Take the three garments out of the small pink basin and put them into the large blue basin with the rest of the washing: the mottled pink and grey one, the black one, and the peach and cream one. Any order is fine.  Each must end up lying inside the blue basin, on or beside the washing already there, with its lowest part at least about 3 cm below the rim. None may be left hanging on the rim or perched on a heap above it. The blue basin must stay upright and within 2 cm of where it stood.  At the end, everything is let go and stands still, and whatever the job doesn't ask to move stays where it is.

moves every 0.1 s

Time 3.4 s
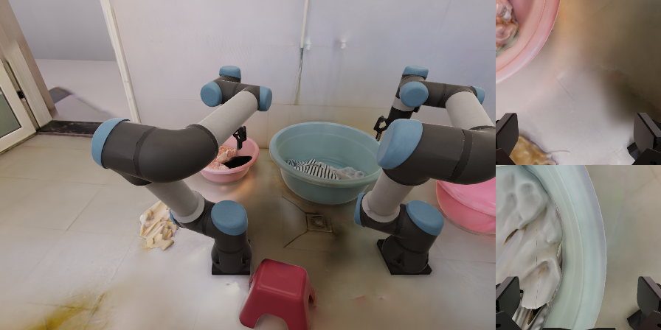C536 R643645483498600498575500433085 L480645483498600496575499434085

L497502508
L493505516
L486511534
L481515546501499500500
L475520559
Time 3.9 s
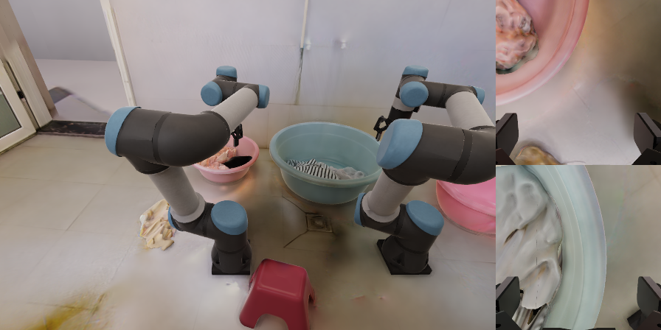C536 R643645483498600498575500433085 L476649496498600497575500434085

L473521563
L471522566500500499500
L472522567
L472522566501499499500
L472522566
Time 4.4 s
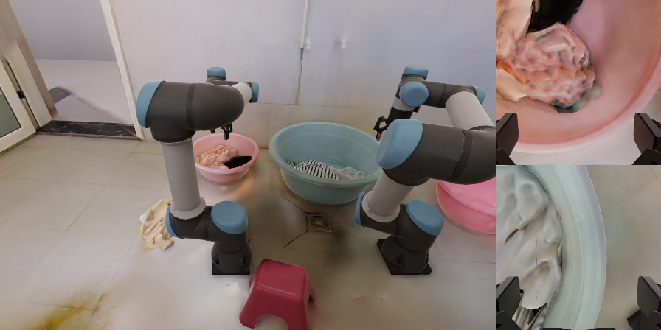C536 R643645484498600498575500433085 L465657523499600498576500435085

L472522566
L472523566500499499500
L474522562
L475521557501499499500
L481516543
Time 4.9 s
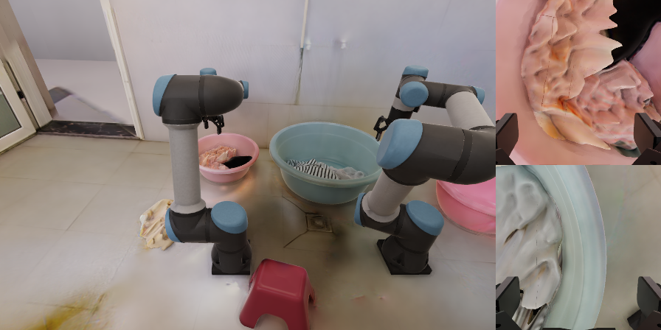C536 R643645484498600498575500433085 L452667554500600500577500436085

L486512530
L494506513
L497504505
L499502499
L499502499
L500502499
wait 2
L501510501500502500500
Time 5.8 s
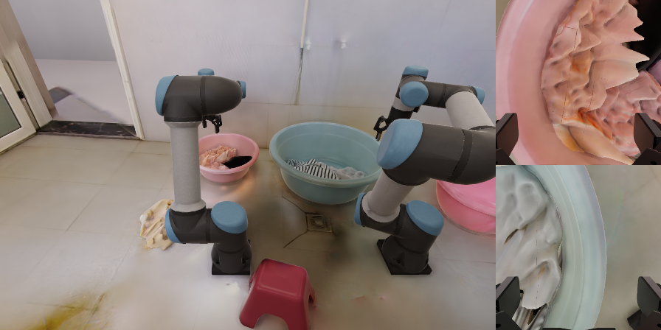C536 R643645484498600498575500433085 L450669559500600500577500436085

L502520502500504500500
L505541505500509500500
L508556508500513500500
L508568507499512500500
L506569505499509500500
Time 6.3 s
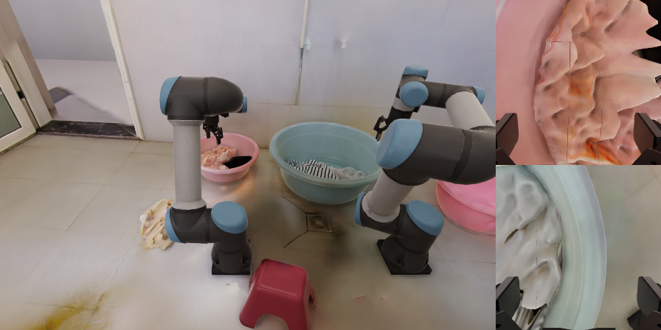C536 R643645484498600498575500433085 L451690562500600500567500426085

L504556502499504500500
L503542501
L502526500
L501521499
L501517499
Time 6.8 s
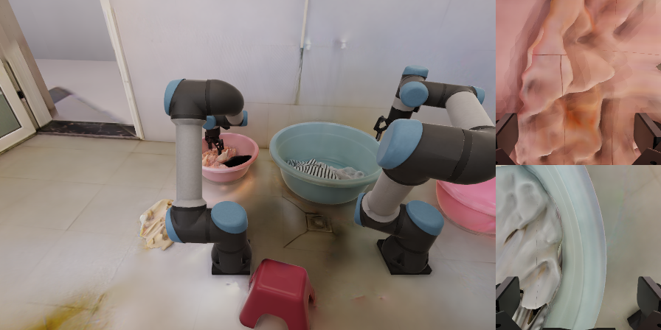C536 R643645484498600498575500433085 L452705563500600500565500424085

L501517499
L501512499
L501507498
L500504498500500500481
L499504499500500500481
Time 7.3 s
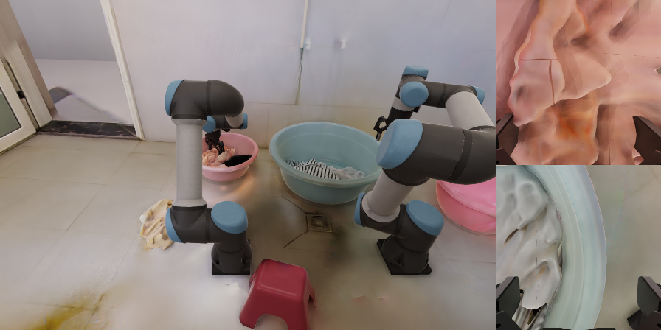C536 R643645484498600498575500433085 L452708563500600501565500424076

L499503500500500500483
L498502500
L499503499
L499502499
L500503499
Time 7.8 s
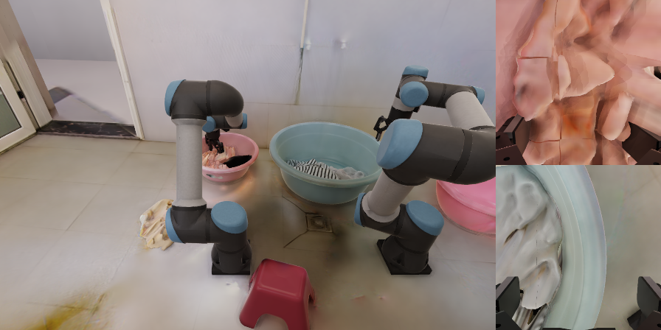C536 R643645483498600498575500433085 L451708564500600501565500424066

L500502499
L500502499
L500502499
L500502499
L500502499
L500502499
L500502499
L500502499
L500502499
L500502499
L499500499499500500460
L499498500499500500460
L499494500499500500460
L499491500499500500460
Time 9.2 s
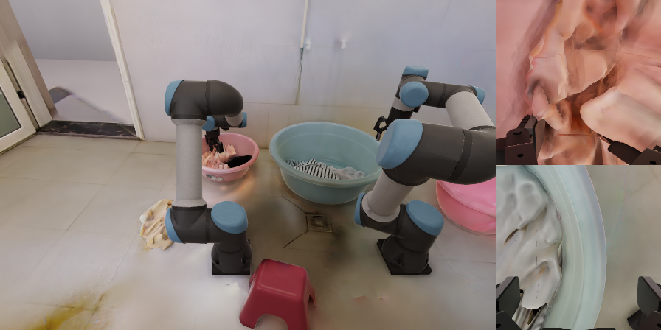C536 R643645483498600498575500433085 L451707564500600501565500424045

L499488499499500500460
L500500500500500500467
L500500500500500500469
L500505501501500500472
L500500499500500500472
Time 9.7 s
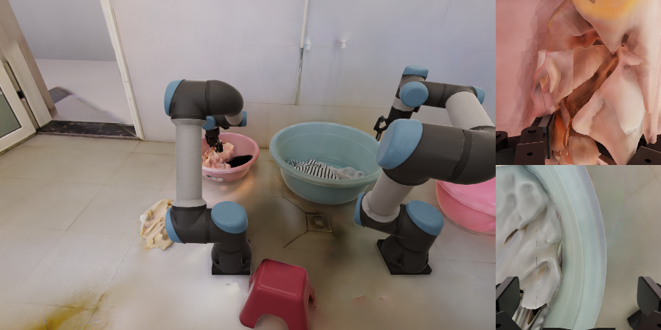C536 R643645483498600498575500433085 L451705565500600501565501424028

L500501499500500500472
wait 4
L500496499
L500492499
L500488499
L500486500500500500473
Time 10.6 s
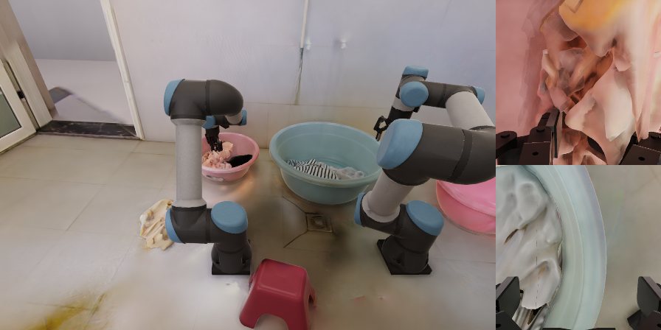C536 R643645483498600498575500433085 L451703564500600501565500424020

L500481501500500500478
L500476501500500500481
L500460501501500500481
L500446501501500500481
L500430502
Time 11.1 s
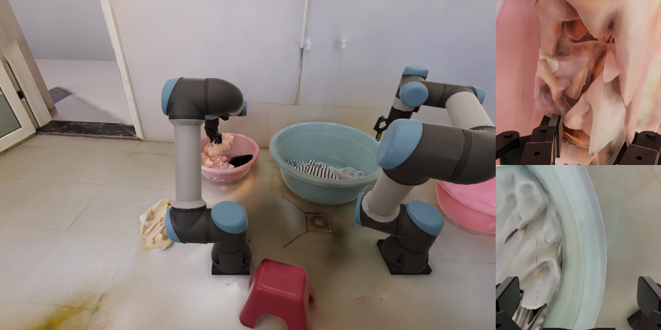C536 R643645483498600498575500433085 L451689564500600500565500424019

L500425502
L501421501
L502421501
L507421500
L511422500
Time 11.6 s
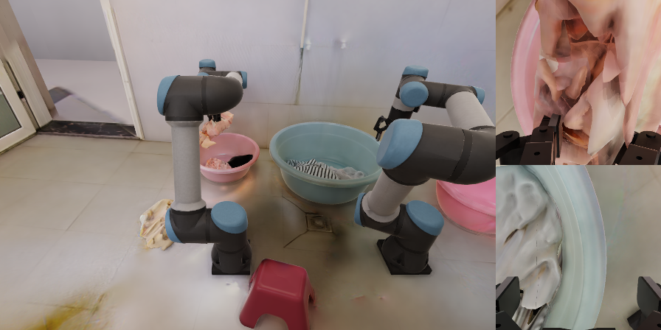C536 R643645483498600498575500433085 L451660564500600500565500424019

L516428499
L518433499
L516450499
L512462499
L506481499
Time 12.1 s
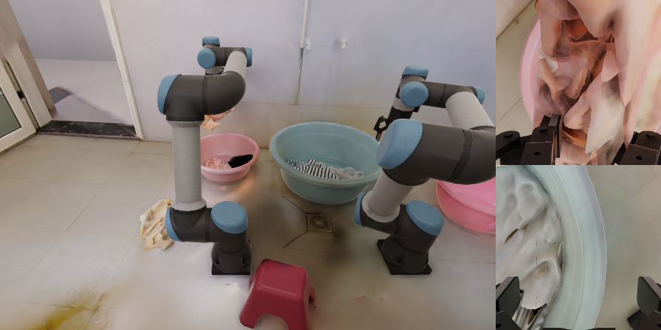C536 R643645483498600498575500433085 L457635564500600500565500424019

L503488500
L501495500
L501495500
L501496500
L501496500
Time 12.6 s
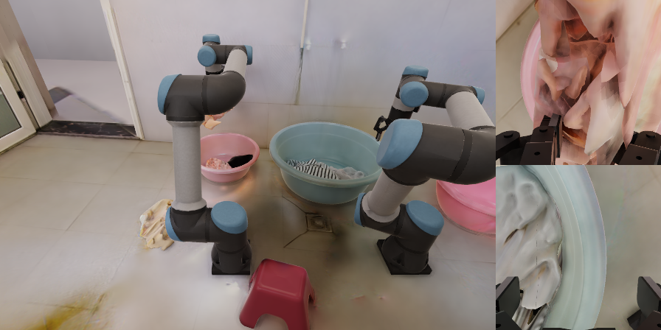C536 R643645483498600498575500433085 L458633564500600501565500424019

L501497500
L501498499
hold
hold
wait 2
L510499499500502500490
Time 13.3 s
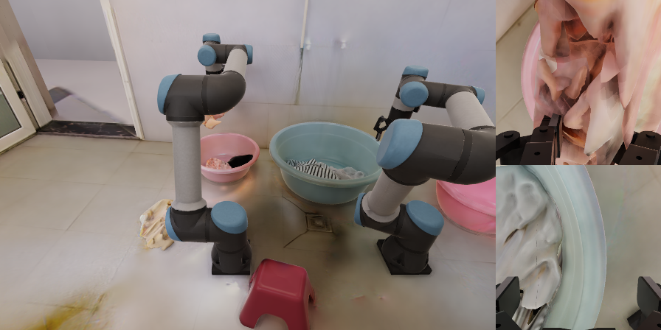C536 R643645483498600498575500433085 L459632564500600501565500424019

L519497498500504500490
L542492496500508500490
L556488494500511500490
L572485492500514500490
L575485491499515501490
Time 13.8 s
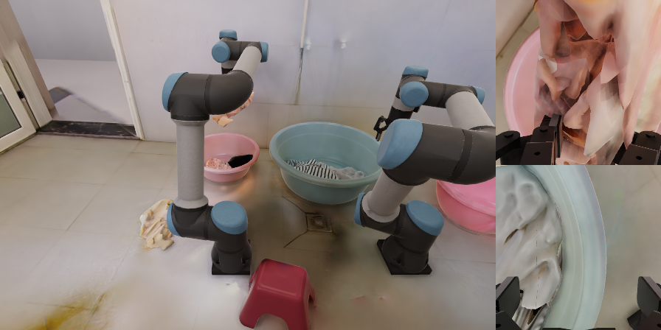C536 R643645483498600498575500433085 L477628562501600501555501417018

L578486490499516501490
L578486491500516500490
L578488491500515500490
L579488491500515500490
L579491491500514500490
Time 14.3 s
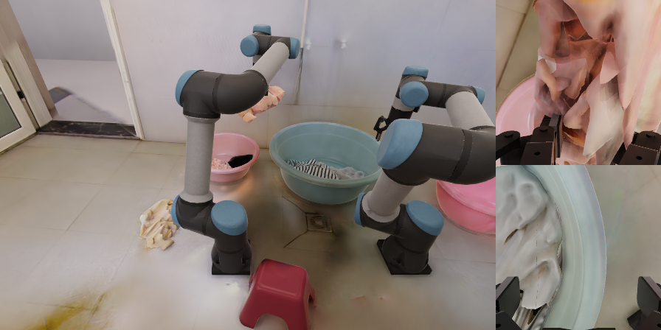C536 R643645483498600498575500433085 L516622557500600501532501405018

L579493492500514500490
L579496493499514500490
L580497492499514501490
L580500492499514500490
L580501492500513501490
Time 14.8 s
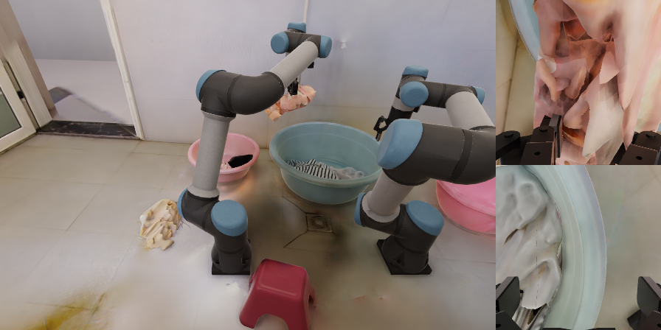C536 R643645483498600498575500433085 L551619553500600501510501401018

L580503493499513500490
L580503492499513501490
L578515493499514500490
L575525494500515501490
L560548498500510500490
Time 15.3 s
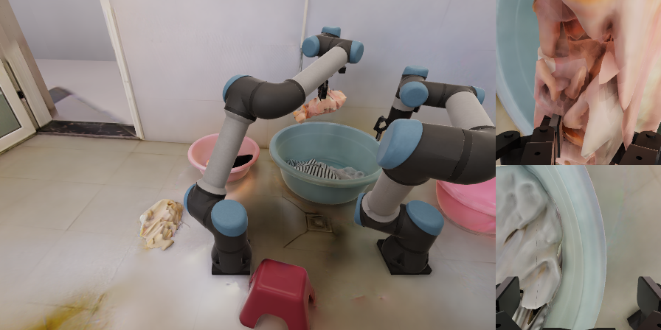C536 R643645483498600498575500433085 L586624550500600501490501401018

L547562500500504501490
L528577503
L519580504
L512583504
L512582504
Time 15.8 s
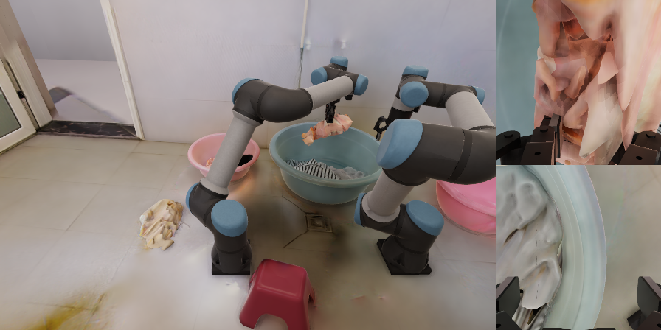C536 R643645483498600498575500433085 L597656551500600501488501401018

L514574502
L515566501
L519557499
L521554498
L519544497
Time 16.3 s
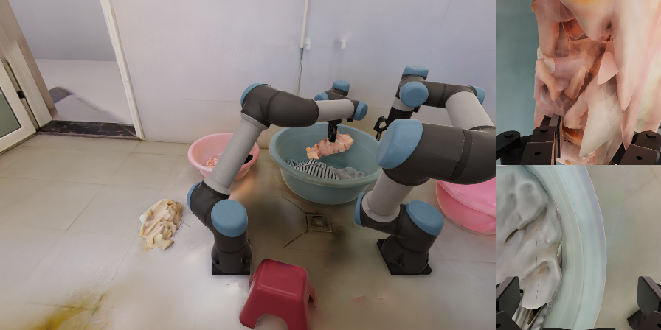C536 R643645483498600498575500433085 L604680552500600501488501401018

L514536497
L510527498
L509525498
L505517499499500500540
L502511499499500500540
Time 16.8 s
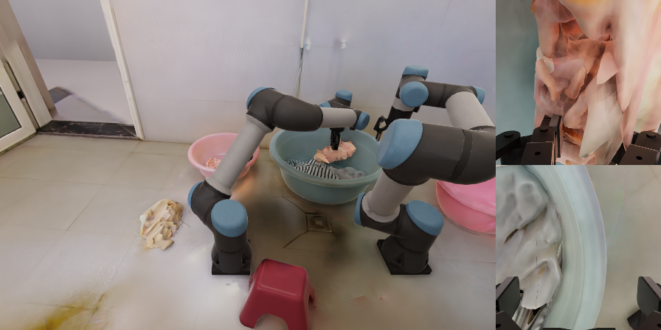C536 R643645483498600498575500433085 L610691551500600501488501401023

L500506499499500500540
L499506500499500501540
L499506500499500501540
L499504500500500501533
L499502500500500500522
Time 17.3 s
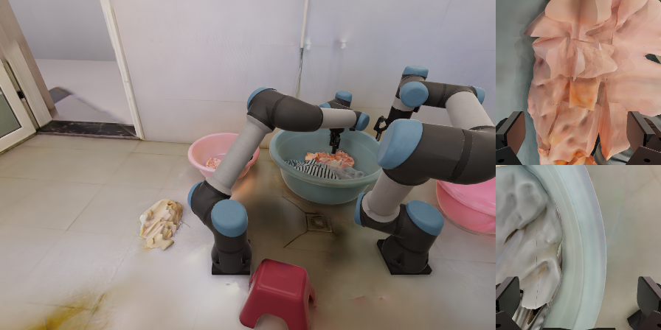C536 R643645483498600498575500433085 L610692551500600500488500401080

L500500500500500500510
hold
hold
hold
hold
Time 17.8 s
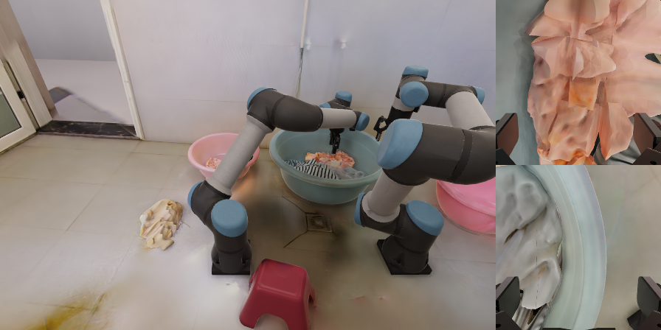C536 R643645483498600498575500433085 L610692551500600500488500401085

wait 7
L499491500
L499482500
L497459500
L496443500
L492427500
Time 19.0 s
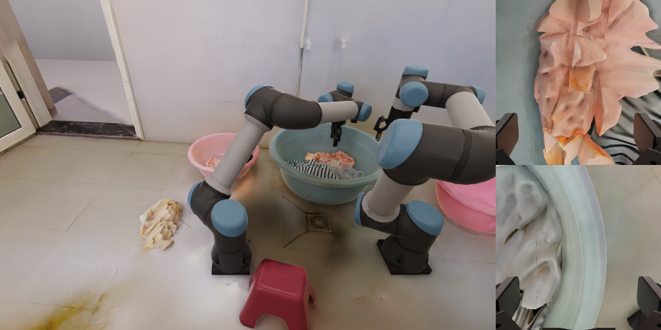C536 R643645483498600498575500433085 L609678550499600500488500401085

L488423500
L477434500
L468449499500498499500
L457470499500487500500
L453480498500477500500
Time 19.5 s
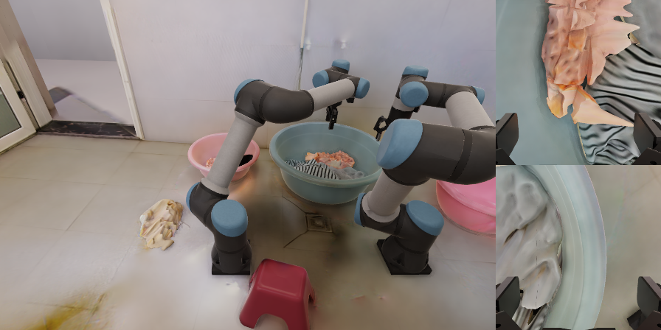C536 R643645483498600498575500433085 L597656550499600500496500400085

L440492497501471500500
L431496496501471499500
L422498495500471499500
L421498495500471500500
L421499495500472500500
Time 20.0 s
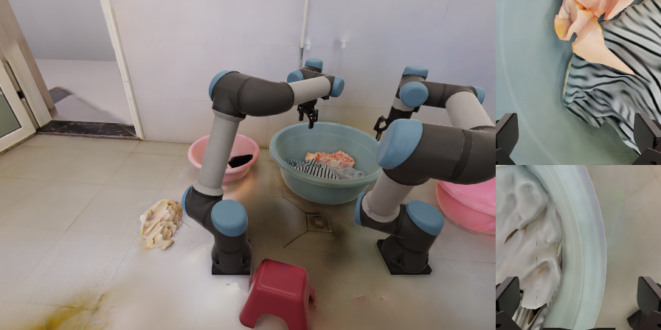C536 R643645483498600498575500433085 L566655548499600500540500408085

L421499495501472500500
L421499496500471499500
L421499495500471500500
L421500495500471500500
L422500494500472500500
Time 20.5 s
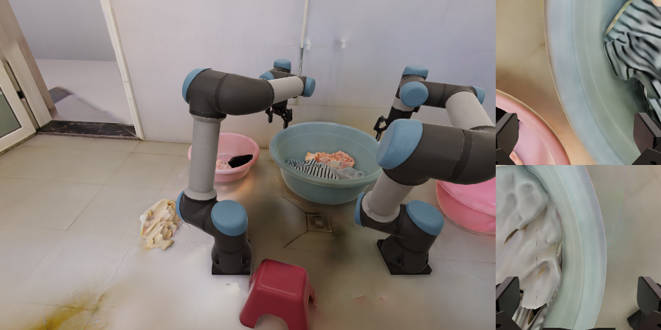C536 R643645483498600498575500433085 L531655546499600500576500435085

L421500495501471499500
L421500495500472499500
L421500495500471500500
L422500494500472500500
L426501494500471500500
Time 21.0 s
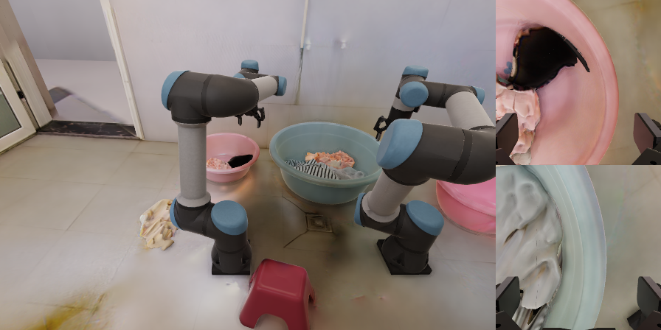C536 R643645483498600498575500433085 L499656545500600500595500470085

L430502494500472500500
L443503495500472500500
L454504495500474500500
L453510496501483500500
L445515496500493500500
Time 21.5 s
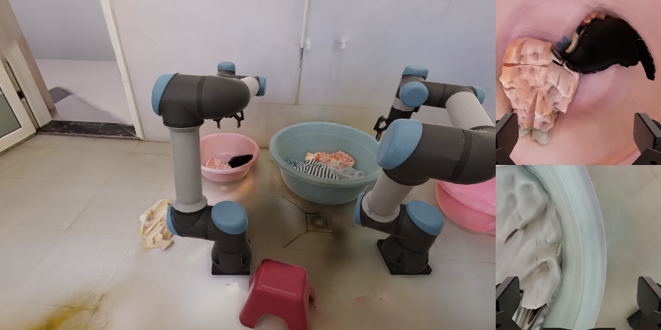C536 R643645483498600498575500433085 L472658543500600500600500510085

L439524495
L440528495
L454526495
L467521497
L486512498
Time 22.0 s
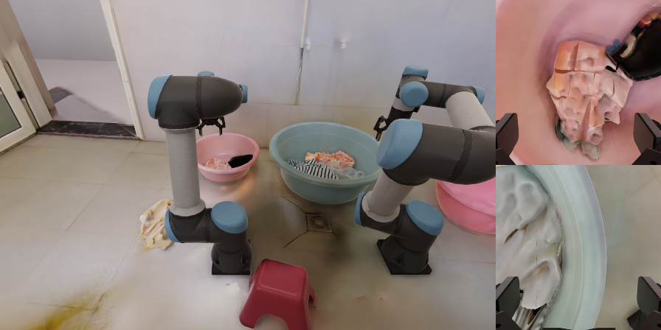C536 R643645483498600498575500433085 L451667542500600500600500510085

L493507498
L499502498
L499502498
L500502499
L500501499
L500501499
hold
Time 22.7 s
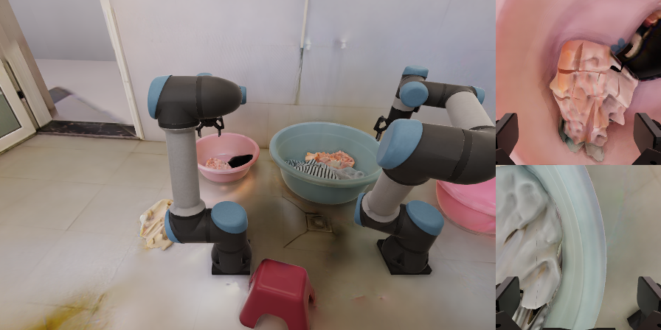C536 R643645483498600498575500433085 L450669542500600500600500510085

hold
hold
hold
L500507502501501500500
L501515504501502500500
L502534508500506500500
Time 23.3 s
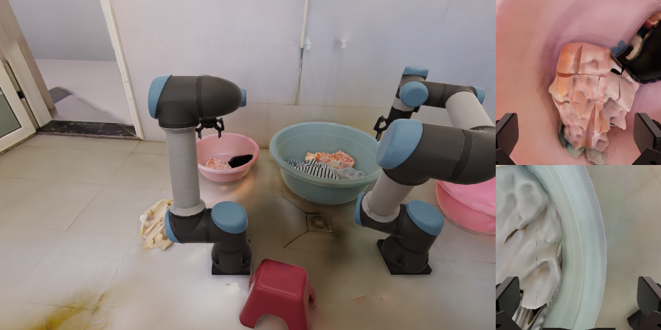C536 R643645483498600498575500433085 L450672543500600501600500508085

L504547511499508500500
L505563514499510499500
L506568514500510499500
L504566510500507500500
L503559505500504500500
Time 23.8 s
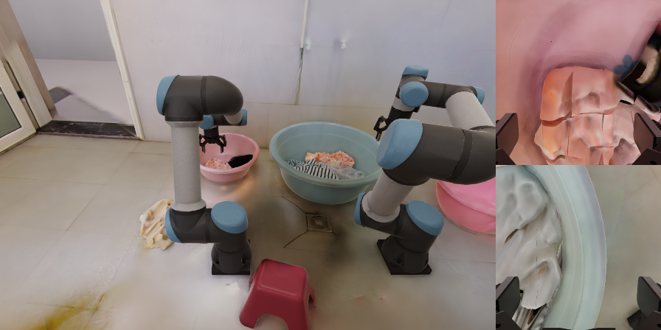C536 R643645483498600498575500433085 L452696548501600500600500495085

L502543501
L502531500
L501520499
L500518499
L500517499
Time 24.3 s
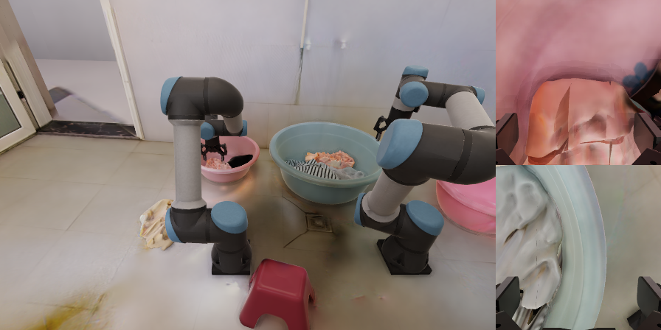C536 R643645483498600498575500433085 L452709548501600501600499495085

L501516499
L501511499500500500466
L501506499500500500466
L501502500499500500468
L500502500499500501483
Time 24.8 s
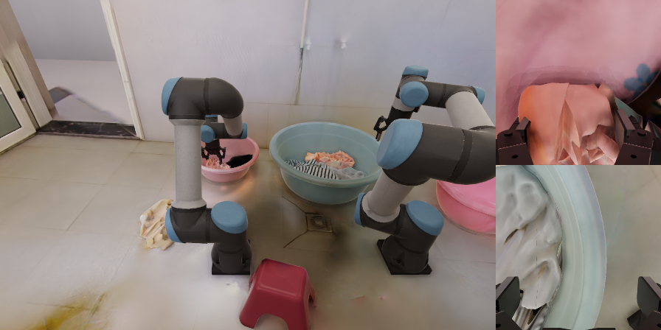C536 R643645483498600498575500433085 L452713548501600501600499495054

L500502500
L500502499
hold
hold
hold
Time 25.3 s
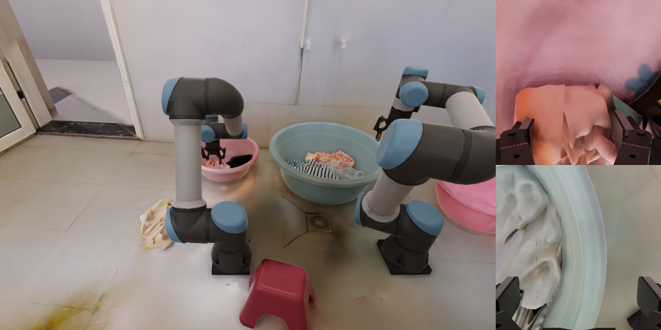C536 R643645483498600498575500433085 L452713548500600500600500495051

hold
hold
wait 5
L500498500500500500460
L500496500500500500460
L501491500500500500460
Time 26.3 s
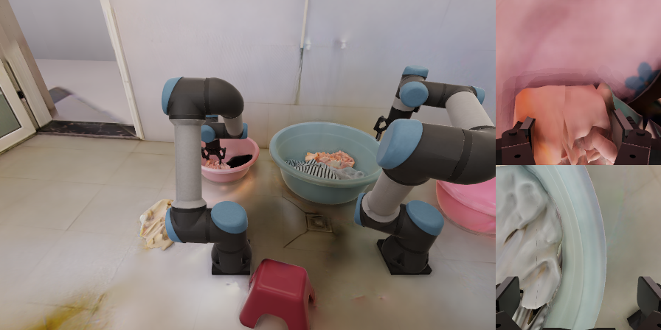C536 R643645483498600498575500433085 L452713548500600500600500495050

L501486501500500500460
L500473502501500500460
L500462503
L500442503
L500429503
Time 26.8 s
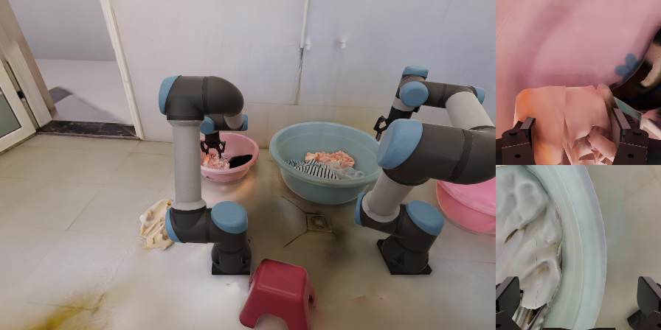C536 R643645483498600498575500433085 L452699547500600499600500495049

L500418504
L500417504
L500416504502500499460
L501416503502500499460
L506416503501500500460
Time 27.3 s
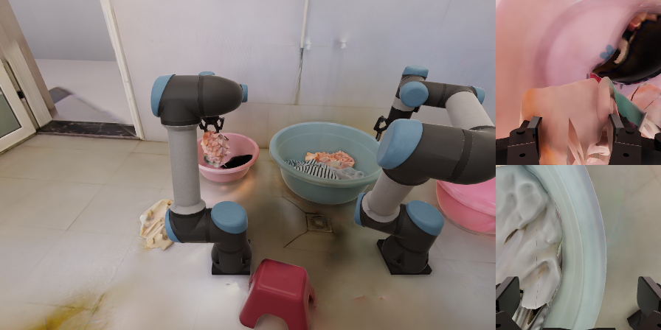C536 R643645483498600498575500433085 L452665547500600499600500495042

L510417503501500500460
L515422502
L517427502
L515444501
L511458501
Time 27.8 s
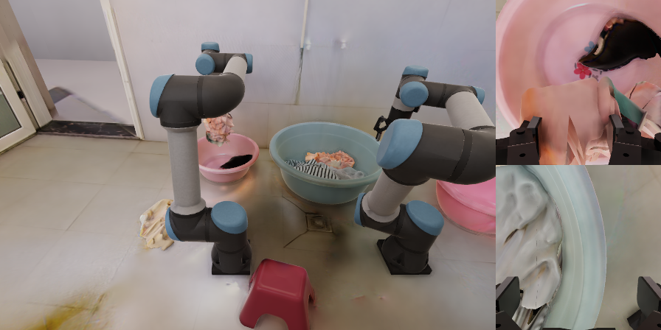C536 R643645483498600498575500433085 L458637548500600498600500495042

L506477501
L503486501
L501492501
L500493501
L500493501
L500494501
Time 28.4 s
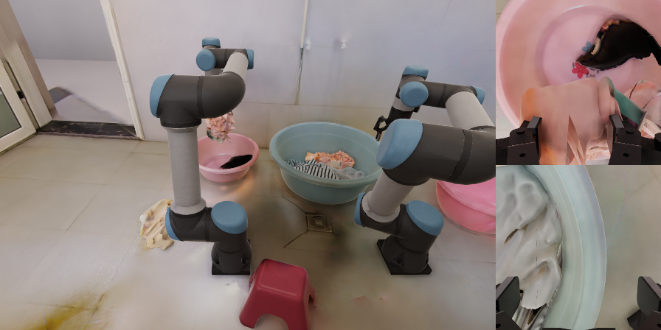C536 R643645483498600498575500433085 L459634548500600499600500495042

L500495500
L500497500
L500498500
hold
hold
L509494499501504500490
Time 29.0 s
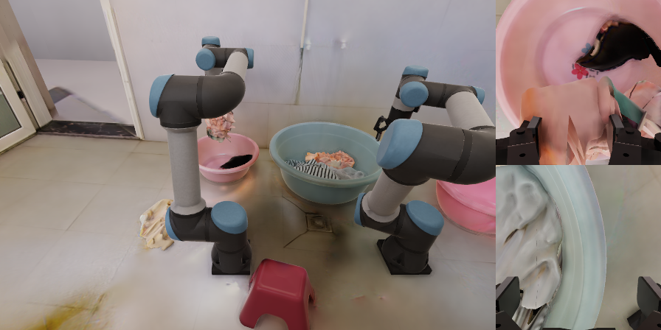C536 R643645483498600498575500433085 L460633548500600500600500494042

L517489499501508500490
L537478496500518500490
L549471495500524500490
L565466493500529500490
L571468493500529500490
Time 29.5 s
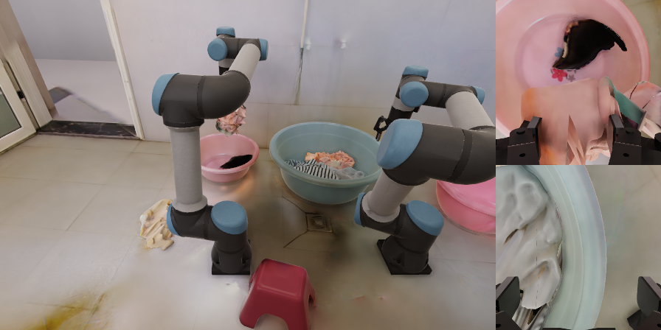C536 R643645483498600498575500433085 L479622546501600500593499464042

L576476492500530500490
L576482492500530500490
L577490492500529500490
L579494492500528501490
L580500492500527501490
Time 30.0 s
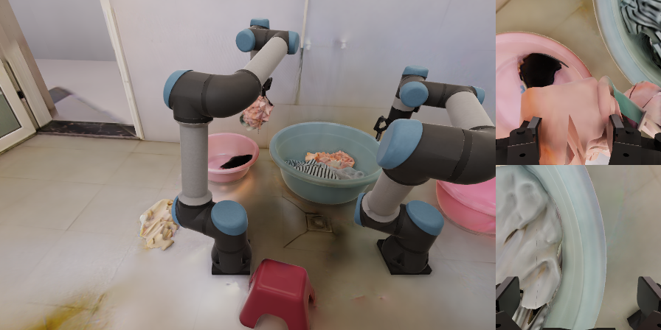C536 R643645483498600498575500433085 L513615542501600501568500427042

L580501492500526501490
L580503492499526500490
L581505492499526500490
L570523494499522500490
L559540496500517501490
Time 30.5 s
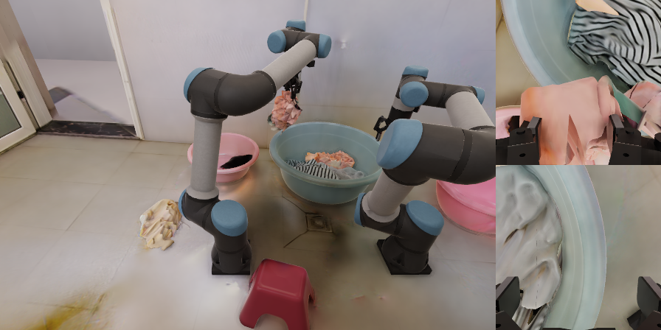C536 R643645483498600498575500433085 L547618539501600501536500407042

L536564500500508501490
L522575502500504501490
L511584503
L511584502
L516575504
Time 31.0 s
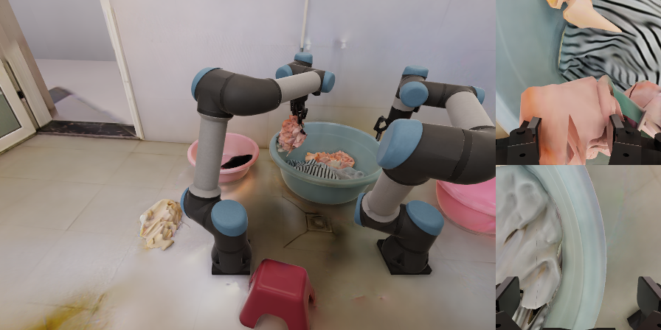C536 R643645483498600498575500433085 L557650540501600501531501405042

L520566505
L528554508
L531550509
L534543510
L533539510
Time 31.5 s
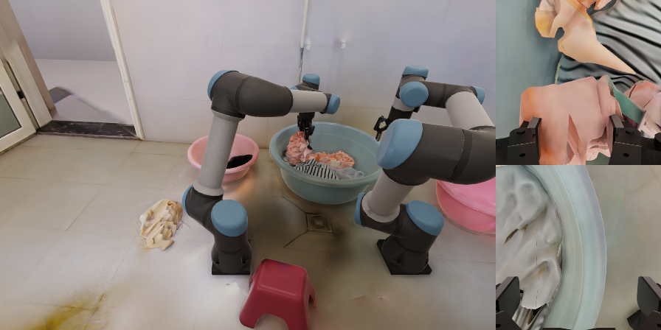C536 R643645483498600498575500433085 L569671544501600501531501405042

L526531508
L520526506
L515522504
L514522503
L508516501499499501540
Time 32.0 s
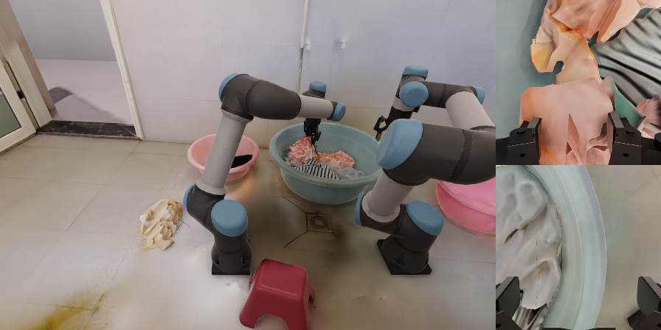C536 R643645483498600498575500433085 L578679547501600501531501405042

L503510499499499501540
L500506498499500501540
L500506498499500501535
L500506499499500501524
L500506499499500501512
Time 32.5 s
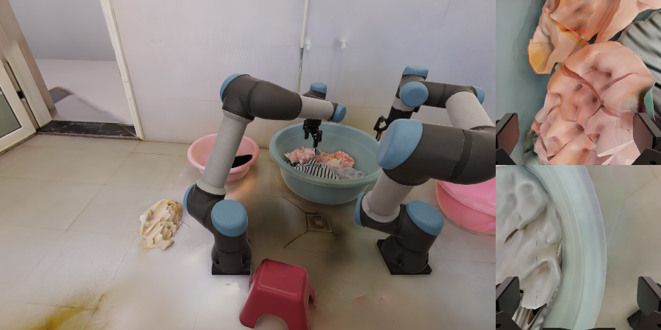C536 R643645483498600498575500433085 L578681547501600501531500405084

L500504499
L500502499
hold
hold
hold
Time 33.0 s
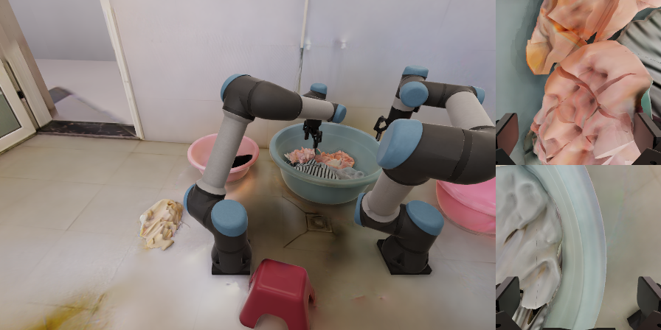C536 R643645483498600498575500433085 L579682547500600500531500405085

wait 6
L499491500
L498482500
L495460500
L493444501
L477434503
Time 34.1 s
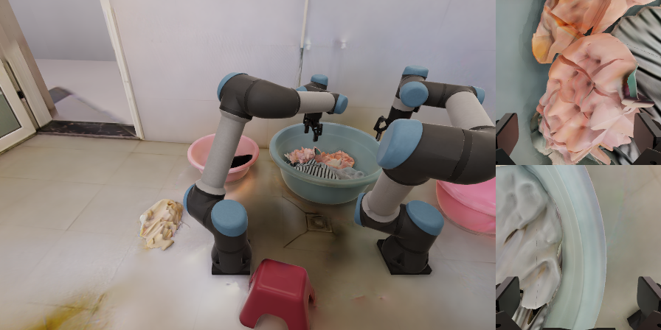C536 R643645483498600498575500433085 L577669546500600499531500405085

L462436504
L440456504501498499500
L431473504501497499500
L423490504501496499500
L423494504501497499500
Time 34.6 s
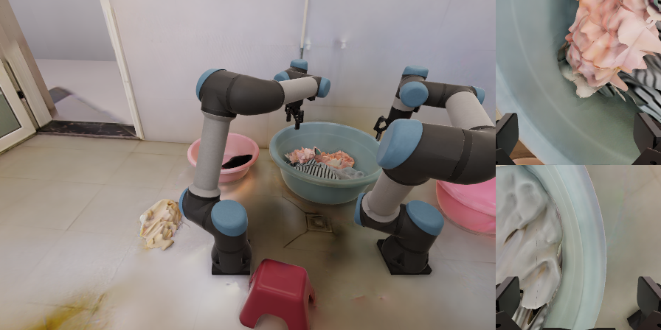C536 R643645483498600498575500433085 L549656548500600500534500406085

L422497504501497500500
L422498503
L422497504500497500500
L422498503
L422499504501496499500
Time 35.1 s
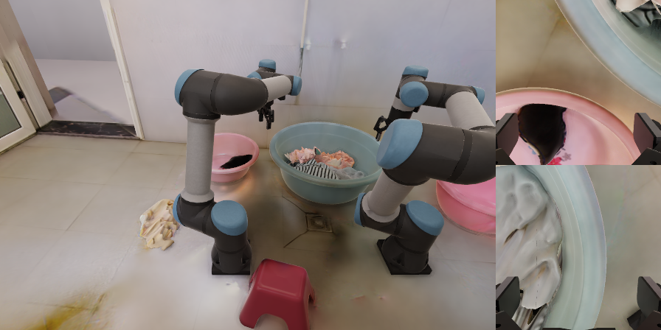C536 R643645483498600498575500433085 L518656549499600499537499407085

L422502502501497499500
L423508503501497499500
L424514503
L431521503
L437526502
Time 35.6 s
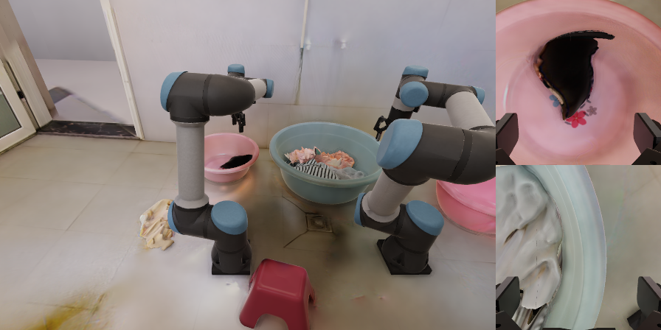C536 R643645483498600498575500433085 L482663551500600499540499408085

L455523501
L467518501
L485508501
L493504501
hold
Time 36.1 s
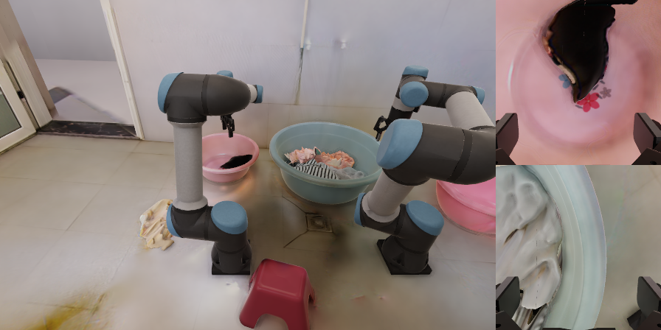C536 R643645483498600498575500433085 L472669551500600500540499408085

hold
L499508499500499500500
L500517498
L500538495500497501500
L501551493500496501500
L501566492500494501500
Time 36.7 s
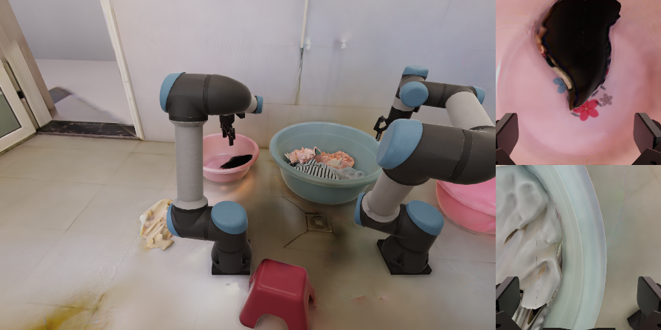C536 R643645483498600498575500433085 L472680549500600500543500410085

L502571492500494500500
L502570494500496500500
L501564496
L501547499
L501534499
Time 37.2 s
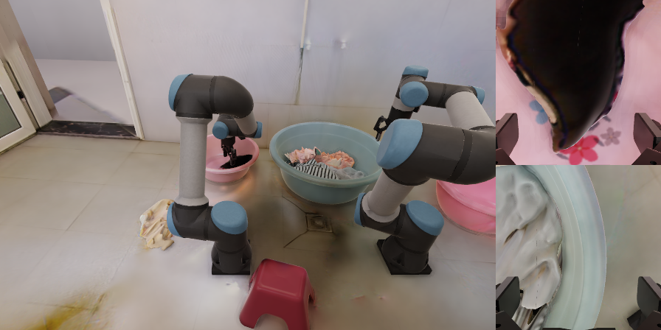C536 R643645483498600498575500433085 L472710547500600500547500412085

L501521500
L500518500
L500516500
L500515500
L500509500500500500466
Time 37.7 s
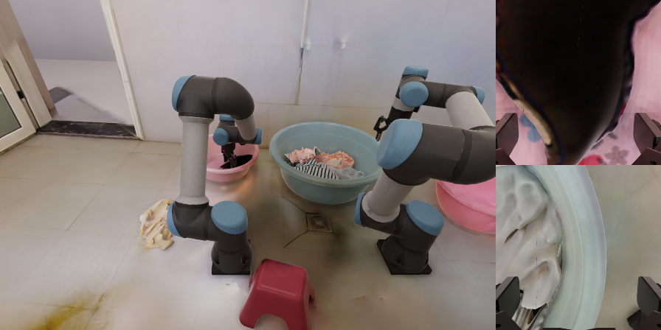C536 R643645483498600498575500433085 L472717547500600500547500412085

L500504500500500500466
L500500500500500500469
L500500500500500500483
hold
hold
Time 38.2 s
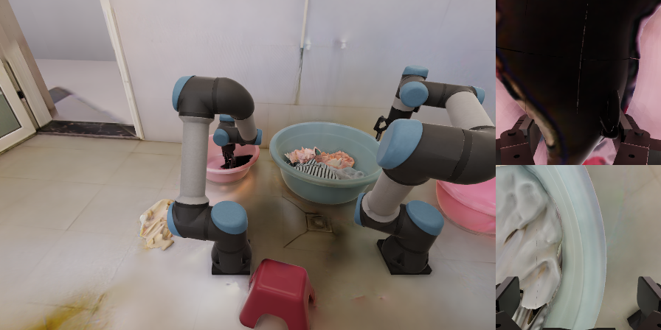C536 R643645483498600498575500433085 L472718547500600500547500412051

hold
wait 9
L500498500500500500460
L500496500500500500460
L500491500500500500460
L501486500501500500460
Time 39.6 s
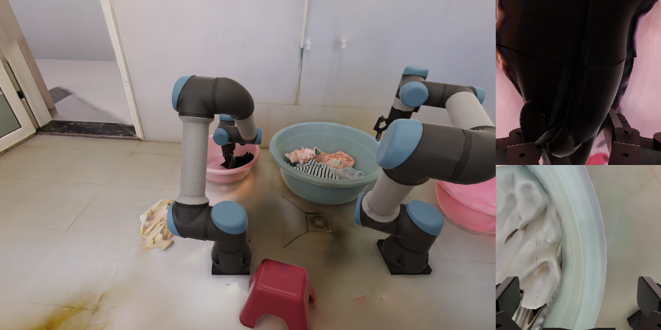C536 R643645483498600498575500433085 L472717547500600499547499412033

L501472501501500500460
L500461501501500500474
L500442501500500500487
L500432501501500500494
L501423502
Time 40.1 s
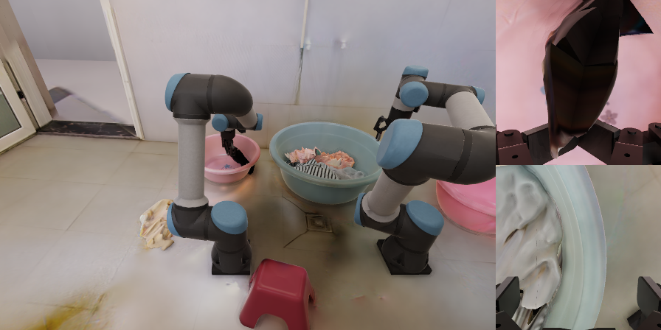C536 R643645483498600498575500433085 L472696547500600499547499412000

L502423501
L507422501
L511423499
L516429499
L517435498
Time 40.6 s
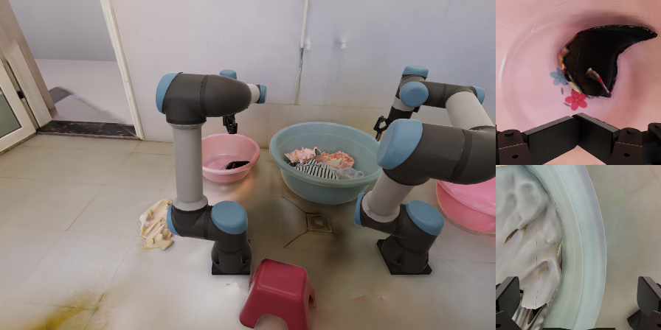C536 R643645483498600498575500433085 L476664546500600499547500412000

L515451498
L511464498
L505482499
L502490501
L500496501
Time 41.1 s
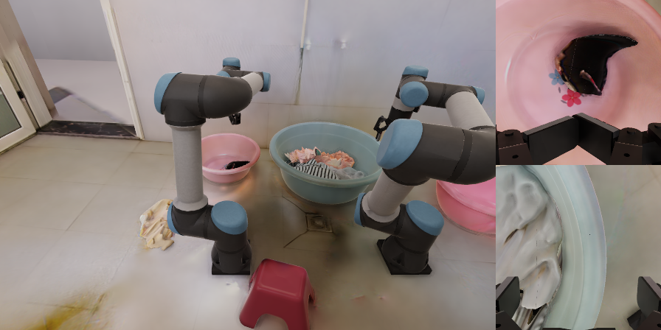C536 R643645483498600498575500433085 L480653546500600500547500412000

L501497501
L500497500
L500497500
hold
hold
hold
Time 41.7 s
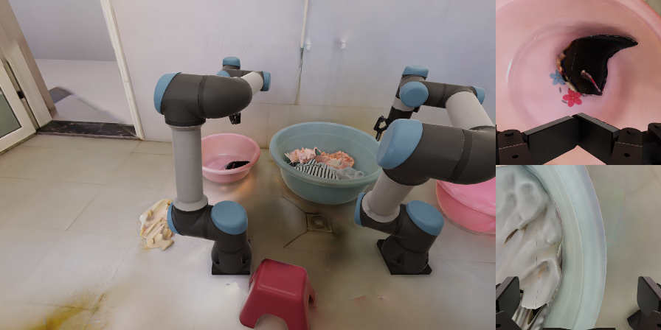C536 R643645483498600498575500433085 L480653546500600500547500412000

L503509500500505500540
L505520500500509500540
L511543499500519500540
L515559499499525500540
L518572498499530500540
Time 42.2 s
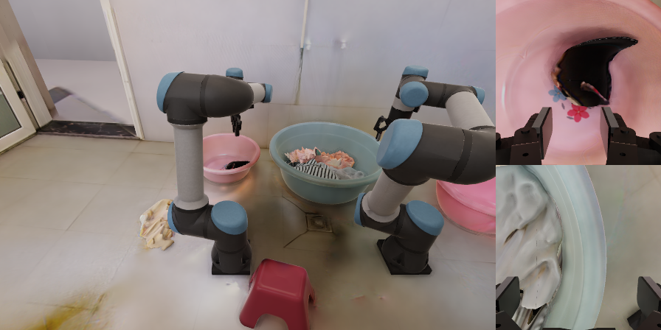C536 R643645483498600498575500433085 L483667546500600501525501403043

L518572498499530500540
L514558497499524500536
L511543498499517500525
L505522498499508500513
L503512498499503500500
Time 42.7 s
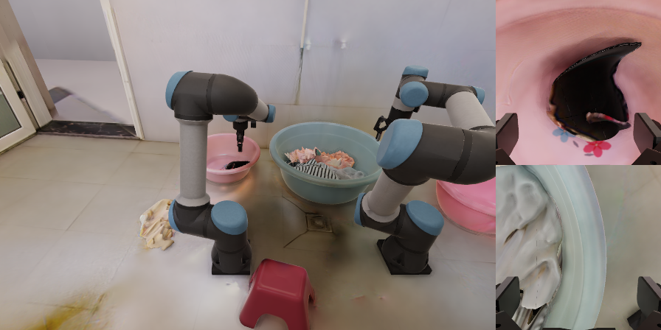C536 R643645483498600498575500433085 L488686546500600501496501400085

L501504498
L501504498
L500504498
L500504499
L500503499
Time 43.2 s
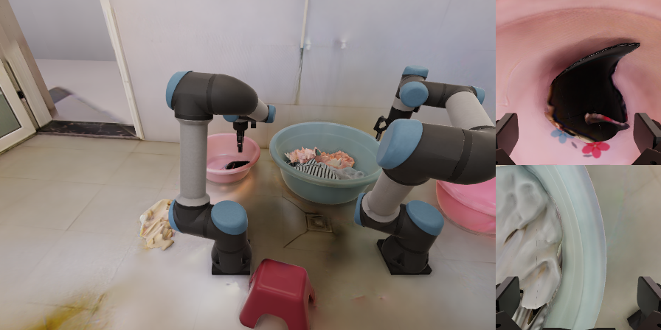C536 R643645483498600498575500433085 L488687545500600500496500400085

hold
hold
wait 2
L500509500
L500517500
L501537499500498500500
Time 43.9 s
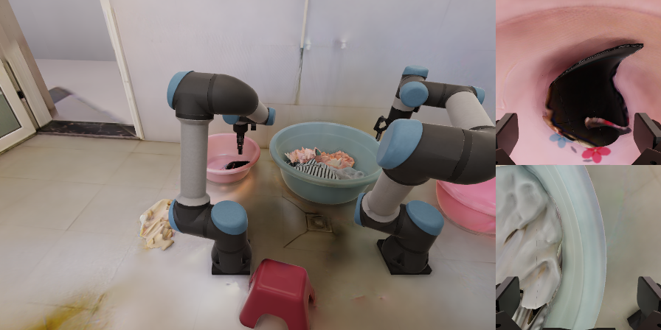C536 R643645483498600498575500433085 L488691545500600500497500400085

L501549499500497500500
L501556498500497500500
L500552499
L500539498
L500527499
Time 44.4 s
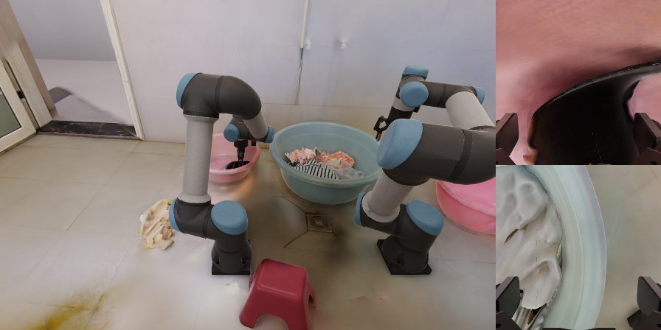C536 R643645483498600498575500433085 L489712545500600500499500400085

L500516498
L500514499
L500513498
L500513499
L500508498500500500468
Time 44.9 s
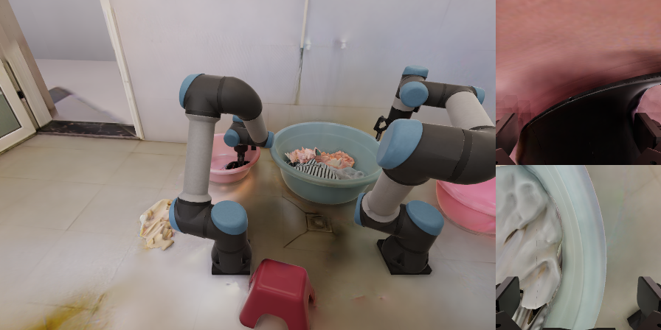C536 R643645483498600498575500433085 L489718544500600500499500400083

L500504499500500500468
L500500499500500500470
L500500500500500500485
hold
hold
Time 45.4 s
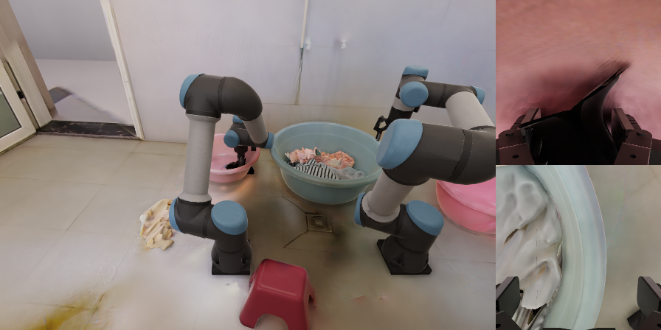C536 R643645483498600498575500433085 L489718544500600500499500400053

hold
hold
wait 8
L500500500500500500460
L500499500500500500460
L500499500500500500460
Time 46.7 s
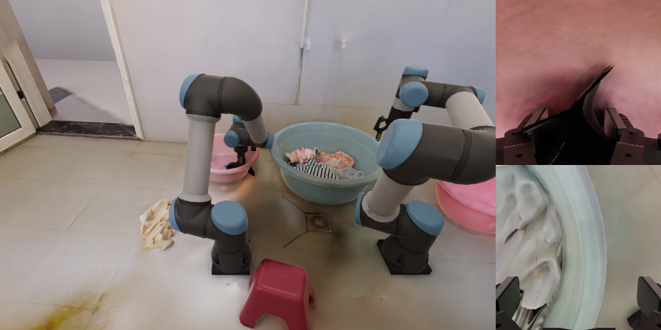C536 R643645483498600498575500433085 L489718544500600500499500400042

L500498500500500500460
L500495501500500500460
L499493501500500500472
L498488501501500500488
L496484501
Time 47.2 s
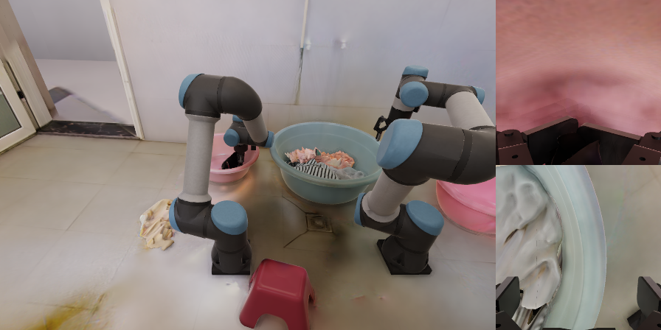C536 R643645483498600498575500433085 L488716544500600500499500400001

L495480501
L493479500
L494479501
L494479501
L496486502
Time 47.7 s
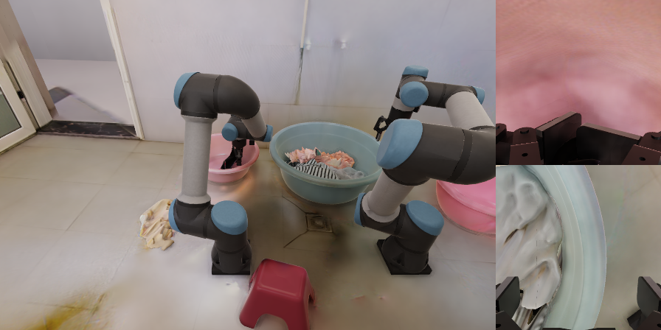C536 R643645483498600498575500433085 L486708543500600500499500400000

L497492502
L499497502
L499497502
L499498502
hold
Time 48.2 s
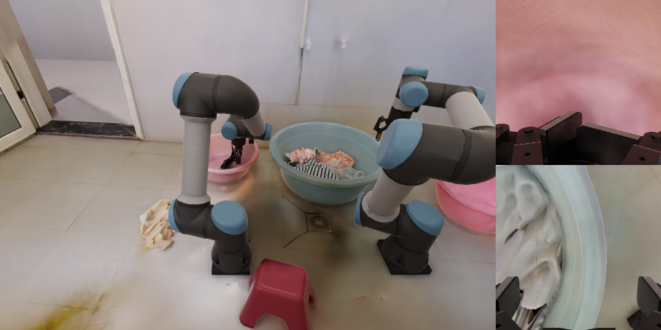C536 R643645483498600498575500433085 L486707544500600500499500400000

hold
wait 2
L500506500
L501511500
L501516499
L501518499
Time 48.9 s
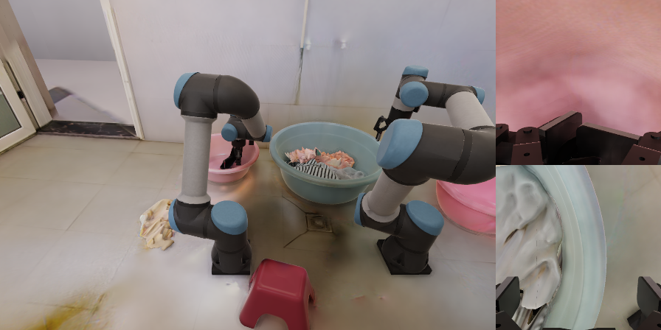C536 R643645483498600498575500433085 L486710544500600501499501400000

L501519498
L501519498
L501513497499500500540
L501508498499500500540
L501504498499500500540
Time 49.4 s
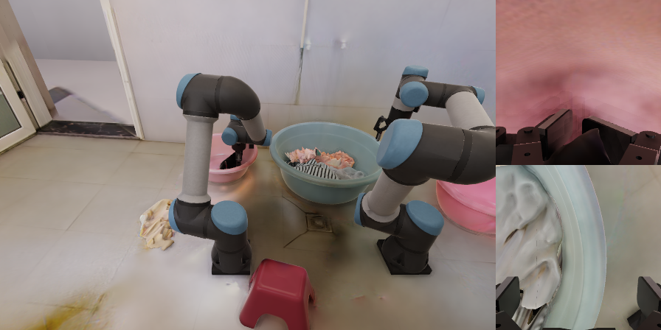C536 R643645483498600498575500433085 L486715544500600501499501400019

L500503498499500500540
L500503498499500500540
L501503499499500500540
L501502500500500500536
L501501500500500500525
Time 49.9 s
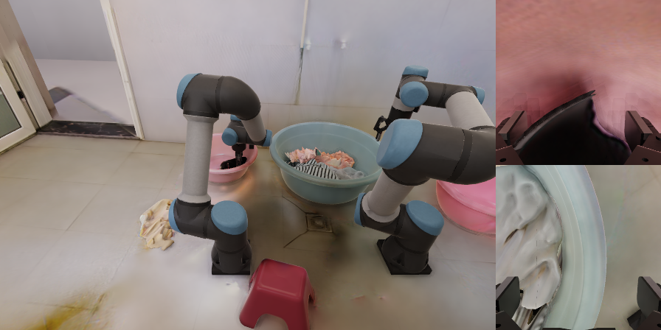C536 R643645483498600498575500433085 L486715544500600500499500400078

L500500499500500500513
hold
hold
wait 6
L500493500
L500486500
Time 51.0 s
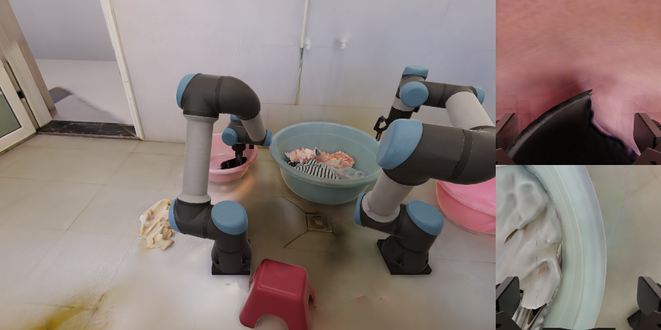C536 R643645483498600498575500433085 L486715543500600500499500400085

L499469500
L497457501
L491449501
L486450501
L485462500
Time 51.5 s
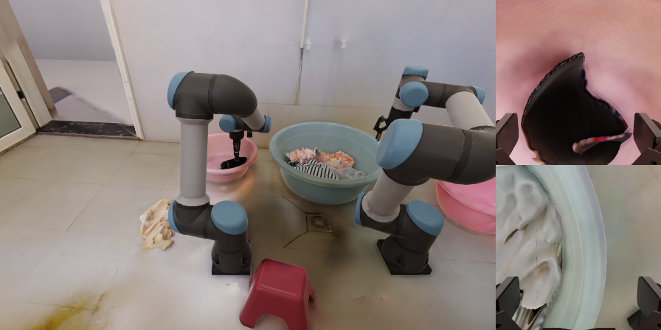C536 R643645483498600498575500433085 L483696543500600500499500400085

L488472501
L493487501
L497493502
L499498501
L499498501
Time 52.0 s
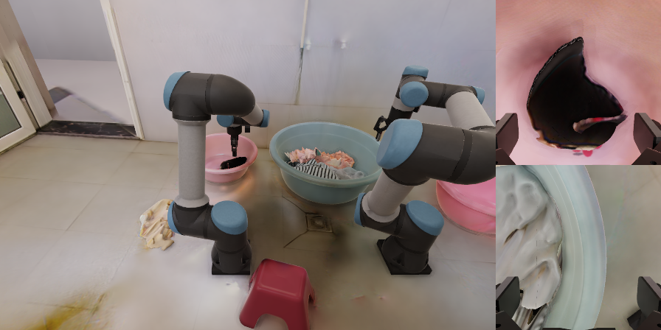C536 R643645483498600498575500433085 L481691543500600500499500400085

hold
hold
hold
L498507503500493500500
L497514506500486500500
L495525511500477500500
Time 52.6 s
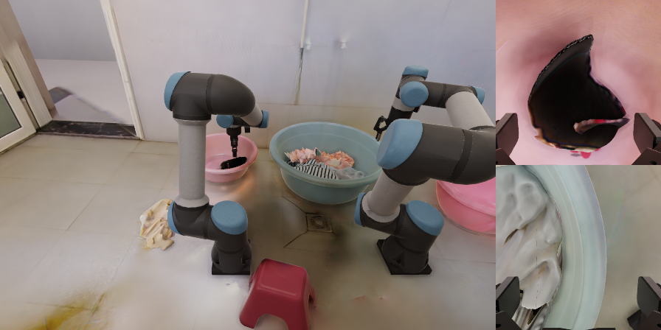C536 R643645483498600498575500433085 L480694544500600500510500400085

L494530513500473500500
L494532512500472501500
L495529510499473501500
L496531507499483500500
L497535505500492500500
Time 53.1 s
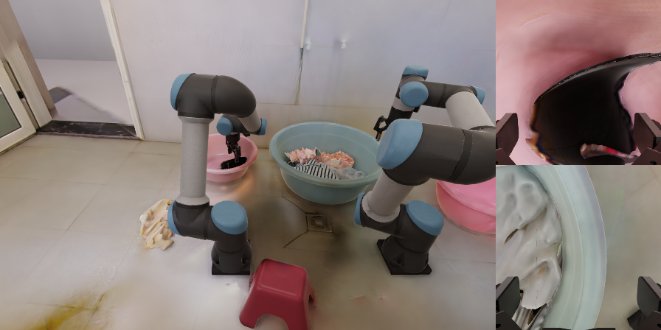C536 R643645483498600498575500433085 L478706549500600500545500411085

L499531501
L500525499
L500518497
L501518497
L501516497
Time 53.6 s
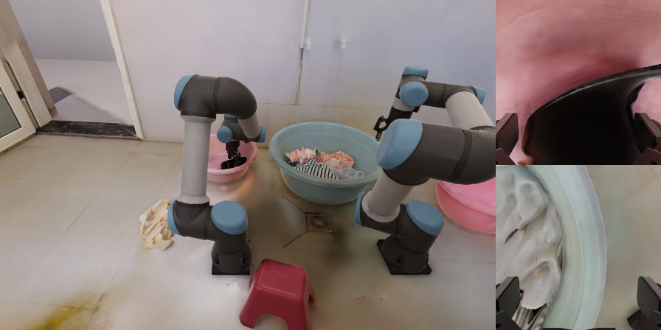C536 R643645483498600498575500433085 L478715550500600501545501411085

L501516497
L501511497499500500466
L501508497499500500466
L501505497499500500469
L500504497499500500482
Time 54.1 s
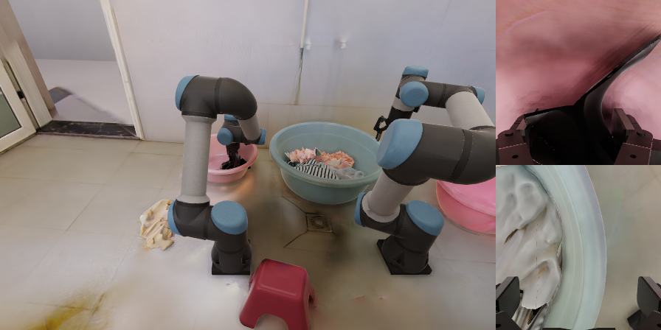C536 R643645483498600498575500433085 L478717549500600501545501411052

L500504497
L500504498
L500503498
L500502499
hold
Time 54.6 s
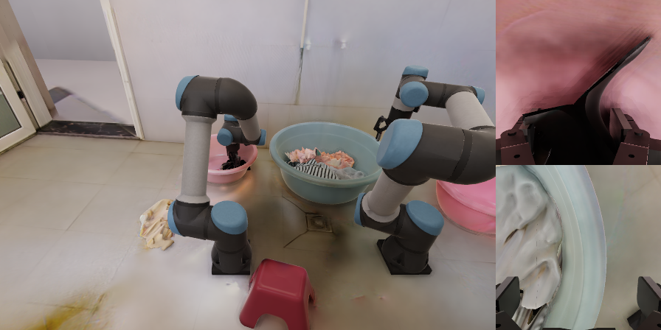C536 R643645483498600498575500433085 L478718549500600500545500411051

hold
hold
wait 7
L500497500
L500494500
L500490500
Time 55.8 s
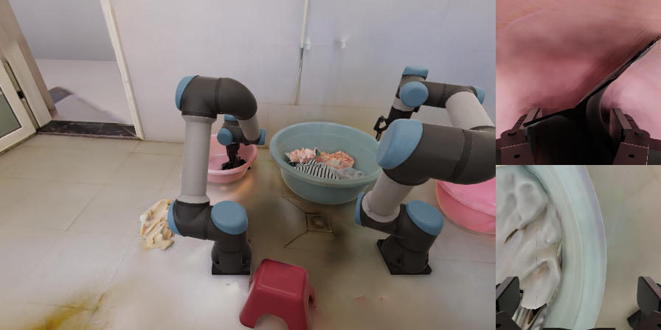C536 R643645483498600498575500433085 L478718548500600500545500411051

L501488501
L501484501
L501481502
L500478502
L500478502
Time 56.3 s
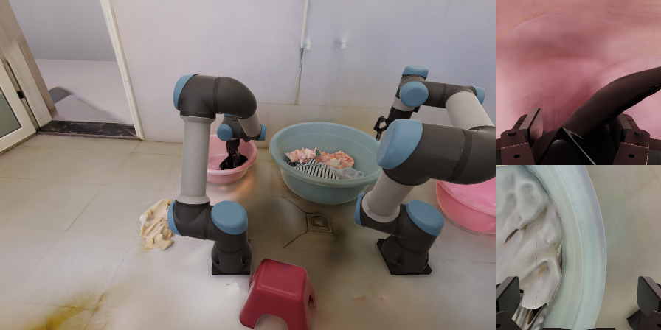C536 R643645483498600498575500433085 L478712548500600499545499411051

L500479501
L500480501
L500486502
L500491502
L500495502
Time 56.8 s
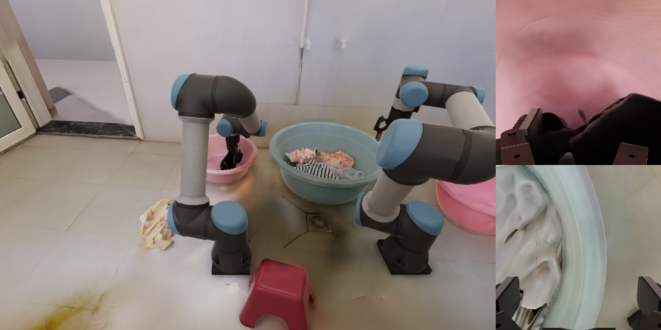C536 R643645483498600498575500433085 L478707548500600499545499411051

L500496501
L500496501
L500496501
L500497501
hold
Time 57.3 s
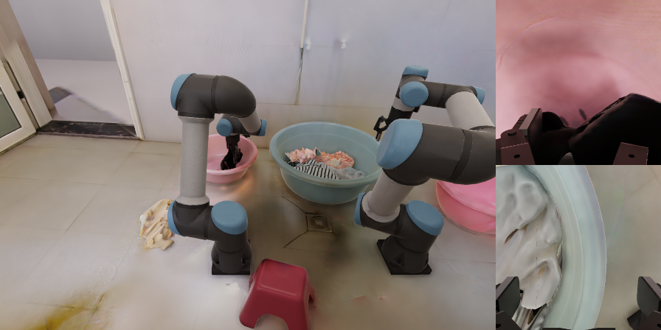C536 R643645483498600498575500433085 L478706549500600500545500411051

hold
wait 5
L499494500
L498488499
L497483499
L496482498
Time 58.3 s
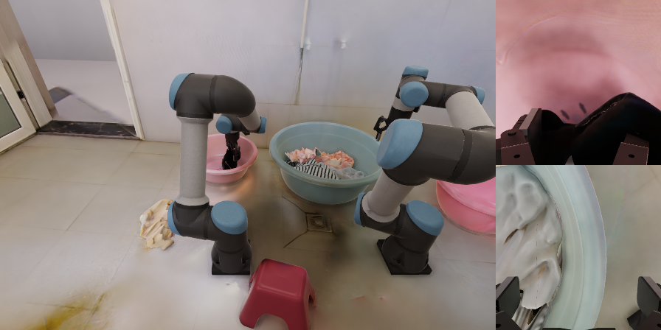C536 R643645483498600498575500433085 L477702548500600500545500411051

L496481498
L496480498
L496480499
L495481499
L496482498
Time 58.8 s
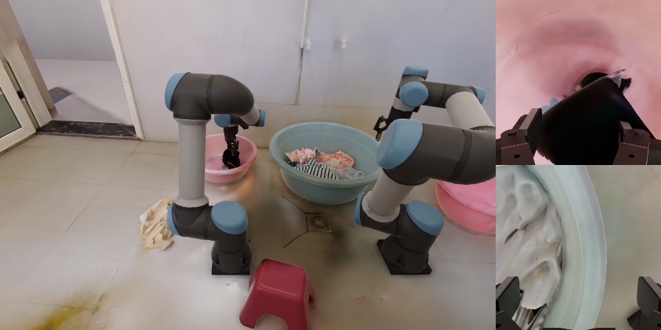C536 R643645483498600498575500433085 L476693548500600500545500411051

L496483498
L498489499
L498496499
hold
hold
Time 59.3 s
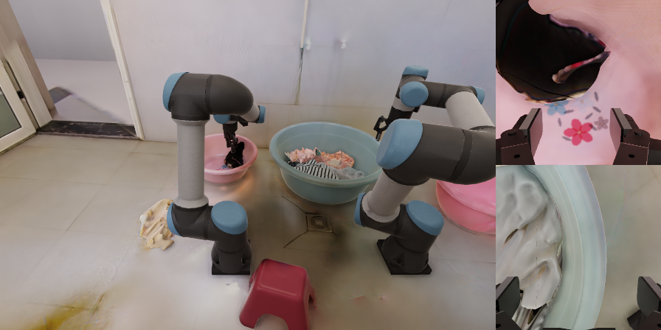C536 R643645483498600498575500433085 L475689547500600500545500411051

hold
hold
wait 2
L501501502500490500534
L503502505500479500534
L505502507500471500533
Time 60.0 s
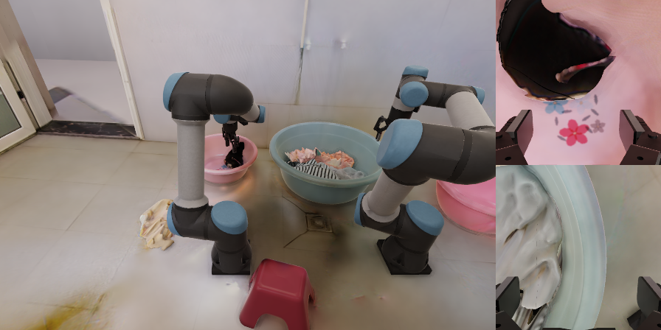C536 R643645483498600498575500433085 L476690548500600500558500419070

L506503508499470500521
L507503508499471500509
L507503509499470500500
L507503508500471500500
L507503508500470500500
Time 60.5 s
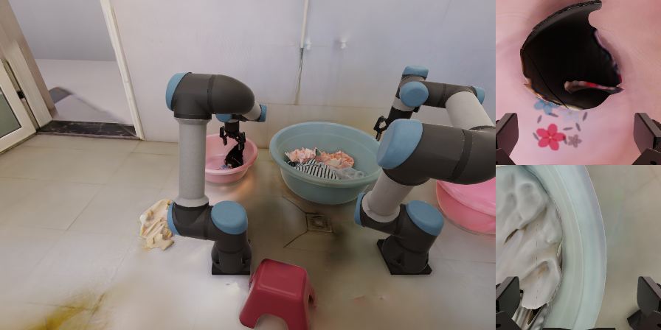C536 R643645483498600498575500433085 L478690552500600500588500453085

L507503508500471500500
L507503509500470500500
L507503509500471500500
L507504508499471500500
L506503506499482500500
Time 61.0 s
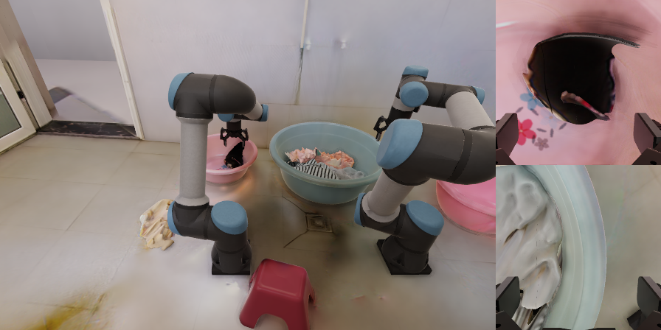C536 R643645483498600498575500433085 L480691555500600500600500497085

L504502503500492500500
L502502501
L502502501
hold
hold
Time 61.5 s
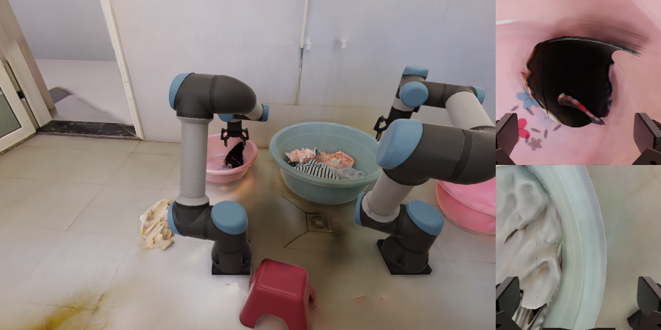C536 R643645483498600498575500433085 L481691555500600500600500500085

hold
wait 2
L496507501500499496500
L493515501500498491500
L488528501500497483500
L485536501500496478500
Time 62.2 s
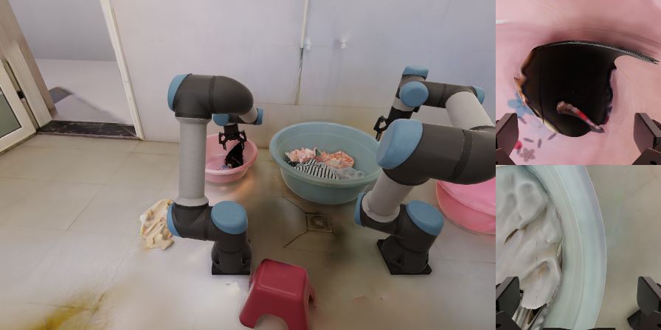C536 R643645483498600498575500433085 L478697556514599500599486503085

L487539500500497483500
L492537500500498492500
L498528499
L498520499
L499514498
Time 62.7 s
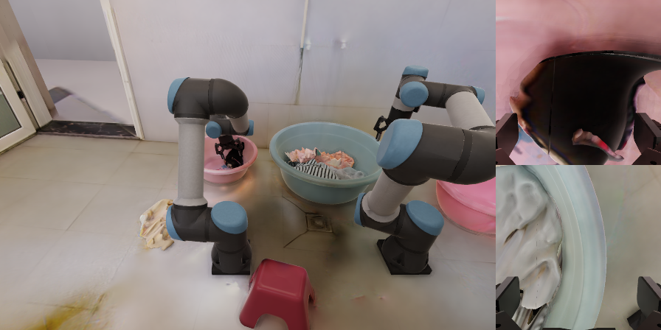C536 R643645483498600498575500433085 L476710557524597501597476505085

L499514498
L499512498499500503500
L500510498499500505500
L500507498499500508500
L500507498499500510500
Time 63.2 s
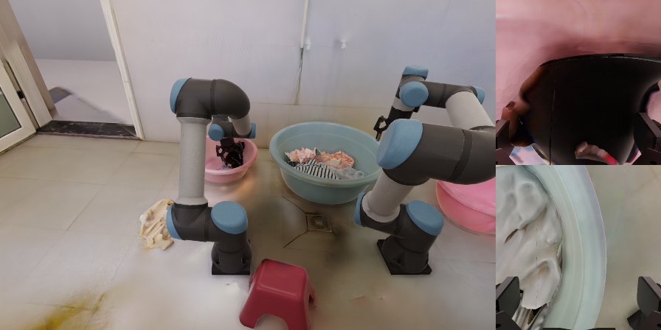C536 R643645483498600498575500433085 L476714556518598501598482505085

L500506498499500511500
L500505498499500511500
L501505498499500510500
L500504498499500511500
L500503498500500507500
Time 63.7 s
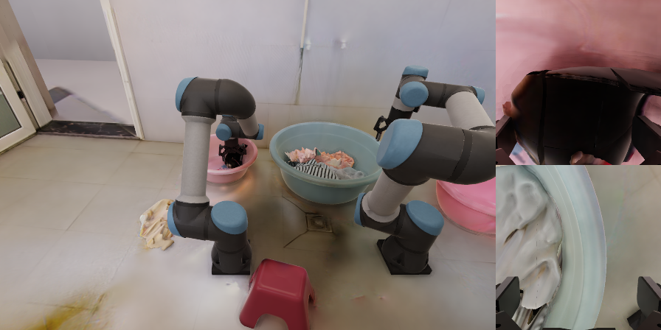C536 R643645483498600498575500433085 L477716557501600500600499505085

L500502498500500503500
L500501498
hold
hold
hold
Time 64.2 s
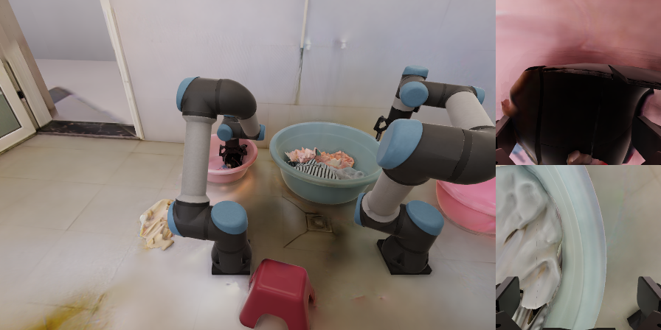C536 R643645483498600498575500433085 L477717556500600500600500505085

hold
hold
hold
hold
hold
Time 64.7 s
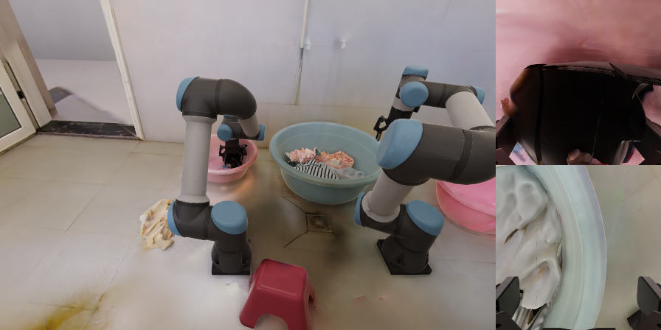C536 R643645483498600498575500433085 L477717556500600500600500505085

hold
hold
hold
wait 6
L500500500500500500468
L500500500500500500468
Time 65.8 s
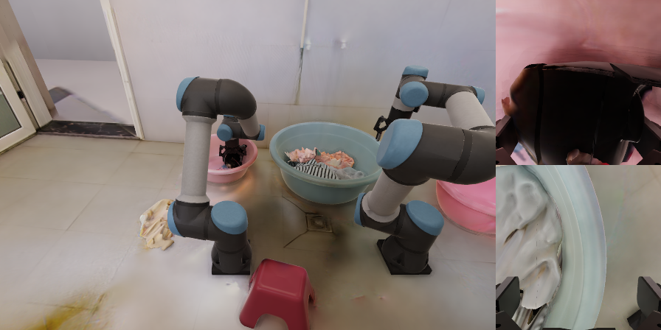C536 R643645483498600498575500433085 L476716556500600500600500505075

L500500500500500500470
L500500500500500500485
L500500500
hold
hold
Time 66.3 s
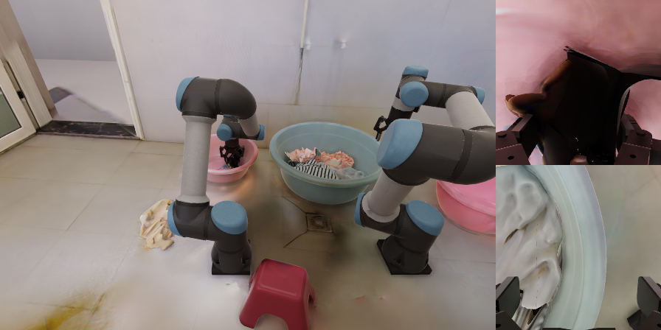C536 R643645483498600498575500433085 L476716556500600500600500505053

hold
hold
hold
hold
hold
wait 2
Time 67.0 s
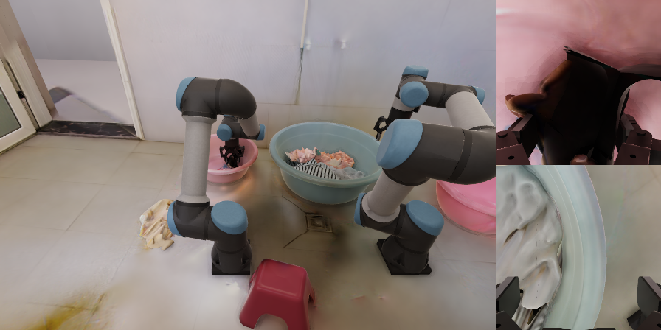C536 R643645483498600498575500433085 L476716556500600500600500505053

hold
hold
hold
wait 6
L500500500500500500481
L500499500500500500481
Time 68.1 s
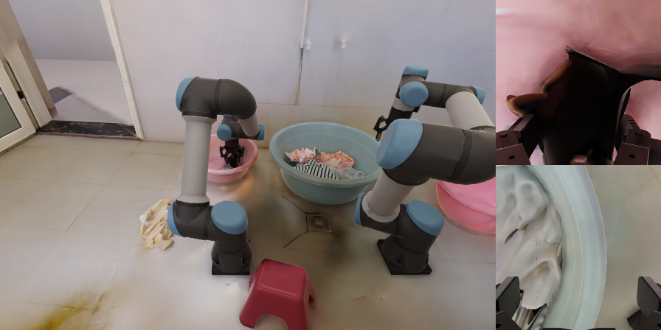C536 R643645483498600498575500433085 L476716556500600500600500505051

L500499500500500500483
L500496499500500500495
L501497500
L501497500
hold
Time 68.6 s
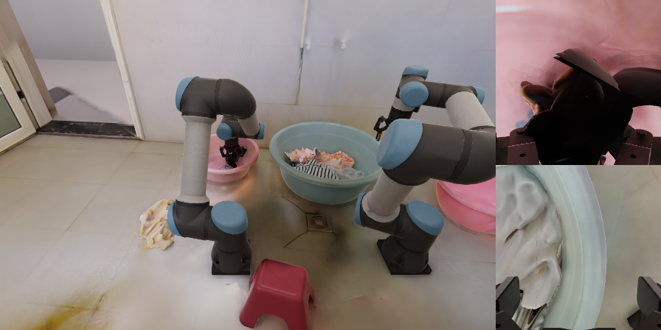C536 R643645483498600498575500433085 L476715556500600500600500505034

hold
hold
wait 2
L501496500
L501492500
L501489499
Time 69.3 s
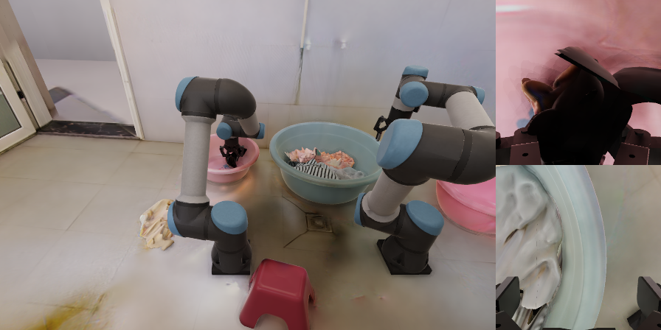C536 R643645483498600498575500433085 L476714556500600500600500505034

L500488500
L500484498
L499480497
L498476495
L497477494
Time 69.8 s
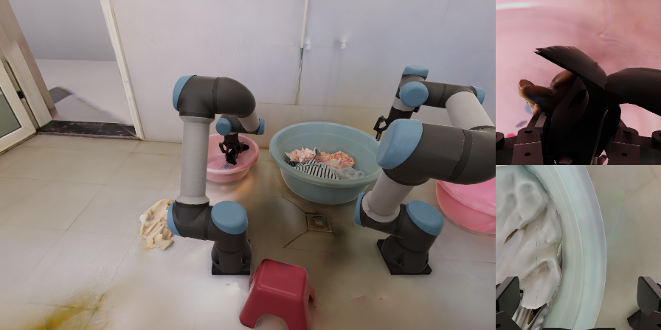C536 R643645483498600498575500433085 L476707554500600499600500505034

L497478494
L497479494
L498486496
L498493498
L499498500
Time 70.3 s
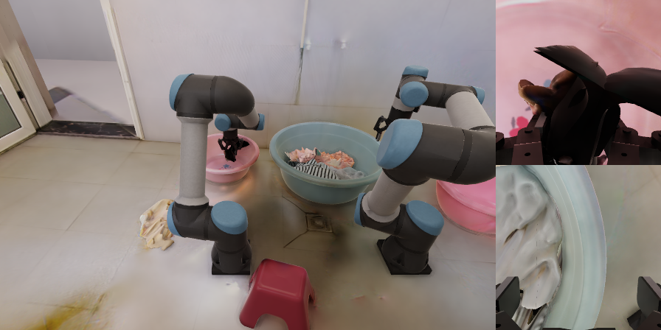C536 R643645483498600498575500433085 L475702553500600500600500505034

L499498500
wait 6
L500490499
L501481499500502500500
L503461499500504500500
L505448499500505500500
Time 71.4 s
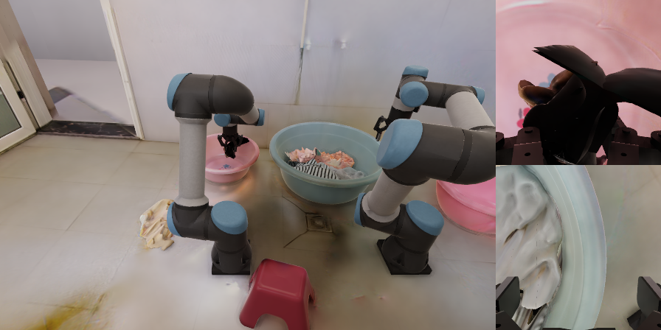C536 R643645483498600498575500433085 L475696552500600500600500503034

L506436499500506500500
L507435499500506500500
L511435499500507500500
L516436498501507500500
L527441495501508500500
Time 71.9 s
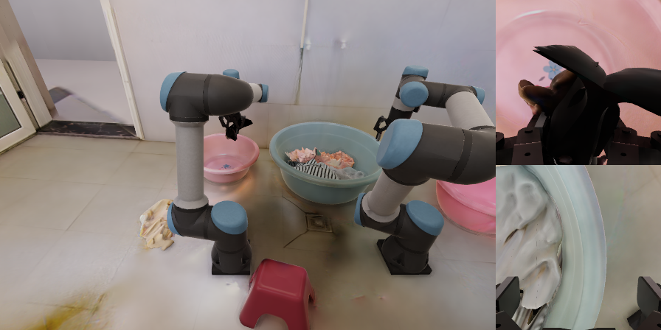C536 R643645483498600498575500433085 L479665551500600499600500492034

L535445493501509500500
L549455490500515500500
L558462488500520500500
L567475486500521500500
L570482485500519500500
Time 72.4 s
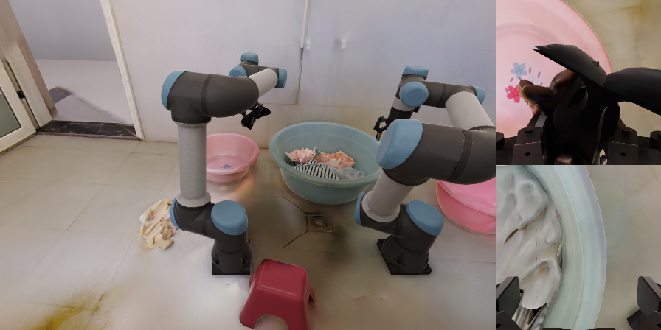C536 R643645483498600498575500433085 L502648546500600499595500468034

L572489484500518500500
L573491484500519500500
L573493484501518500500
L572494484501518500500
L572497484500518500500
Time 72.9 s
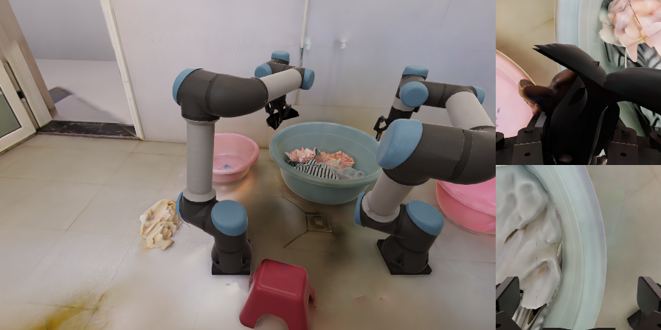C536 R643645483498600498575500433085 L534645538500600500582500443034

L572499484500519500500
L573501484500520500500
L573503483500520500500
L573504484500520500500
L572506483500520500500
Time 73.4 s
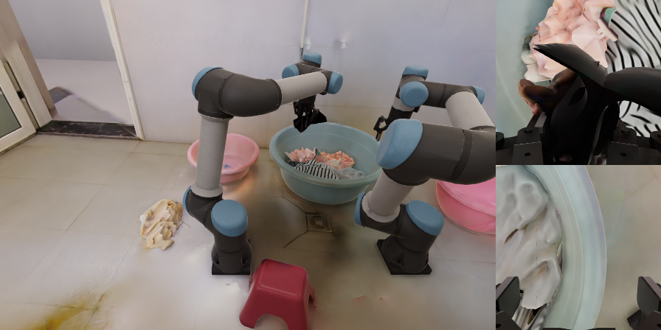C536 R643645483498600498575500433085 L566645530500600500561500421034

L572510483500522500500
L571514483500523500500
L564527485500520500500
L556538487500516501500
L541552491500508501500
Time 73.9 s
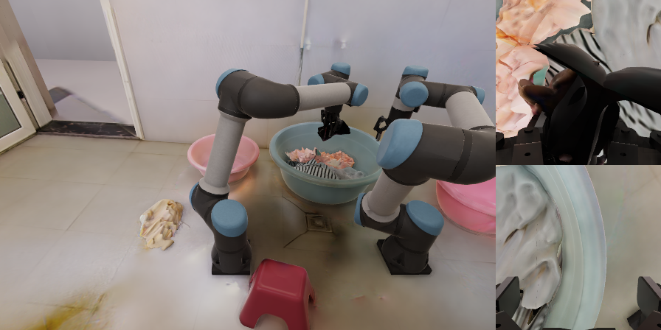C536 R643645483498600498575500433085 L593655524500600500536500407034

L530559493499504501500
L517565496
L511567497
L506560498
L505551498
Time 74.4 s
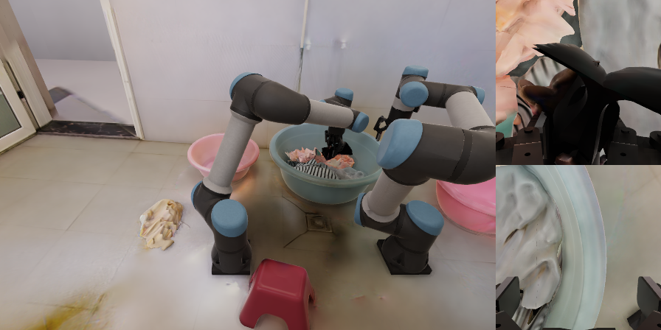C536 R643645483498600498575500433085 L600681522500600500534500406034

L504537498
L502529498
L501522499
L501522499
L501515499500500500540
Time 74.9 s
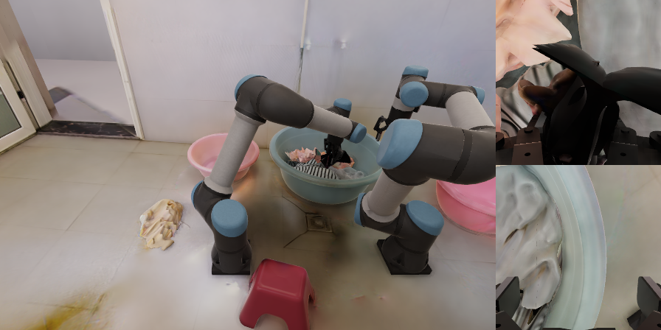C536 R643645483498600498575500433085 L600690522500600500534500406034

L500509498500500500540
L500504498500500500540
L500503499500500501537
L501502499500500501525
L501502499500500501514
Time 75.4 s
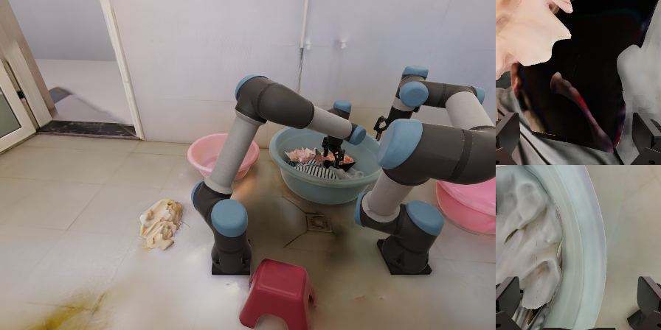C536 R643645483498600498575500433085 L600692522500600500534500406083

L501502499
L501502500
hold
hold
hold
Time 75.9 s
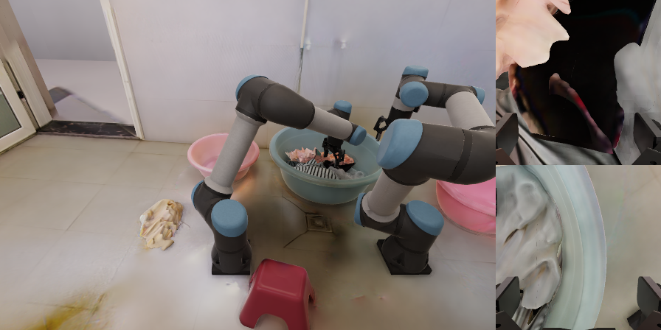C536 R643645483498600498575500433085 L600693522499600500534500406085

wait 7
L500492500
L500483500
L500464500
L499449500
L495434498
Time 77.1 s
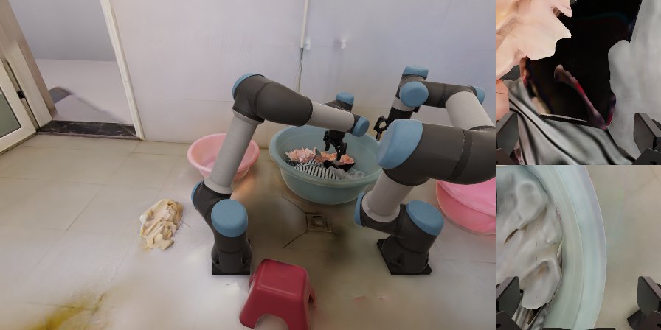C536 R643645483498600498575500433085 L600680522499600500534500406085

L491429497
L484427495
L479428494
L476433493
L477438494
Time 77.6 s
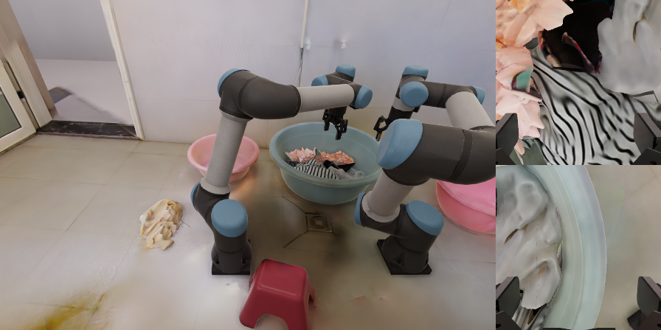C536 R643645483498600498575500433085 L594653519499600500534500406085

L482454496
L486466497
L492483499
L495490500
L498496501
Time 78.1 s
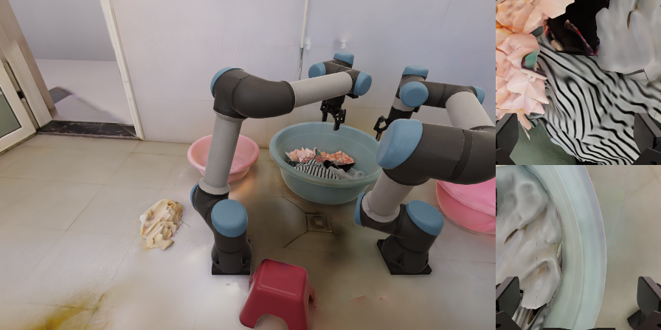C536 R643645483498600498575500433085 L589641518499600500534500406085

L498496501
L499497501
hold
hold
hold
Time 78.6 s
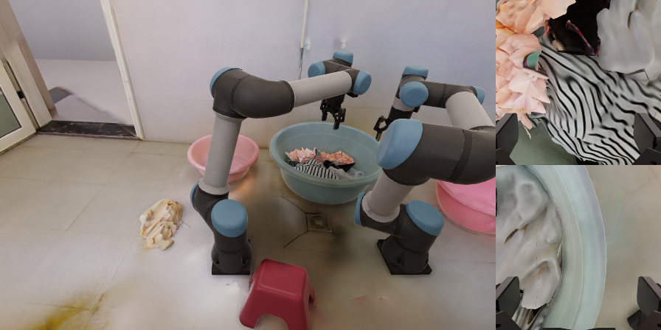C536 R643645483498600498575500433085 L589640518499600500534500406085

hold
hold
hold
hold
hold
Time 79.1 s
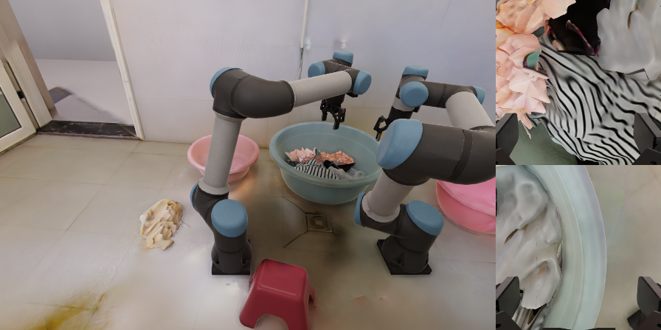C536 R643645483498600498575500433085 L589640518499600500534500406085

hold
hold
hold
hold
hold
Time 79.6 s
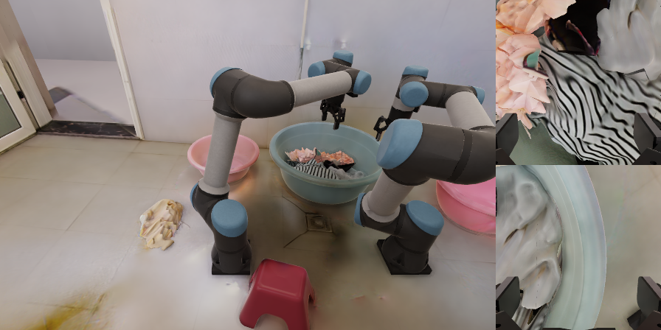C536 R643645483498600498575500433085 L589640518499600500534500406085

done
